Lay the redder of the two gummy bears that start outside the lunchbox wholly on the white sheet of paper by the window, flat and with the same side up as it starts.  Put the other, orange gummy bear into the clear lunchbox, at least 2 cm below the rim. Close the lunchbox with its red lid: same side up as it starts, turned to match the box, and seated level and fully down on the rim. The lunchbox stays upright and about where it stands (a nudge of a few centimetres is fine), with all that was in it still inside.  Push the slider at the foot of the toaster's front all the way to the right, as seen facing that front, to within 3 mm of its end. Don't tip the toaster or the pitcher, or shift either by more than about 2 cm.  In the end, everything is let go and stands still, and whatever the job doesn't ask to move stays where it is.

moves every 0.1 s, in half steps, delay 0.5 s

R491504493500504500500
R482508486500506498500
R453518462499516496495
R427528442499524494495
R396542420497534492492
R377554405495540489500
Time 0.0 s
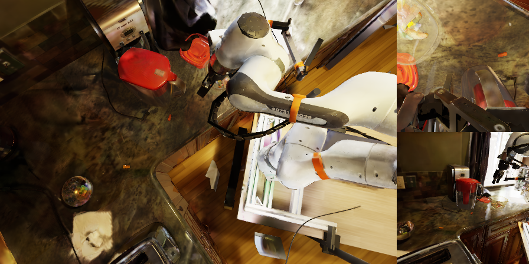C578 R507692335474597504451490413089e622614263

R366560400493544489491
R360558401494546487495
R353554402491546489491
R350552402489546489500
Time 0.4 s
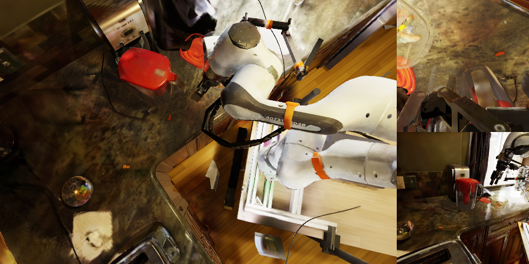C578 R500694328477597506443492418084e617612264

R346554401489546489491
R344556399487548488500
R344556399487548490492
R345558403489546489495
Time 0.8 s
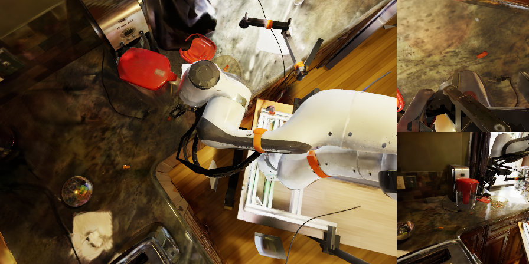C578 R486702314483598509428494431075e605608265

R347558403489546489492
R348558401488546486500
R355554404488546486493
R361552409489544489500
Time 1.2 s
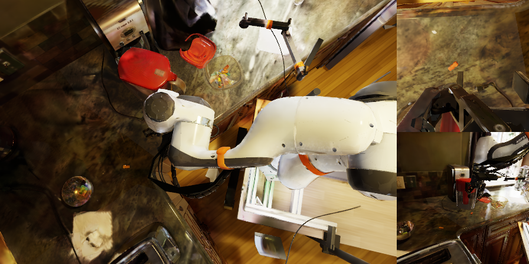C578 R466710297489599508414495449065e584605270

R377544423491538489494
R393538436493532491500
R419526455495524491500
R441516470497518494500
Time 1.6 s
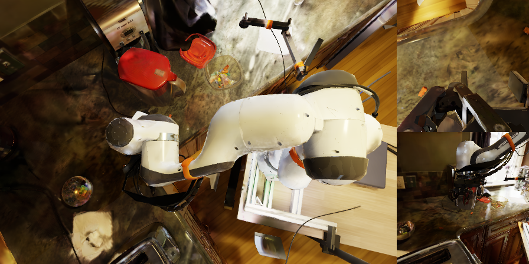C578 R444719280495600504404496472057e560609277

R462504485499512494500
R476498495501508496500
R486494500503504496500
R492494501
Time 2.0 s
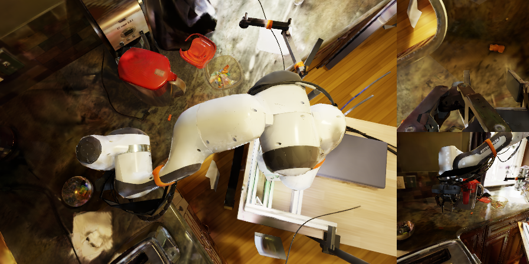C578 R431725270498600500401498487051e545615280

R494494501
R494496501
R494498501
R494500501
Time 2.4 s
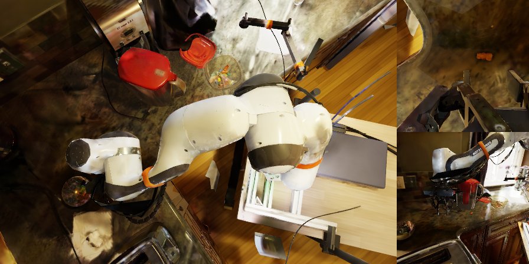C578 R425727267499600498400499492051e538619281

R496502501
hold
hold
hold
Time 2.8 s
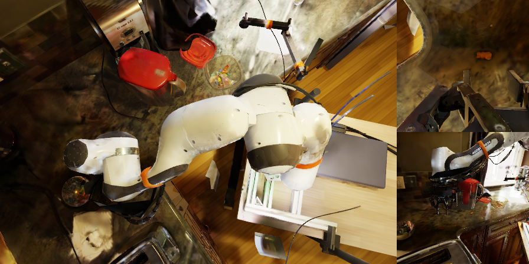C578 R425726267500600499400500493051e538620281

hold
hold
R500512500
R500526500500502500500
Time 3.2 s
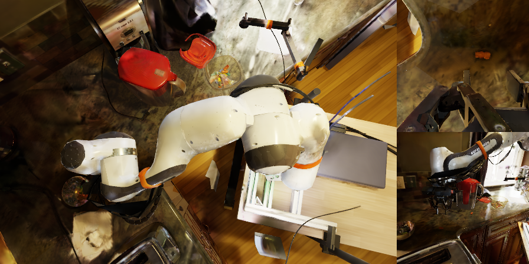C578 R424727267500600500400500493051e537621281

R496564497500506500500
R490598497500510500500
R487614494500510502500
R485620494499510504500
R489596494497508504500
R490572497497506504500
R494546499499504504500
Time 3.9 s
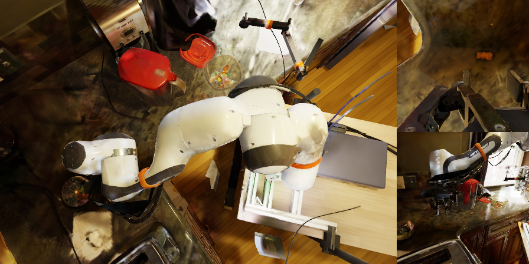C578 R424732267502600500400502496051e534623281

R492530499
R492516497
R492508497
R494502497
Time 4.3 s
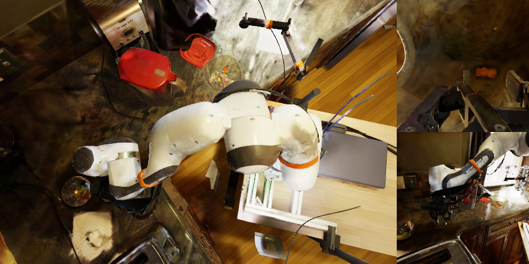C578 R423747266503600500400503500051e528628282

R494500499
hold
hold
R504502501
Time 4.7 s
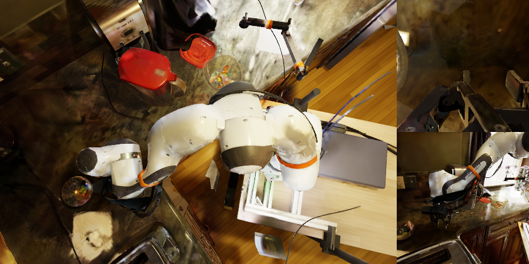C578 R423752266503600500400503501051e526630282

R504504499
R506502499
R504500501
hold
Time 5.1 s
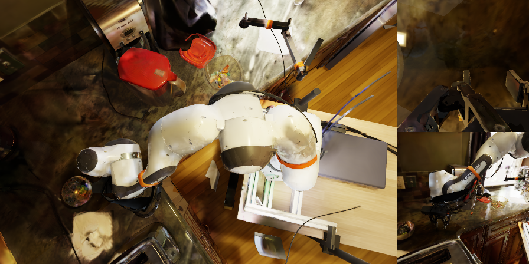C578 R422752266501600500400501501051e526630282

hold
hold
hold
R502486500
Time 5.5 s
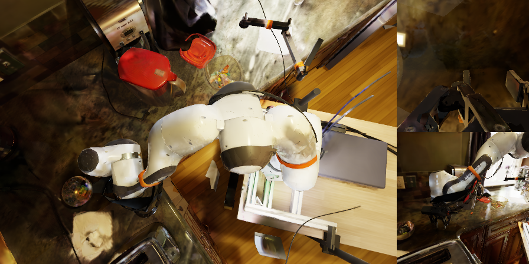C578 R422753266501600500400501501051e526630282

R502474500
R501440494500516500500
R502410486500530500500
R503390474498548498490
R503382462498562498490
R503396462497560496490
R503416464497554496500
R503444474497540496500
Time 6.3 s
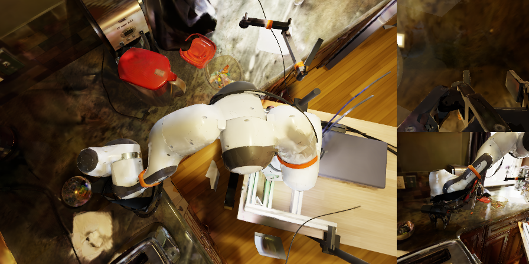C578 R421750266499600500400499505051e527629281

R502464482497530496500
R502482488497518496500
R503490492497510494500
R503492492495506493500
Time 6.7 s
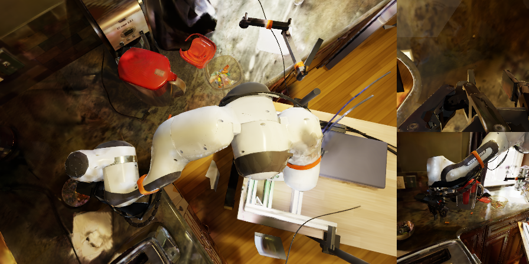C578 R421734262498600501405498532039e532624278

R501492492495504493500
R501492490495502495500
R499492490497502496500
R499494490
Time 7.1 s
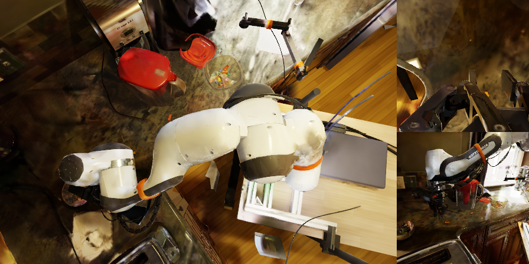C578 R421729260498600502411497546038e534622277

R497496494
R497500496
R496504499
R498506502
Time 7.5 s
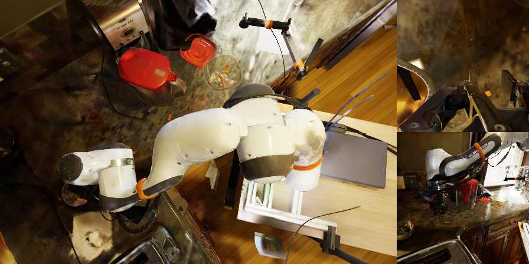C578 R421729260499600501412499547038e534622277

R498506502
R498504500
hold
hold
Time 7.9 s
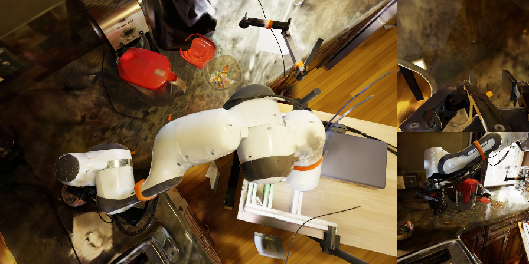C578 R422727259500600500412500548038e534622276

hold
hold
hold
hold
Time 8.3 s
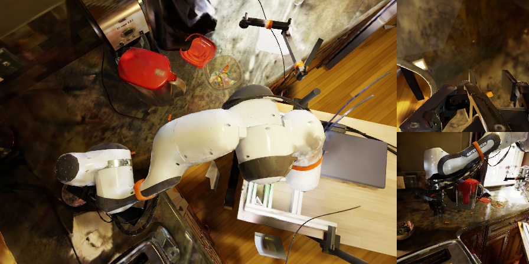C578 R421728259501600500412500548038e533623276

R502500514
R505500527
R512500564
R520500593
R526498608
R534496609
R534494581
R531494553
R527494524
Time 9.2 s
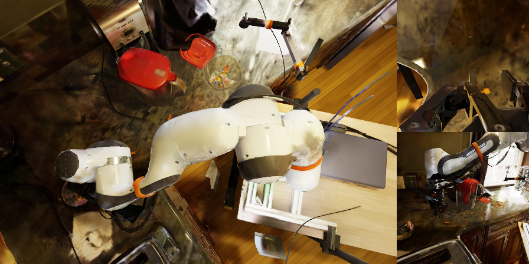C578 R421728264501600500412500547038e533623277

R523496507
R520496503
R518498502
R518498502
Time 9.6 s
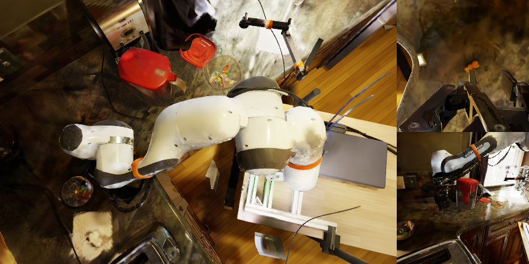C578 R423729280502600500412501548038e535622281

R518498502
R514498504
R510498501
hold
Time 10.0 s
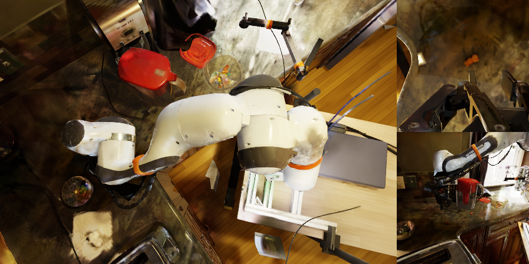C578 R423728281501600500412501548038e536621281

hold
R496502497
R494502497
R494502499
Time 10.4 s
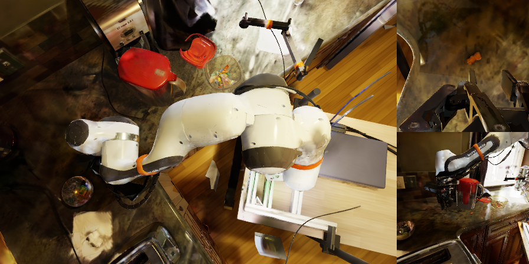C578 R425728281500600500412500548038e538620281

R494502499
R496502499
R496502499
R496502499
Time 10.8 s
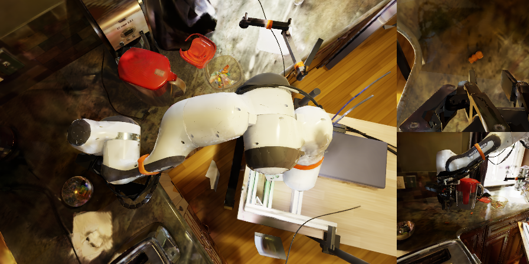C578 R426728281500600500412500548038e539619281

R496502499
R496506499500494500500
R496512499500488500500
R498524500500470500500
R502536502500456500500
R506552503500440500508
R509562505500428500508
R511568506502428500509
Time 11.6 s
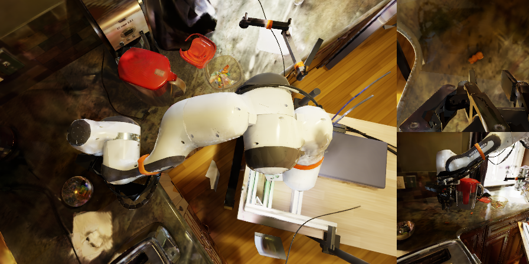C578 R426728281500600500411500546038e538619281

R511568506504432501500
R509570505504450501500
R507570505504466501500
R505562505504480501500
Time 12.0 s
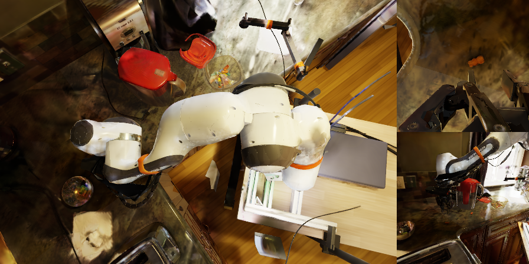C578 R426734280500600498402500521047e537621282

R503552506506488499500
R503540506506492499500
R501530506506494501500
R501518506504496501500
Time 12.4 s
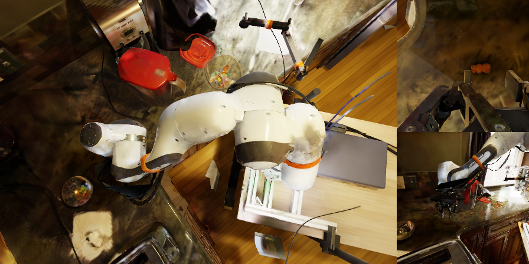C578 R427744280500600497400500493049e534623284

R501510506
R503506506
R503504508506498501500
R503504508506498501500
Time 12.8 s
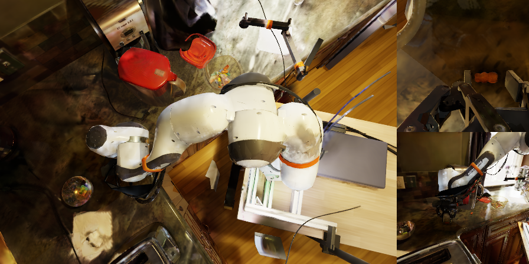C578 R427751280501600498401500489049e531626285

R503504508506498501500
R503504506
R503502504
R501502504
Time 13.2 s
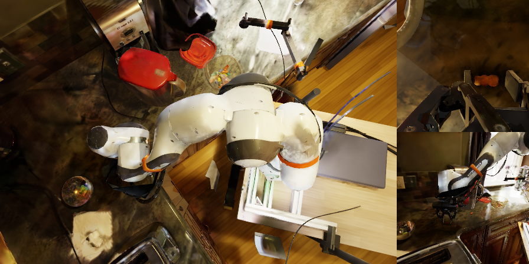C578 R427752280500600497401500489049e530626285

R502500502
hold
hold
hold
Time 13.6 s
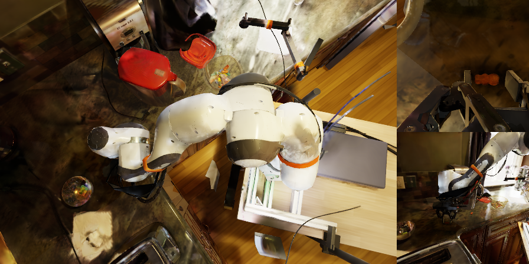C578 R428752281500600499401500487049e530626285

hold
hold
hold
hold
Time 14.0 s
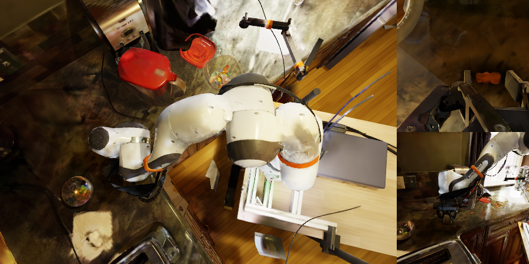C578 R428753282500600500401500488049e530626285

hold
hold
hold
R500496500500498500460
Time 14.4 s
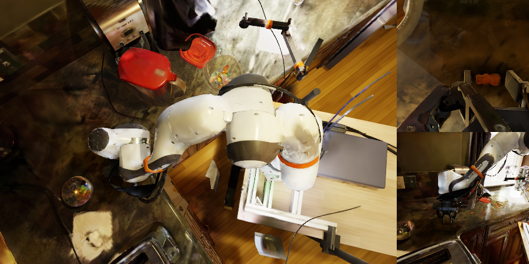C578 R428753281500600500401500488049e530626285

R500498500500498500460
R502498500500498500460
R502500498498500500464
R502500498498500500473
R502500498498500498473
R502500498498500498473
hold
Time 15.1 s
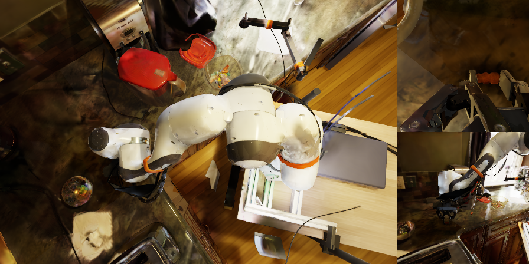C578 R428753281500600500401500488032e530626285

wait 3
R502486498
R502472500
R528450514
R555432527
R602432550
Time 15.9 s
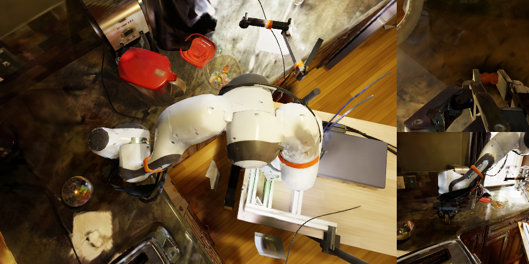C578 R428753281500600500401500488028e531626285

R641438567
R669448577500502502490
R679452578
R681454578
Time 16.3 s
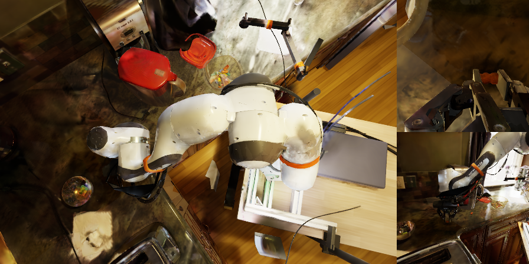C578 R429749282501600500401501489028e533624284

R680456576503502506490
R676454575503502506490
R672454575503502506490
R667454576503500506490
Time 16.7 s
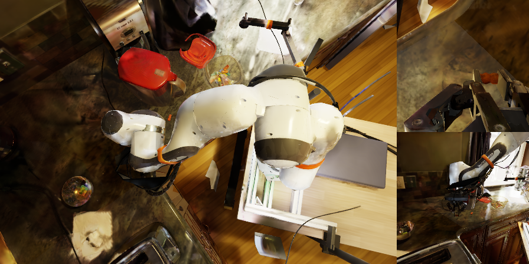C578 R446741292503600499401503489028e547615284

R667454578501502506490
R662454586501502506490
R657454591501504506490
R646454604501506504490
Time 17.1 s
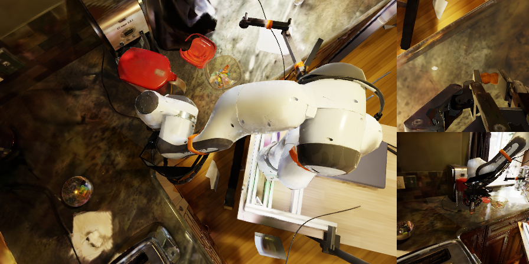C578 R472735304503600499400503491028e568607279

R638454617504506503490
R620456635504508503490
R606458647504510501490
R583464654504512499490
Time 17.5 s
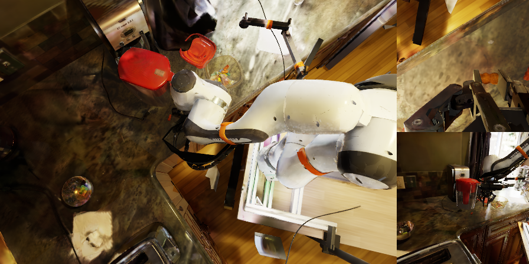C578 R496729317502600499400502493028e588605272

R562466661503514496490
R539472650503512494490
R524480638501510492490
R512490610501508492490
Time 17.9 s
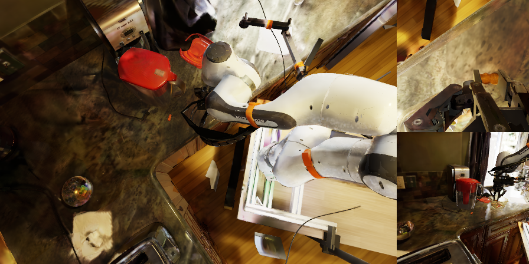C578 R516723335499600498400499498028e600606267

R507496588501504492490
R502500559501502492490
R501500540501500492490
R502498531501500494490
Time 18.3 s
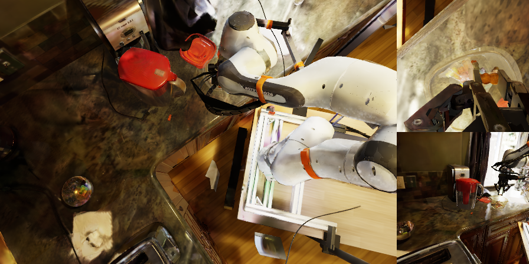C578 R526717354497600499400497506028e600606268

R503498527
R503496525
R503498525
R501498522
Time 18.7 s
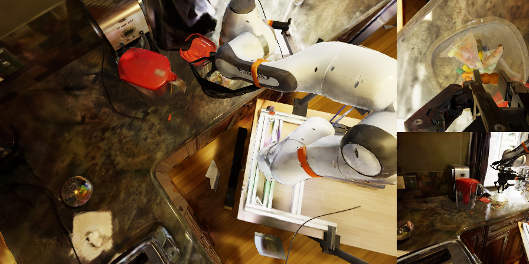C578 R528716363498600499400498509028e594605273

R502500516
R501502510
R501502504
hold
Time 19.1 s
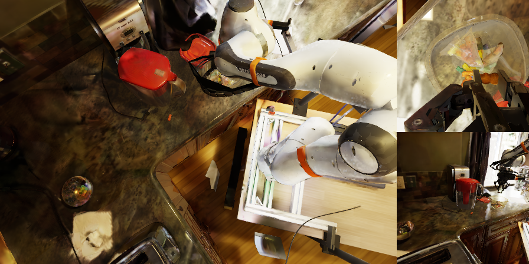C578 R528716364498600499400498509028e593605274

hold
R500498498
R501496496
R501496496
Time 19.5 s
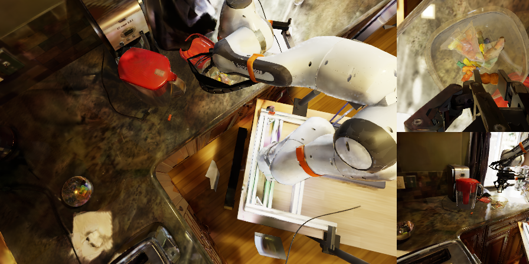C578 R528716367500600499400500509028e592605276

R501498496
R501496496
R501498496
R501498496
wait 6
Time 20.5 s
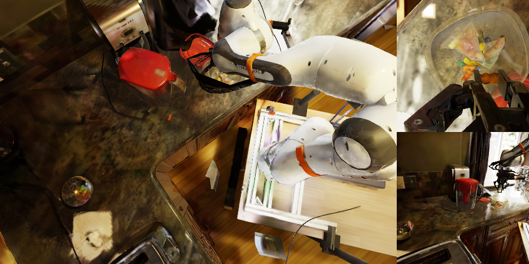C578 R528716367500600500400500509028e591605276

hold
hold
hold
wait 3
R499512506504500499490
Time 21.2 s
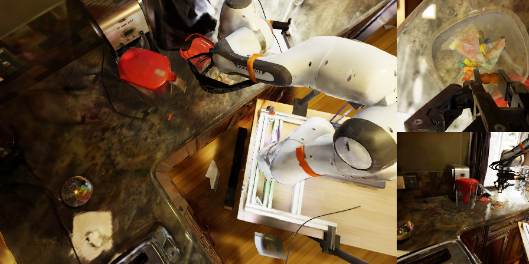C578 R528716367500600499400500509028e592605276

R500524512509500495490
R501560524520500488490
R502592534530502484490
R501618538531504482490
R501630538529504482490
R500616534518504488490
R498600530509504495490
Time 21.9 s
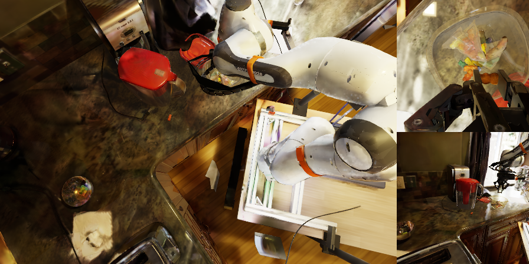C578 R528717367502600502400501507028e591605276

R497572526
R497552524
R495532520502504500514
R494518517502504500514
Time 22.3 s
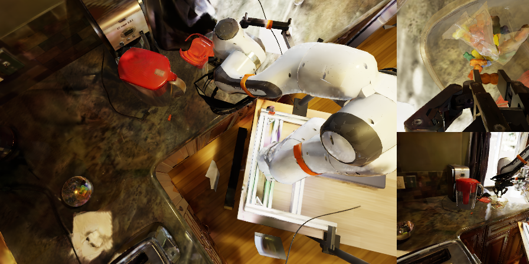C578 R530732372511598518401510508028e585605280

R492510515502504500514
R492506515504504501508
R492506515
R492506515
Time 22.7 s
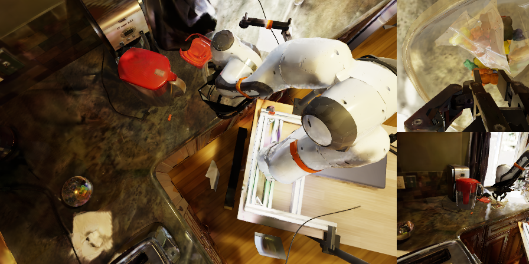C578 R531742374512597519401511508028e578606287

R492506513
R494506511
R497504508
R497502506
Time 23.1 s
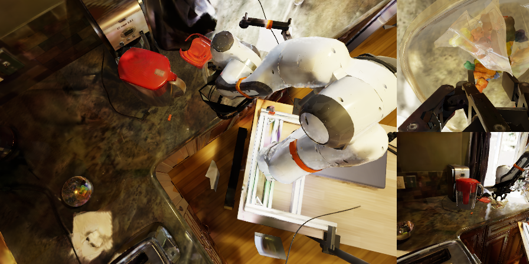C578 R531743374513597520401511508042e577606288

R500500502
hold
hold
hold
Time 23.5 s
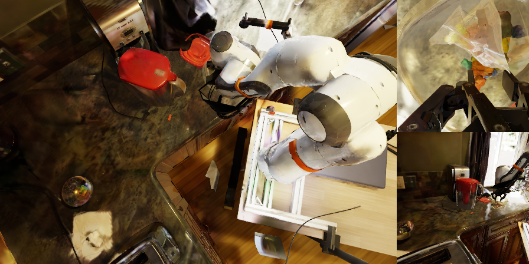C578 R530744375513597521401511510042e576606289

hold
hold
hold
hold
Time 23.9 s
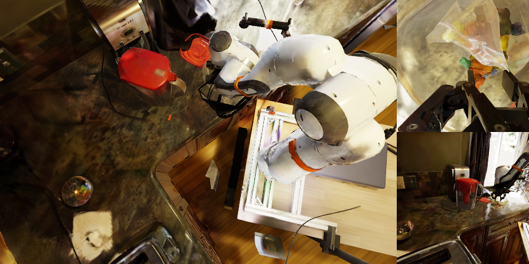C578 R530744376513597521401511510042e576606290

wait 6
R499484494
R497472492
R492434481
R490400470
R480378451502498500500
R472368434508498501500
R463400394526498499500
R460438358544498500500
R456476327559498498500
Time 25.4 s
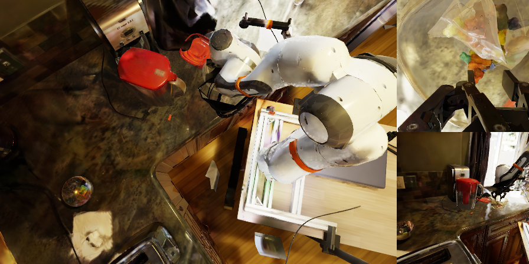C578 R530740376513597522401511511042e578606287

R458494313565500498500
R442504327561502500495
R427508345552504501495
R404512372540508501500
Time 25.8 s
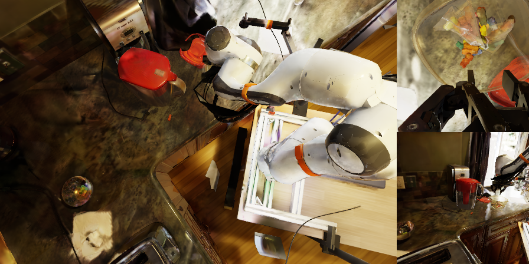C578 R524722369512594531401509511042e588605273

R380522387528510502500
R356534400514512500500
R335546406502514498500
R327560417494516499500
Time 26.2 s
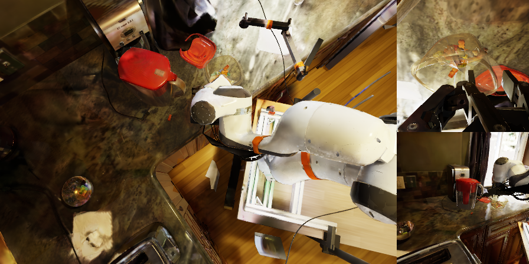C578 R512721339512578562401505512037e594607256

R328568425486516498500
R349570438484516498500
R370568445482516498500
R403558455486514496500
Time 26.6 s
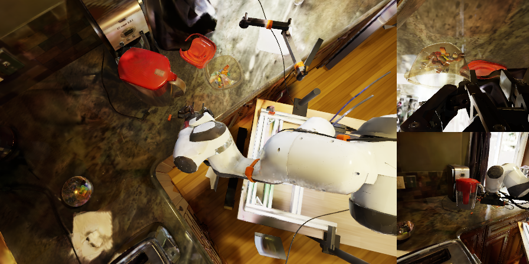C578 R498720324511567573401500514037e586607256

R431546461488510496500
R458532466493506495500
R477520475495504495500
R488512480497504496500
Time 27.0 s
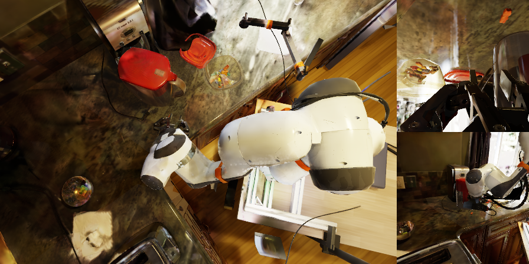C578 R476724315512567573402498519037e564607273

R492508483497502496500
R494508483
R496508483
R496508485
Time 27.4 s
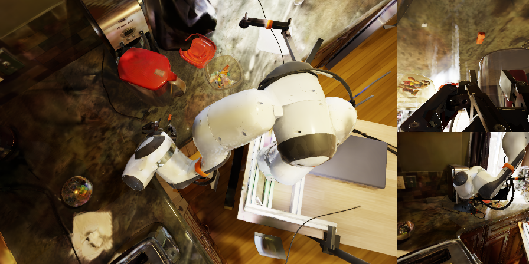C578 R467730311515570570403498523037e552612284

R497508490
R499506494
R501502496
hold
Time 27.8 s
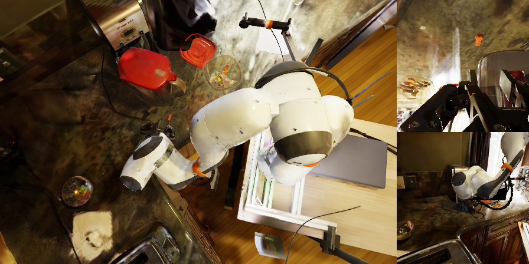C578 R466730311516570570403498523037e550613285

R504498499
R504496499
R504496499
R504496501
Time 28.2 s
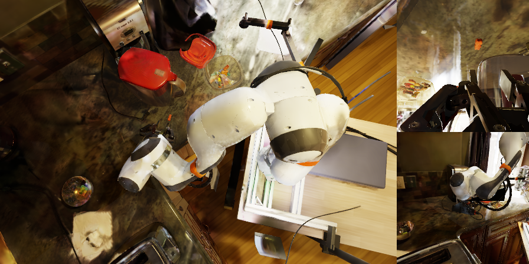C578 R465731309517571569403500524037e549614286

R502496502
R502496502
R502496502
R502496502
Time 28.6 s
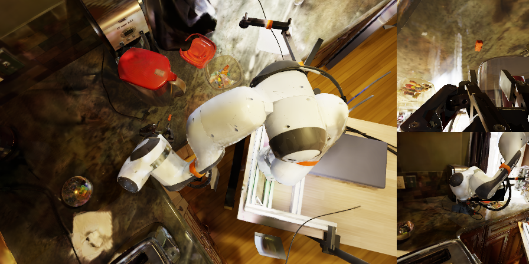C578 R465732309517571568403500524037e548614287

R505506511
R506516519
R513546540
R516574561
R515592569
R513602566
R508592549
R504578533497500506500
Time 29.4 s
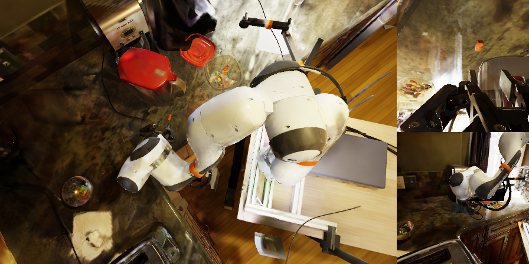C578 R465732310518571568403501525037e548614287

R499562520499500506500
R496550512499498508500
R493538507499498508500
R494530503499498508500
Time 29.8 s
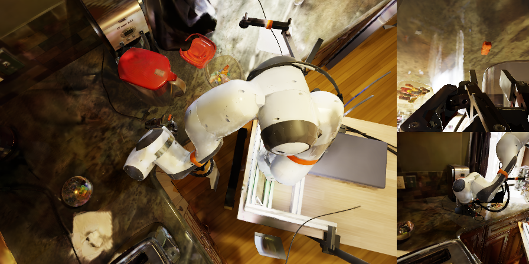C578 R469741319519570569403503524037e546616291

R494524501499498506500
R494522501499498506500
R494522501499498506500
R494522501499498506500
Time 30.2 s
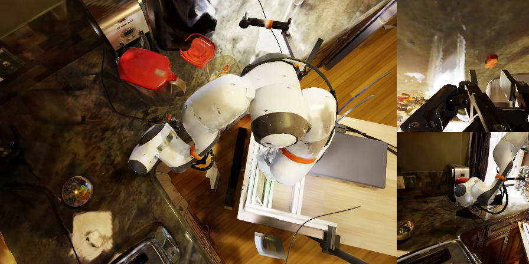C578 R470748323520570568403503525037e543619295

R498520502
R500516500
R500508498
hold
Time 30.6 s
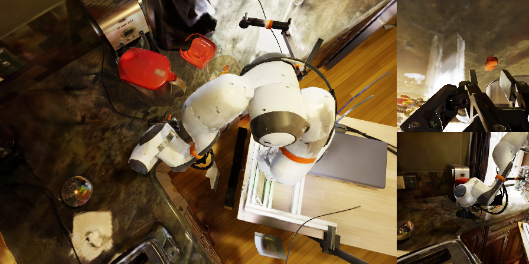C578 R469748323519570568403503525037e542620295

hold
R500496500
R500496500
R500496500
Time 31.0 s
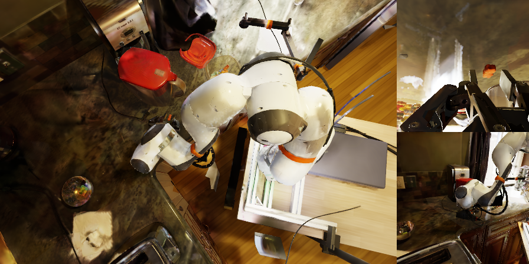C578 R469751323518571568403501524037e542620296

R500496500
R500496500
R500496500
R500496500
R500496502
R500496502
R500496502
R502496502502500500463
R502498502500500500463
R502498500500500500466
R502500500500500500476
R502500498500500500487
R502500498500500500490
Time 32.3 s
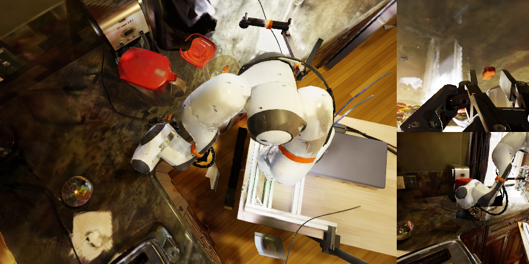C578 R469751323517571568403501524035e542620296

R502500498500500500490
R502500500500500500490
hold
hold
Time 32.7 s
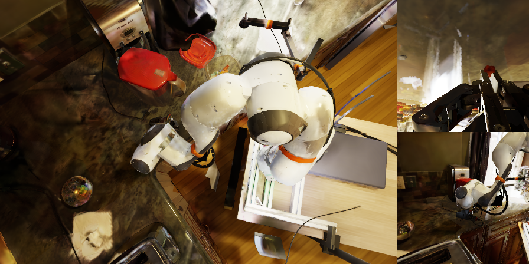C578 R469751323517571568403500524010e542620296

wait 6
R500486500
R500472500
R531444498
R561420494498502498490
R608406492498504498490
R644396495
R671398506503504496490
R687400518504506497490
R690410543506508497490
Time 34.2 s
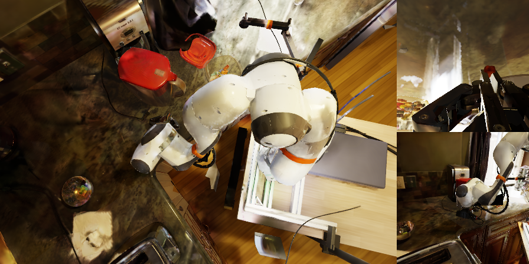C578 R471746323517571568403499525010e547616291

R685420567508510499490
R674438589508514499490
R664452602506516499490
R651468613504518497490
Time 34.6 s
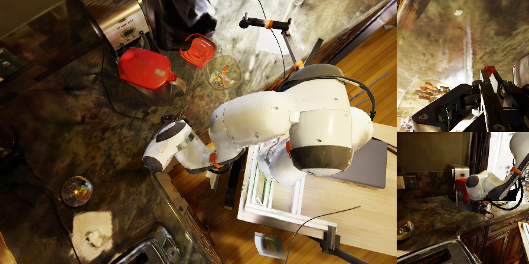C578 R487735322520572566404500529010e563608278

R641476623505518495490
R636480633505518493490
R634482635505518493490
R631484636503520492490
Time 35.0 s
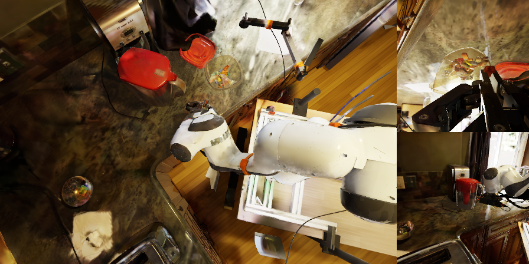C578 R513724332525569568407498536010e586606258

R629484636503520492490
R629484636503520490490
R627486638501520490490
R620494643503522490490e446474604
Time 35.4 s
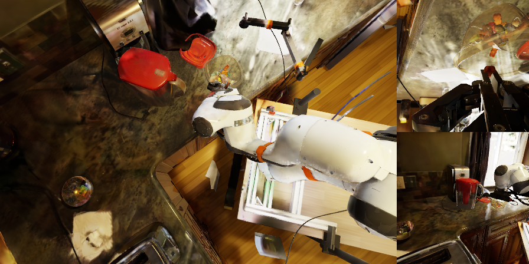C578 R536719353533567567412496548010e593609250

R616500648505524491490
R603514641507524491490
R590526633509524491490
R577538623513524492490
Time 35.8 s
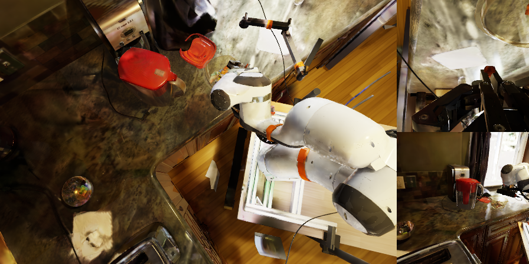C578 R554716369540564565417494556010e590608251

R571544618515524490490
R568552614520524486490
R566560612522524483490
R561572605520524483490
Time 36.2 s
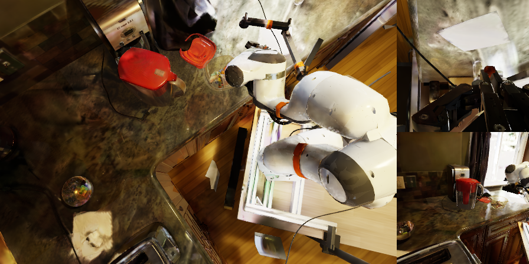C578 R574713389550559563425493566010e584606263

R557582602516524482490
R549592585508520487490
R541598572499516492490
R530596544488510498490
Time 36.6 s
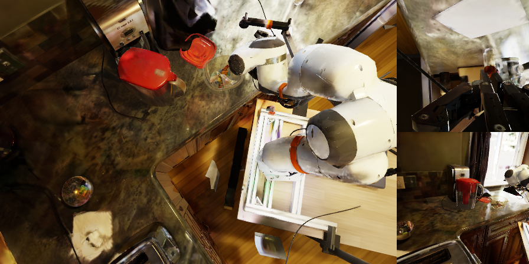C578 R584717400559551563432489572010e580605279

R519590525479504503490
R509574509475500505490
R504560501471498504490
R504544501475498503490
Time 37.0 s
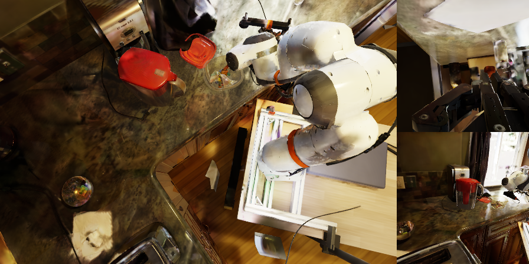C578 R592726409568543560439487578010e577608298

R502534502480498501490
R503526506484498500490
R505520509488500498490
R507518509490500499490
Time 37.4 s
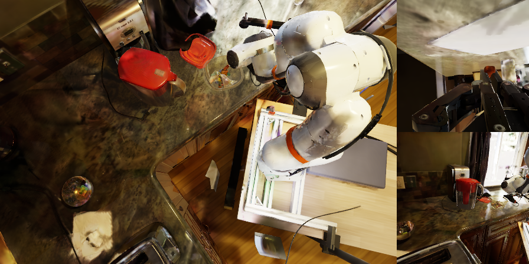C578 R594738411568548555441492581010e576612308

R507516511492500499490
R507516511492502499490
R507516511492502499490
R505514511494502499490
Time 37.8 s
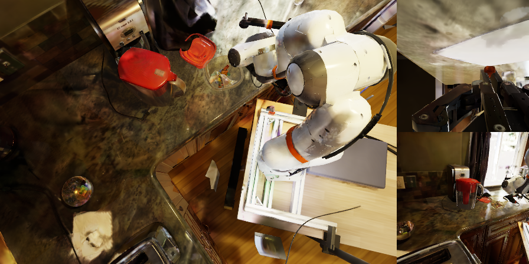C578 R594741409567553552440497580010e577612309

R501512510
R497508506
R496504503
hold
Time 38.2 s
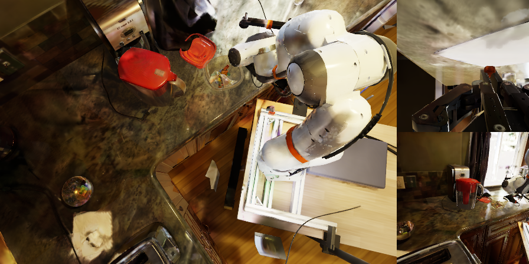C578 R594742409567554551440498580010e577613309

R498496498
R500494498
R503494496
R503494496
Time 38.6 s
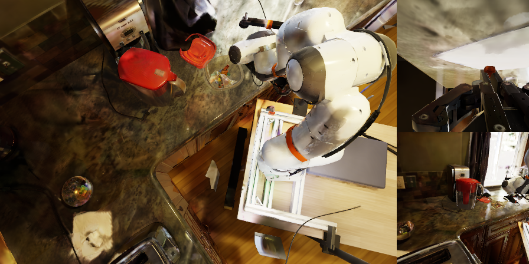C578 R595744411567555549441500581010e577614312

R503494496
R503494496
R503494496
R503494496
R504502499
R506512501
R506520503
R508526503
R505530505
R503532506
R503526508
R501520510
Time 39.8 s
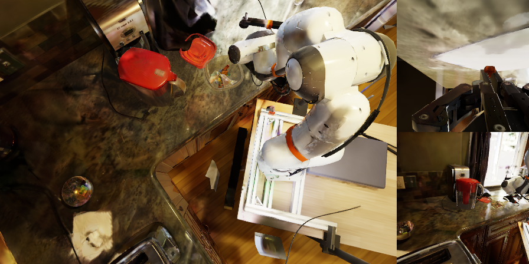C578 R595744411567555549441500581010e577614312

R500514512504498501519
R500512514504498501519
R500510514504498501518
R500510514504498501509
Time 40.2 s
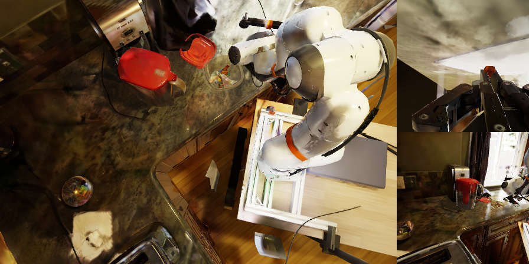C578 R595746410568556548441502581010e577615313

R500512512
R501510508
R501506504
hold
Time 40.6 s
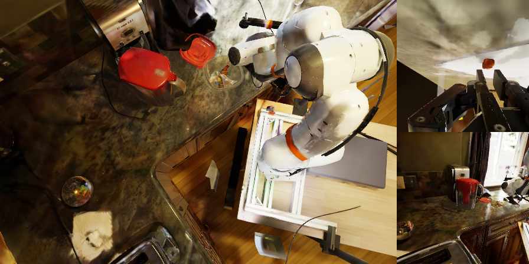C578 R595747410568556548441502581024e577615314

hold
hold
hold
hold
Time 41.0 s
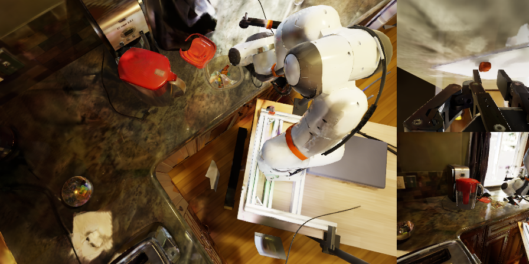C578 R595748411567555549440500580029e577616316

hold
hold
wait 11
R501502496
R499488496
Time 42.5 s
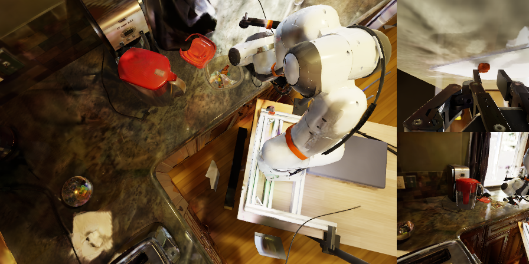C578 R595748412567555550440500580029e577616316

R497474496
R491452505508498497500
R486434512515498496500
R482424526523496493500
R481420536532494488500
R477420533534490488500
R473424525532488490500
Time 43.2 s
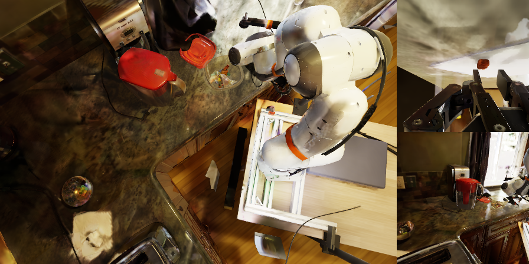C578 R595747412567554550440499580029e577615315

R466428496521486497500
R461428471512484504500
R457432440500482512500
R456438420493480519500
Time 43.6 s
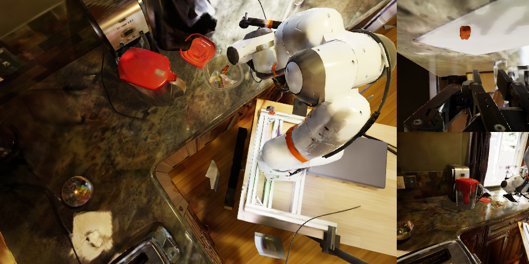C578 R593736417567546558438492578029e576613310

R458444402483480520500
R464448392477480519500
R464452390471480518500
R464456392467478518500
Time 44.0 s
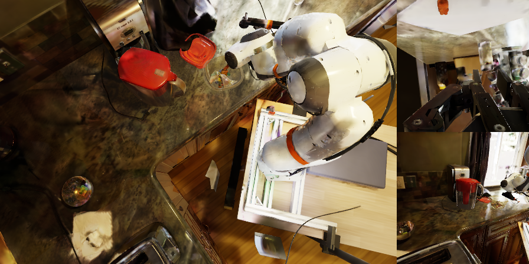C578 R587726417563540567433486572029e576610303

R455460399464472513500
R444464406464468511500
R427468412461460505500
R414472418457456502500
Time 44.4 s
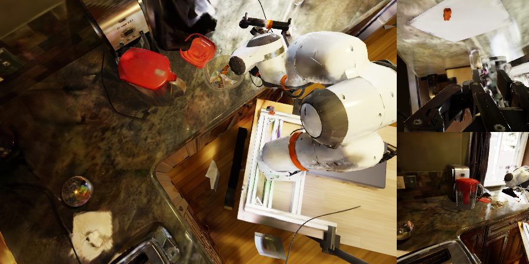C578 R579720405550552569427483566029e580605283

R398476430454448494500e579516454
R389482441455442490500e574510492
R383490454456438482500
R379496468457436476500
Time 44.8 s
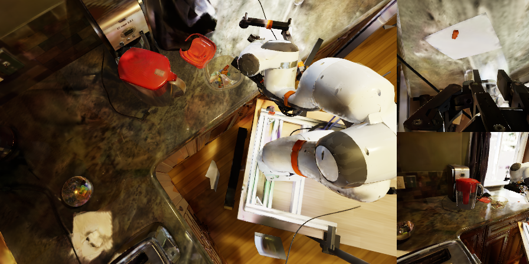C578 R571715391536568563420488559029e585605263

R372502489459432472500
R364508506459428470500
R355524525459422472500
R347540541457418474500
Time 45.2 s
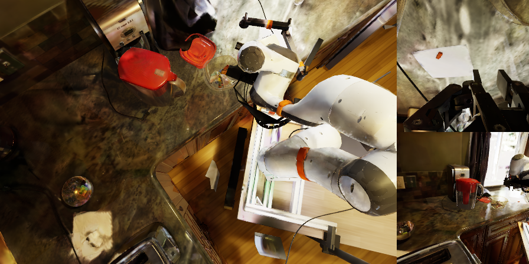C578 R555711380520581555407499536029e595608255

R343558558454414480500
R339570574454414484500
R343578586453418486500
R346582595455422488500
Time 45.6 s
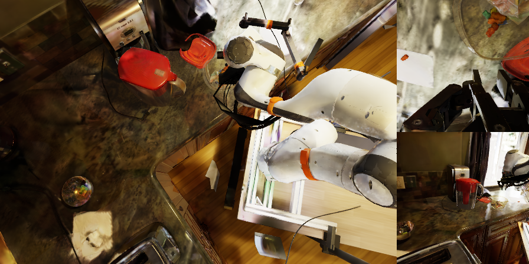C578 R535711374510589545401512499029e599607262

R365576589461434487500
R381568579465444487500
R407554562475460489500
R430540545481470491500
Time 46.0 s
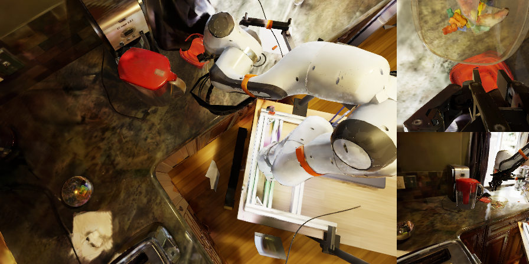C578 R514716377499597526412512454029e587605280

R452524530487482494500
R469514518490490497500
R480508512492494497500
R487506506492496499500
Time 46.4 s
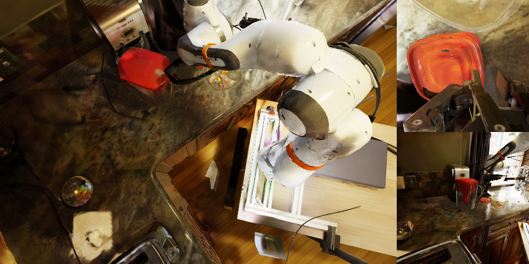C578 R495726387498600506434503425029e565610296

R487506504492498499500
R487508504492498499500
R489508507
R493508507
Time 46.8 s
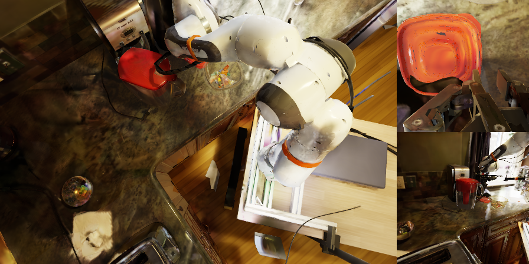C578 R491729390500600503439502421029e557614301

R495506505
R498502502
R500498500
R500496498
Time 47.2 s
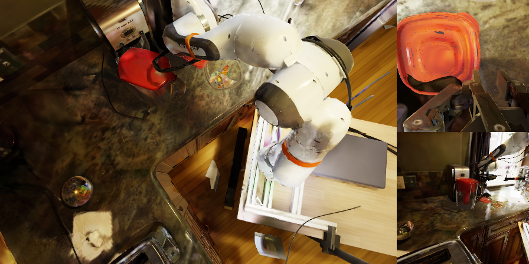C578 R490729390500600501440501420029e556615302

R502496498
R503498496
R503498496
R503498496
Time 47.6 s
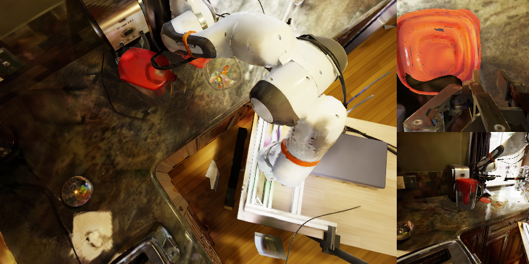C578 R489730391501600499441500420029e555616304

R503498496
R503498496
R503498496
R504510497
R505522495
R507554495502498500500
R507586495502494500500
R504602499502494500500
R504608501502494500500
R501590504
R499570506
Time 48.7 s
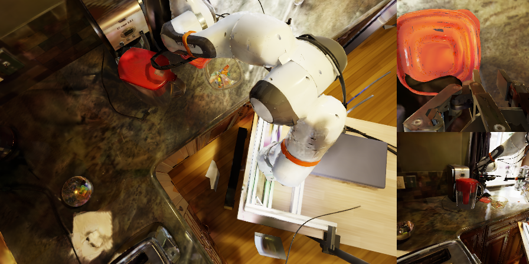C578 R489731391501600499441500420029e554617304

R497550508
R495538507
R495526507
R497518506
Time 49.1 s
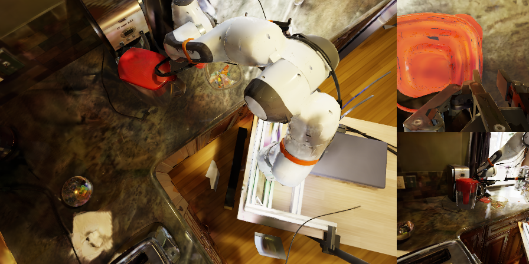C578 R490743389502600498443499418029e552619306

R497512506
R497510506
R497510506
R497510506
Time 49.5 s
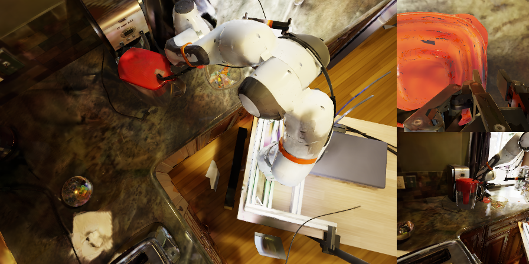C578 R491750389502600498443499418029e549621309

R497510504
R500510502
R500506502
R500504500
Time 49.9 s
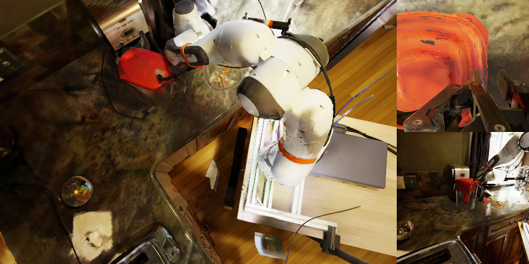C578 R490751390502600498443500418029e549621309

R500504500
R500504500
R500504500
R500504500
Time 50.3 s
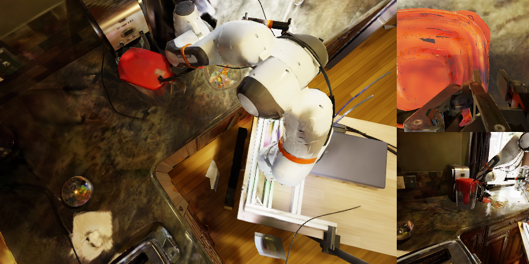C578 R490751390501600500443500418029e549622309

R500504500
R500504500
R500504500
R500504500
R500504500
R500504500500498500471
R500504500500498500471
R502504498500500500474
R501504494500500500485
R503504496498500500489
R503502496498500500490
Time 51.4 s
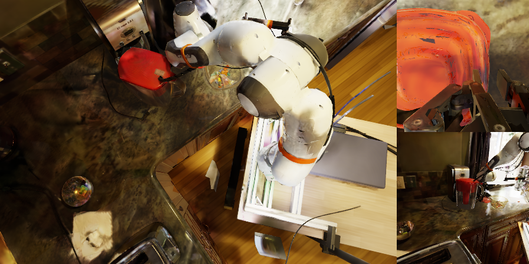C578 R490751390501600500443500418027e549622309

R503502496498500500490
R503502496
R503502496
R503502496
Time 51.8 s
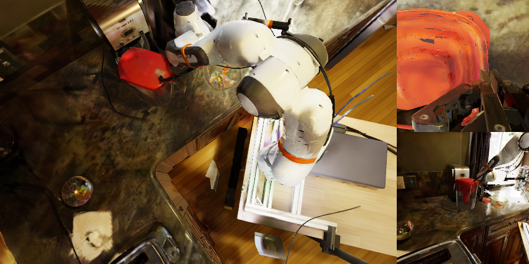C578 R490751391500600500444500417010e549622309

R503502496
R506490497
R512476498
R516446502
R520414505
R513376512
R504342517
R502326514504502499490
R505324509504506499491
R525356475504526497491
R545390445503544496491
R566428414503558494491
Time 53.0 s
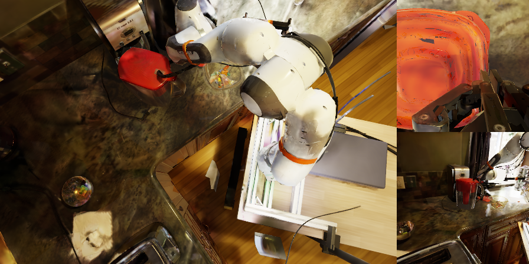C578 R491746391500600498443498418010e551620308

R577454389503564496490
R583468374504568497490
R586470370506570499491
R578474381508562499490
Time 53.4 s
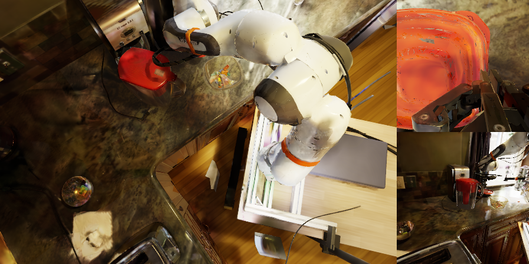C578 R491726391499600498439498421010e558614303

R568478394508556501491
R552492424508540503491
R537504450508528503491
R523512475508516501491
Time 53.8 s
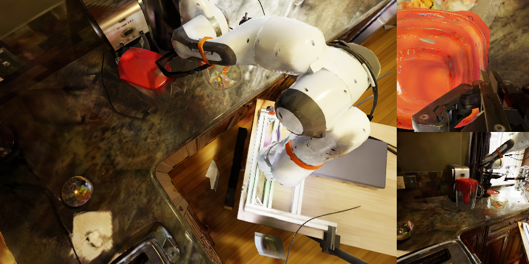C578 R499724378501600497418499443010e567609294

R515512490508510501491
R508502499506506499491
R506490503506506499491
R503484506506506499491
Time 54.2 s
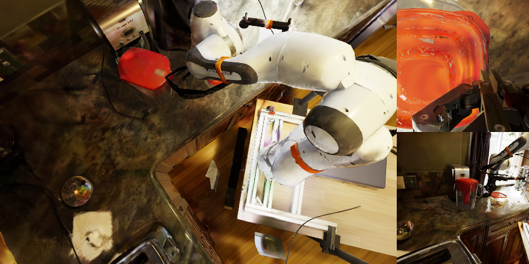C578 R507725363501600496406500465010e578605285

R501482508506504501491
R501482506506504499491
R501482506506504499491
R501482504506502501491
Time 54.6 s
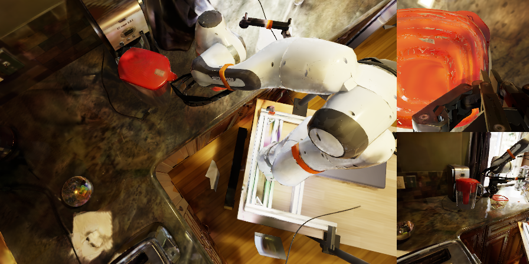C578 R509729360500600497405499469010e579605284

R500484502
R500486500
R503492496
R504498497
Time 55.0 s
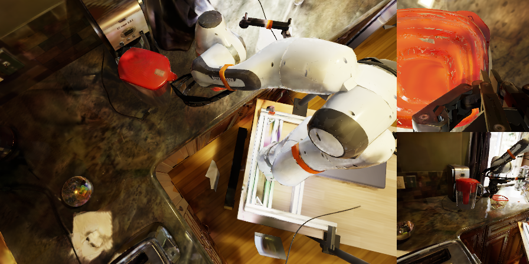C578 R509729361501600497405500470010e579605284

R504502497
R504504497
R502504498
hold
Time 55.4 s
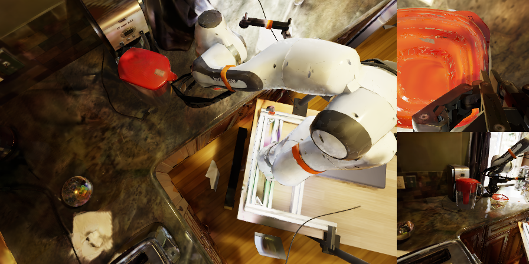C578 R509727362500600500404500471010e580605283

hold
hold
hold
R500506502
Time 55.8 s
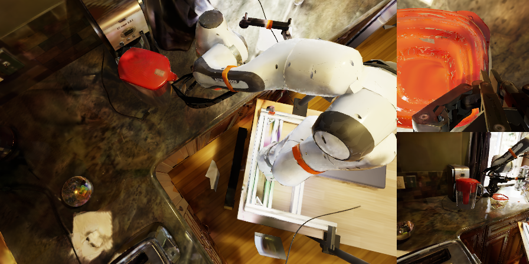C578 R510727361500600500404500471010e581605283

R498514500
R498520502
R498526502
R497522504
R497518504
R495512505
R495510505
R495510505
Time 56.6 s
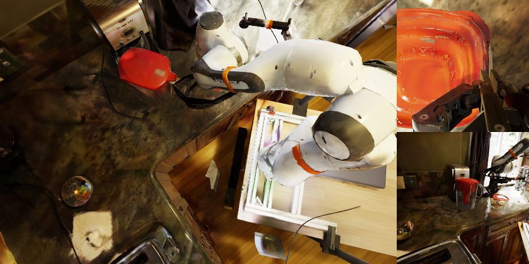C578 R510728360500600500404500471010e581605283

R495510505
R495510505
R495508505
R497506504
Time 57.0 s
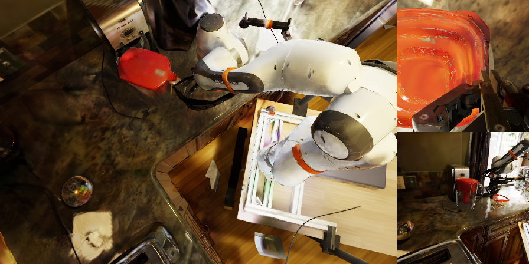C578 R510729360500600500404500471010e581605283

hold
hold
hold
hold
hold
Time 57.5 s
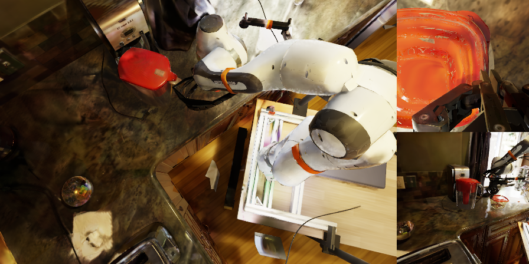C578 R510730361500600500404500471010e580605284

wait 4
R498498498498500500514
R498498498498500500508
R500498498498500500508
hold
hold
hold
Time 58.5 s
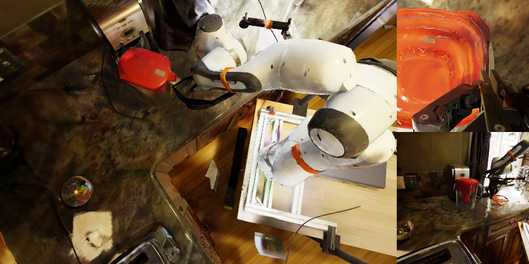C578 R510730361500600500404500471010e579605284

hold
hold
hold
hold
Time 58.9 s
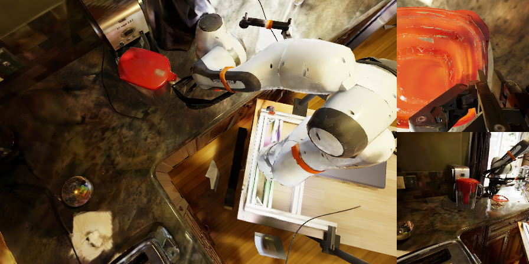C578 R509731361500600500404500471017e579605284

hold
R500486500
R500474500
R510458501
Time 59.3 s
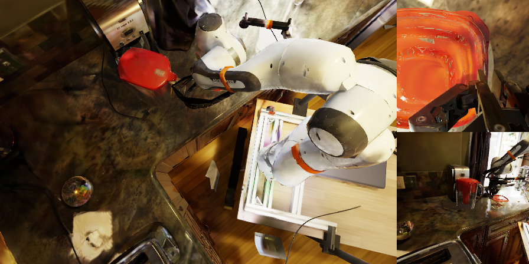C578 R509730361500600499404500471017e579605284

R518446504
R551456513502500500490
R582470521502500500490
R599486527504500499486
R604498524504500499494
R581512513504498499494
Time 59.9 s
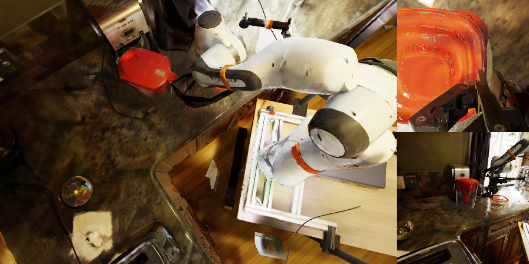C578 R510727361500600498404500471017e581605284

R558522502
R535528496
R519532496506498499500
R512532500506498499500
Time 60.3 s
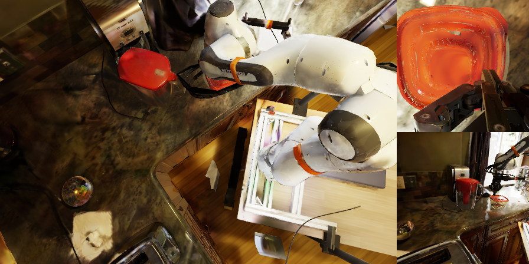C578 R518723365500600498404499472003e585605282

R510530503506498499500
R509530505506498499500
R509528507506498499500
R509524507506498499500
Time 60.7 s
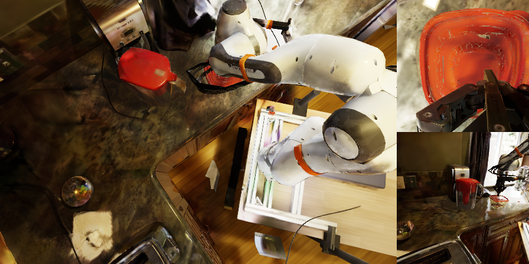C578 R526725366500600497404499472000e587605281

R507518505506498499500
R507514505506498501500
R507512505506498501500
R507512505506498501500
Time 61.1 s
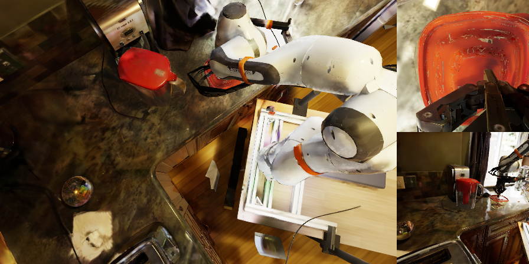C578 R526728366500600497404499472000e586605281

R507512505506498501500
R508510503
R510510499
R510510497
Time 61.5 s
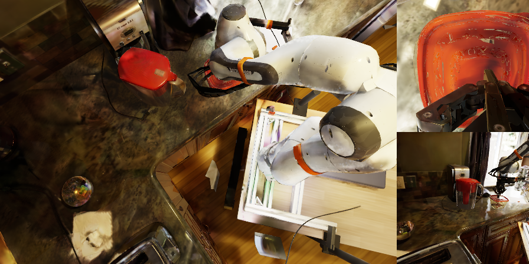C578 R527729366500600497404499472000e586605282

R510510497
R508510497
R508508497
R508508497
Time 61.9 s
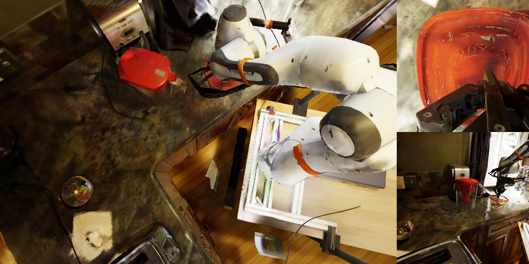C578 R526729367499600499404499471000e586605282

R508508497
R508496497
R508484497
R507460481503498496500
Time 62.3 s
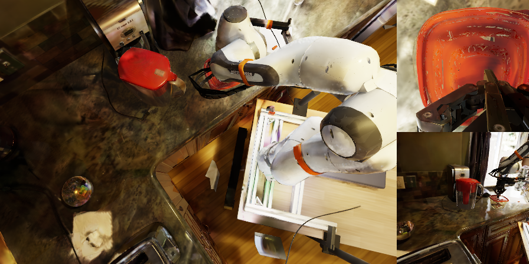C578 R526729367499600500404499471000e586605281

R502436466503494494500
R488436420507486493500
R477446382513482492500
R470464345518476488500
R467478322520472488500
R468484314524472489500
R472486315525472491500
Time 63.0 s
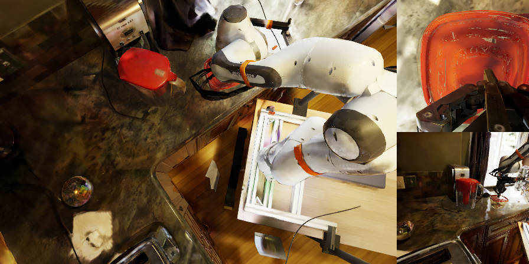C578 R526726365501600501406502466000e589605278

R475484319525472491500
R478484326527472491500
R478484330527470493500
R476486331529468496500
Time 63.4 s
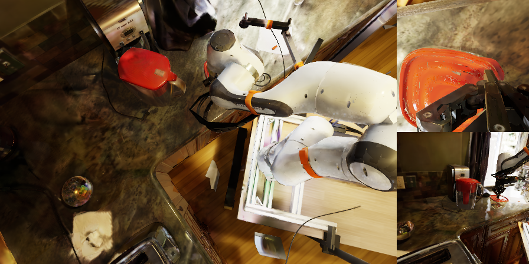C578 R520724342507599510413510452000e599606267

R474488329527464497500
R472488327526462499500
R473490325524456501500
R473490325524452503500
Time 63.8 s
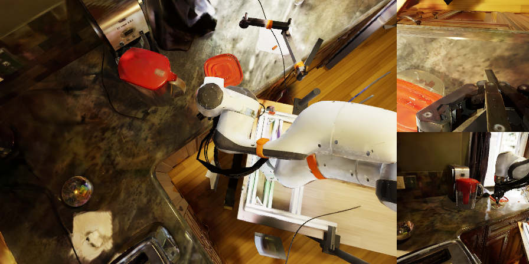C578 R515724318508597521422520440000e608609259

R473490323524448505500
R467488320523444507500
R462488315521436509500
R458490315521432511500
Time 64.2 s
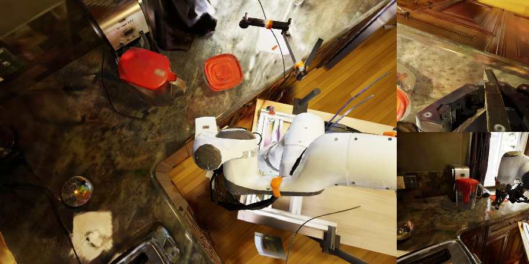C578 R509724293503593537438531428000e616612258

R458494315519426513500
R460496315516424514500
R464496316514422516500e476494481
R468496316512422518500e479498473
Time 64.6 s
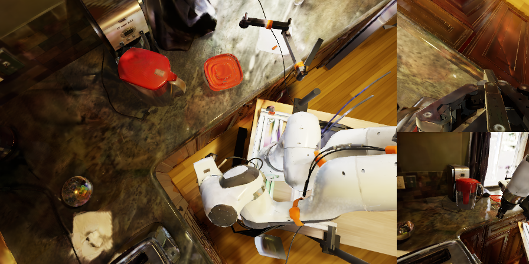C578 R505724268487587547462540417000e619613260

R467494318510422519500
R465492322507422521500
R464492332503428521500
R463494338502432518500
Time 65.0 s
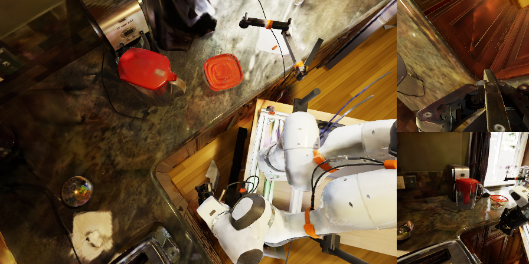C578 R499724238458579544499548412000e618613259

R468492361500444516500
R469490379498452516500
R473484410498468514500
R476482434498478514500
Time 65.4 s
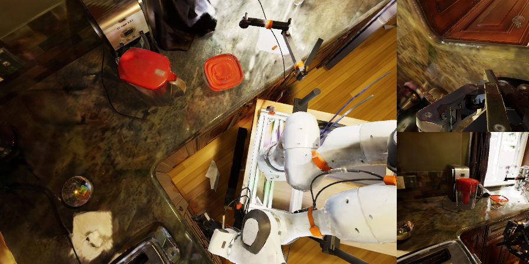C578 R495724212434572523531554422000e617614254

R484482455498490512500
R486482470499496510500
R489482476499500510500
R491482479497500508500
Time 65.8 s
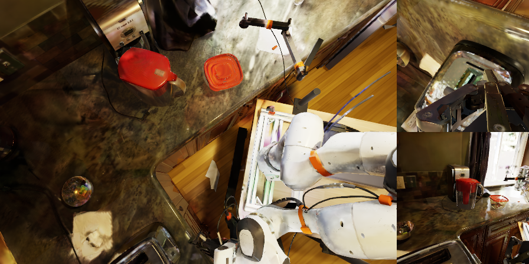C578 R492725196428569504549555432000e615616246

R490484481497500508500
R488484482497502508500
R490486485497502506500
R493490489
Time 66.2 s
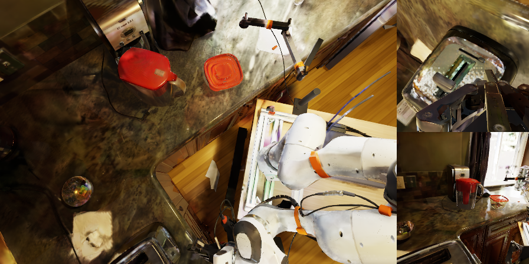C578 R491725192426567499552557436000e616618241

R497494496
hold
hold
hold
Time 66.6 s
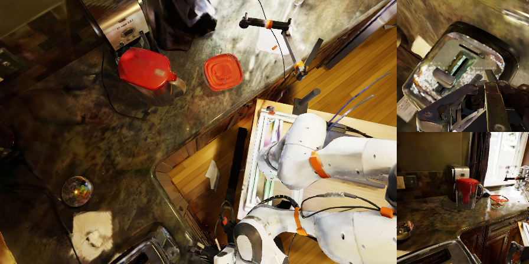C578 R490723190424565498551557436000e617619240

hold
hold
R494516501
R488530500
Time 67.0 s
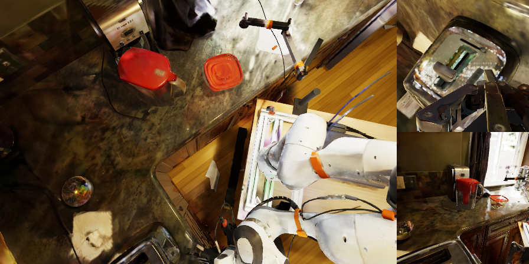C578 R490723189424565498550557435000e617620239

R472558496
R461578493
R453574492
R451564492
R457540488501498506500
R464522483501498506500
R476506481499496506500
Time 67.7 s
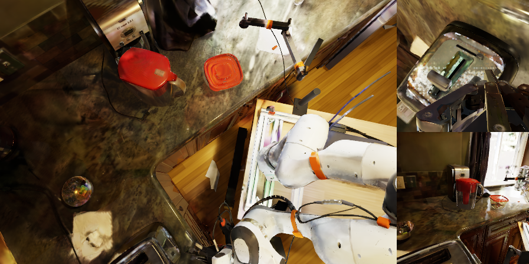C578 R488730189425566499551556435000e615624231

R486498482
R492494485
R496494487
R497494490
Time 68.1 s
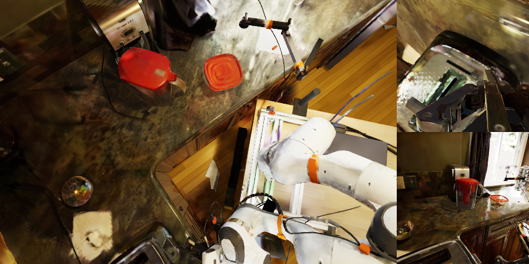C578 R482739190425566500550557435000e611632219

R497494490
R497496492
R497496496
R498498498
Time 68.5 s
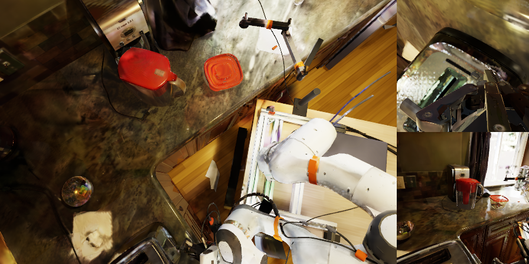C578 R480740189424565500550559436000e611636215

hold
hold
hold
hold
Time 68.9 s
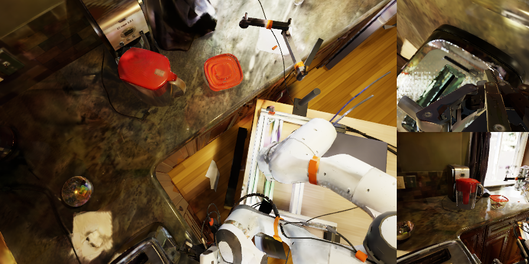C578 R480739187424565498550558436000e612637215

hold
R497500508
R492500515
R485500524
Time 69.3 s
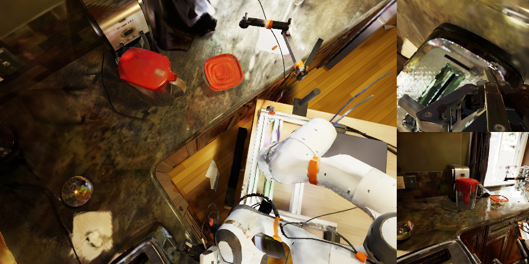C578 R480739187423564498550558435000e612638214

R480500532
R477498535
R475496539
R475494539
R474494541
R474494541
R475496539
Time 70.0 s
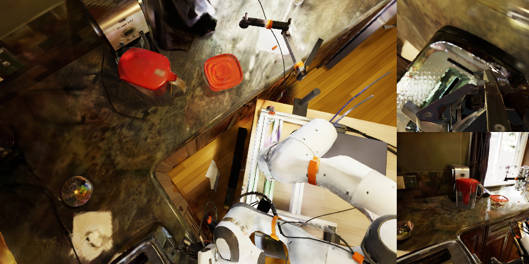C578 R478740189424565498551557435000e611639213

R477496537
R479496534
R485496524e491506495
R492496517e496498499
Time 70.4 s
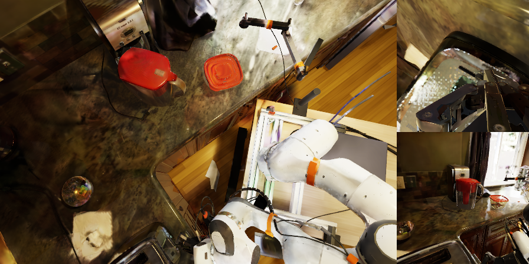C578 R475740194424565498551557435000e609642210

R497496510
R497496510
R497496510
R497496510
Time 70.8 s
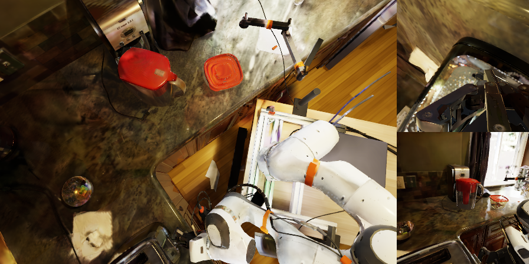C578 R472740198424565498551557435000e607645207

R497496510
R497496510
R497496510
R497496510
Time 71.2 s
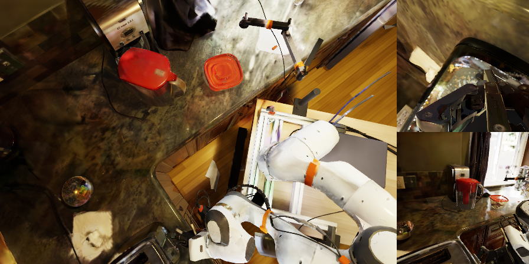C578 R472740198424565497551557436000e607646207

R497496510
R497496510
R497496510
R506492515
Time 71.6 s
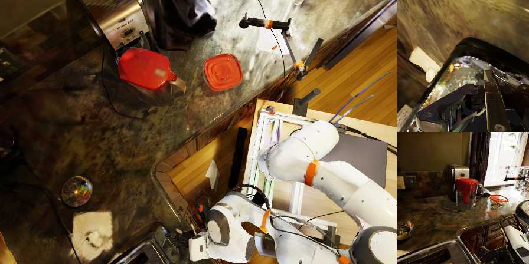C578 R472740198424565497551557436000e607646207

R516486520
R539468527500504500514
R563450530500502498514
R589430510500500498540
R608420492501500494540
R609430482499498490540
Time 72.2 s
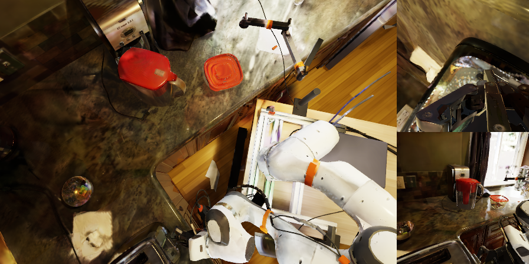C578 R471740199424564497551558436000e607645208

R603448481500498486540
R582482493500498484540
R561502498500498484540
R538514503502498486537
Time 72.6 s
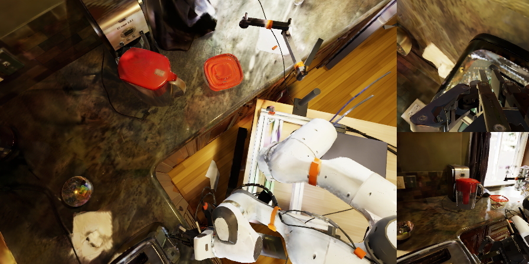C578 R476727201420560500546561435023e615637218

R522514503501498490527
R516512502503498494517
R514510502503496496508
R514508500
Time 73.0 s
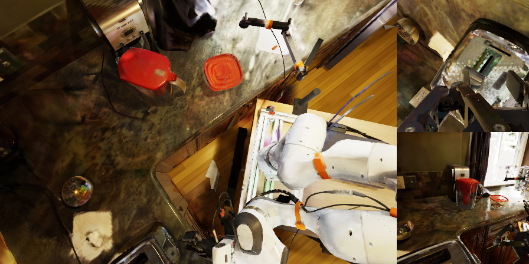C578 R487717198421561499546559434057e623624238

R512506500
R512506500
R508504501
R504502501
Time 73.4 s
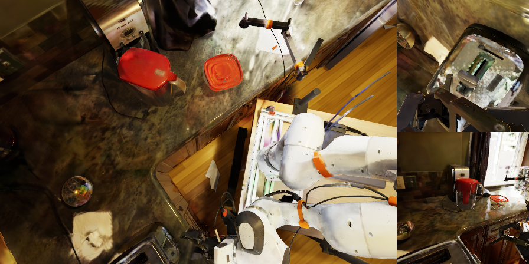C578 R489718198423564499548558434089e621620244

hold
hold
hold
hold
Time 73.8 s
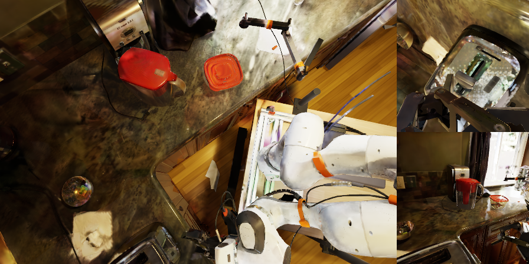C578 R490719198423564498550558436089e621619245

hold
hold
hold
hold
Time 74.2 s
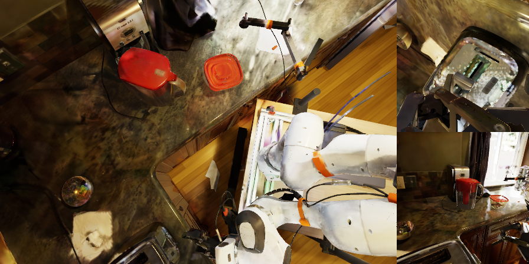C578 R491719198424565498551558436089e621619245

hold
hold
hold
hold
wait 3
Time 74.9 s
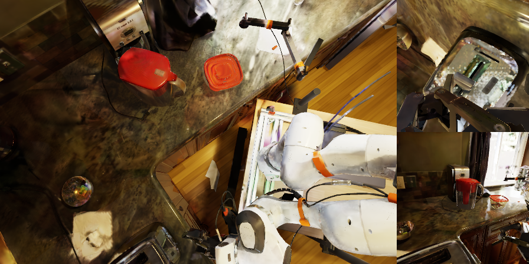C578 R491719198424565498550558436089e621619245

done
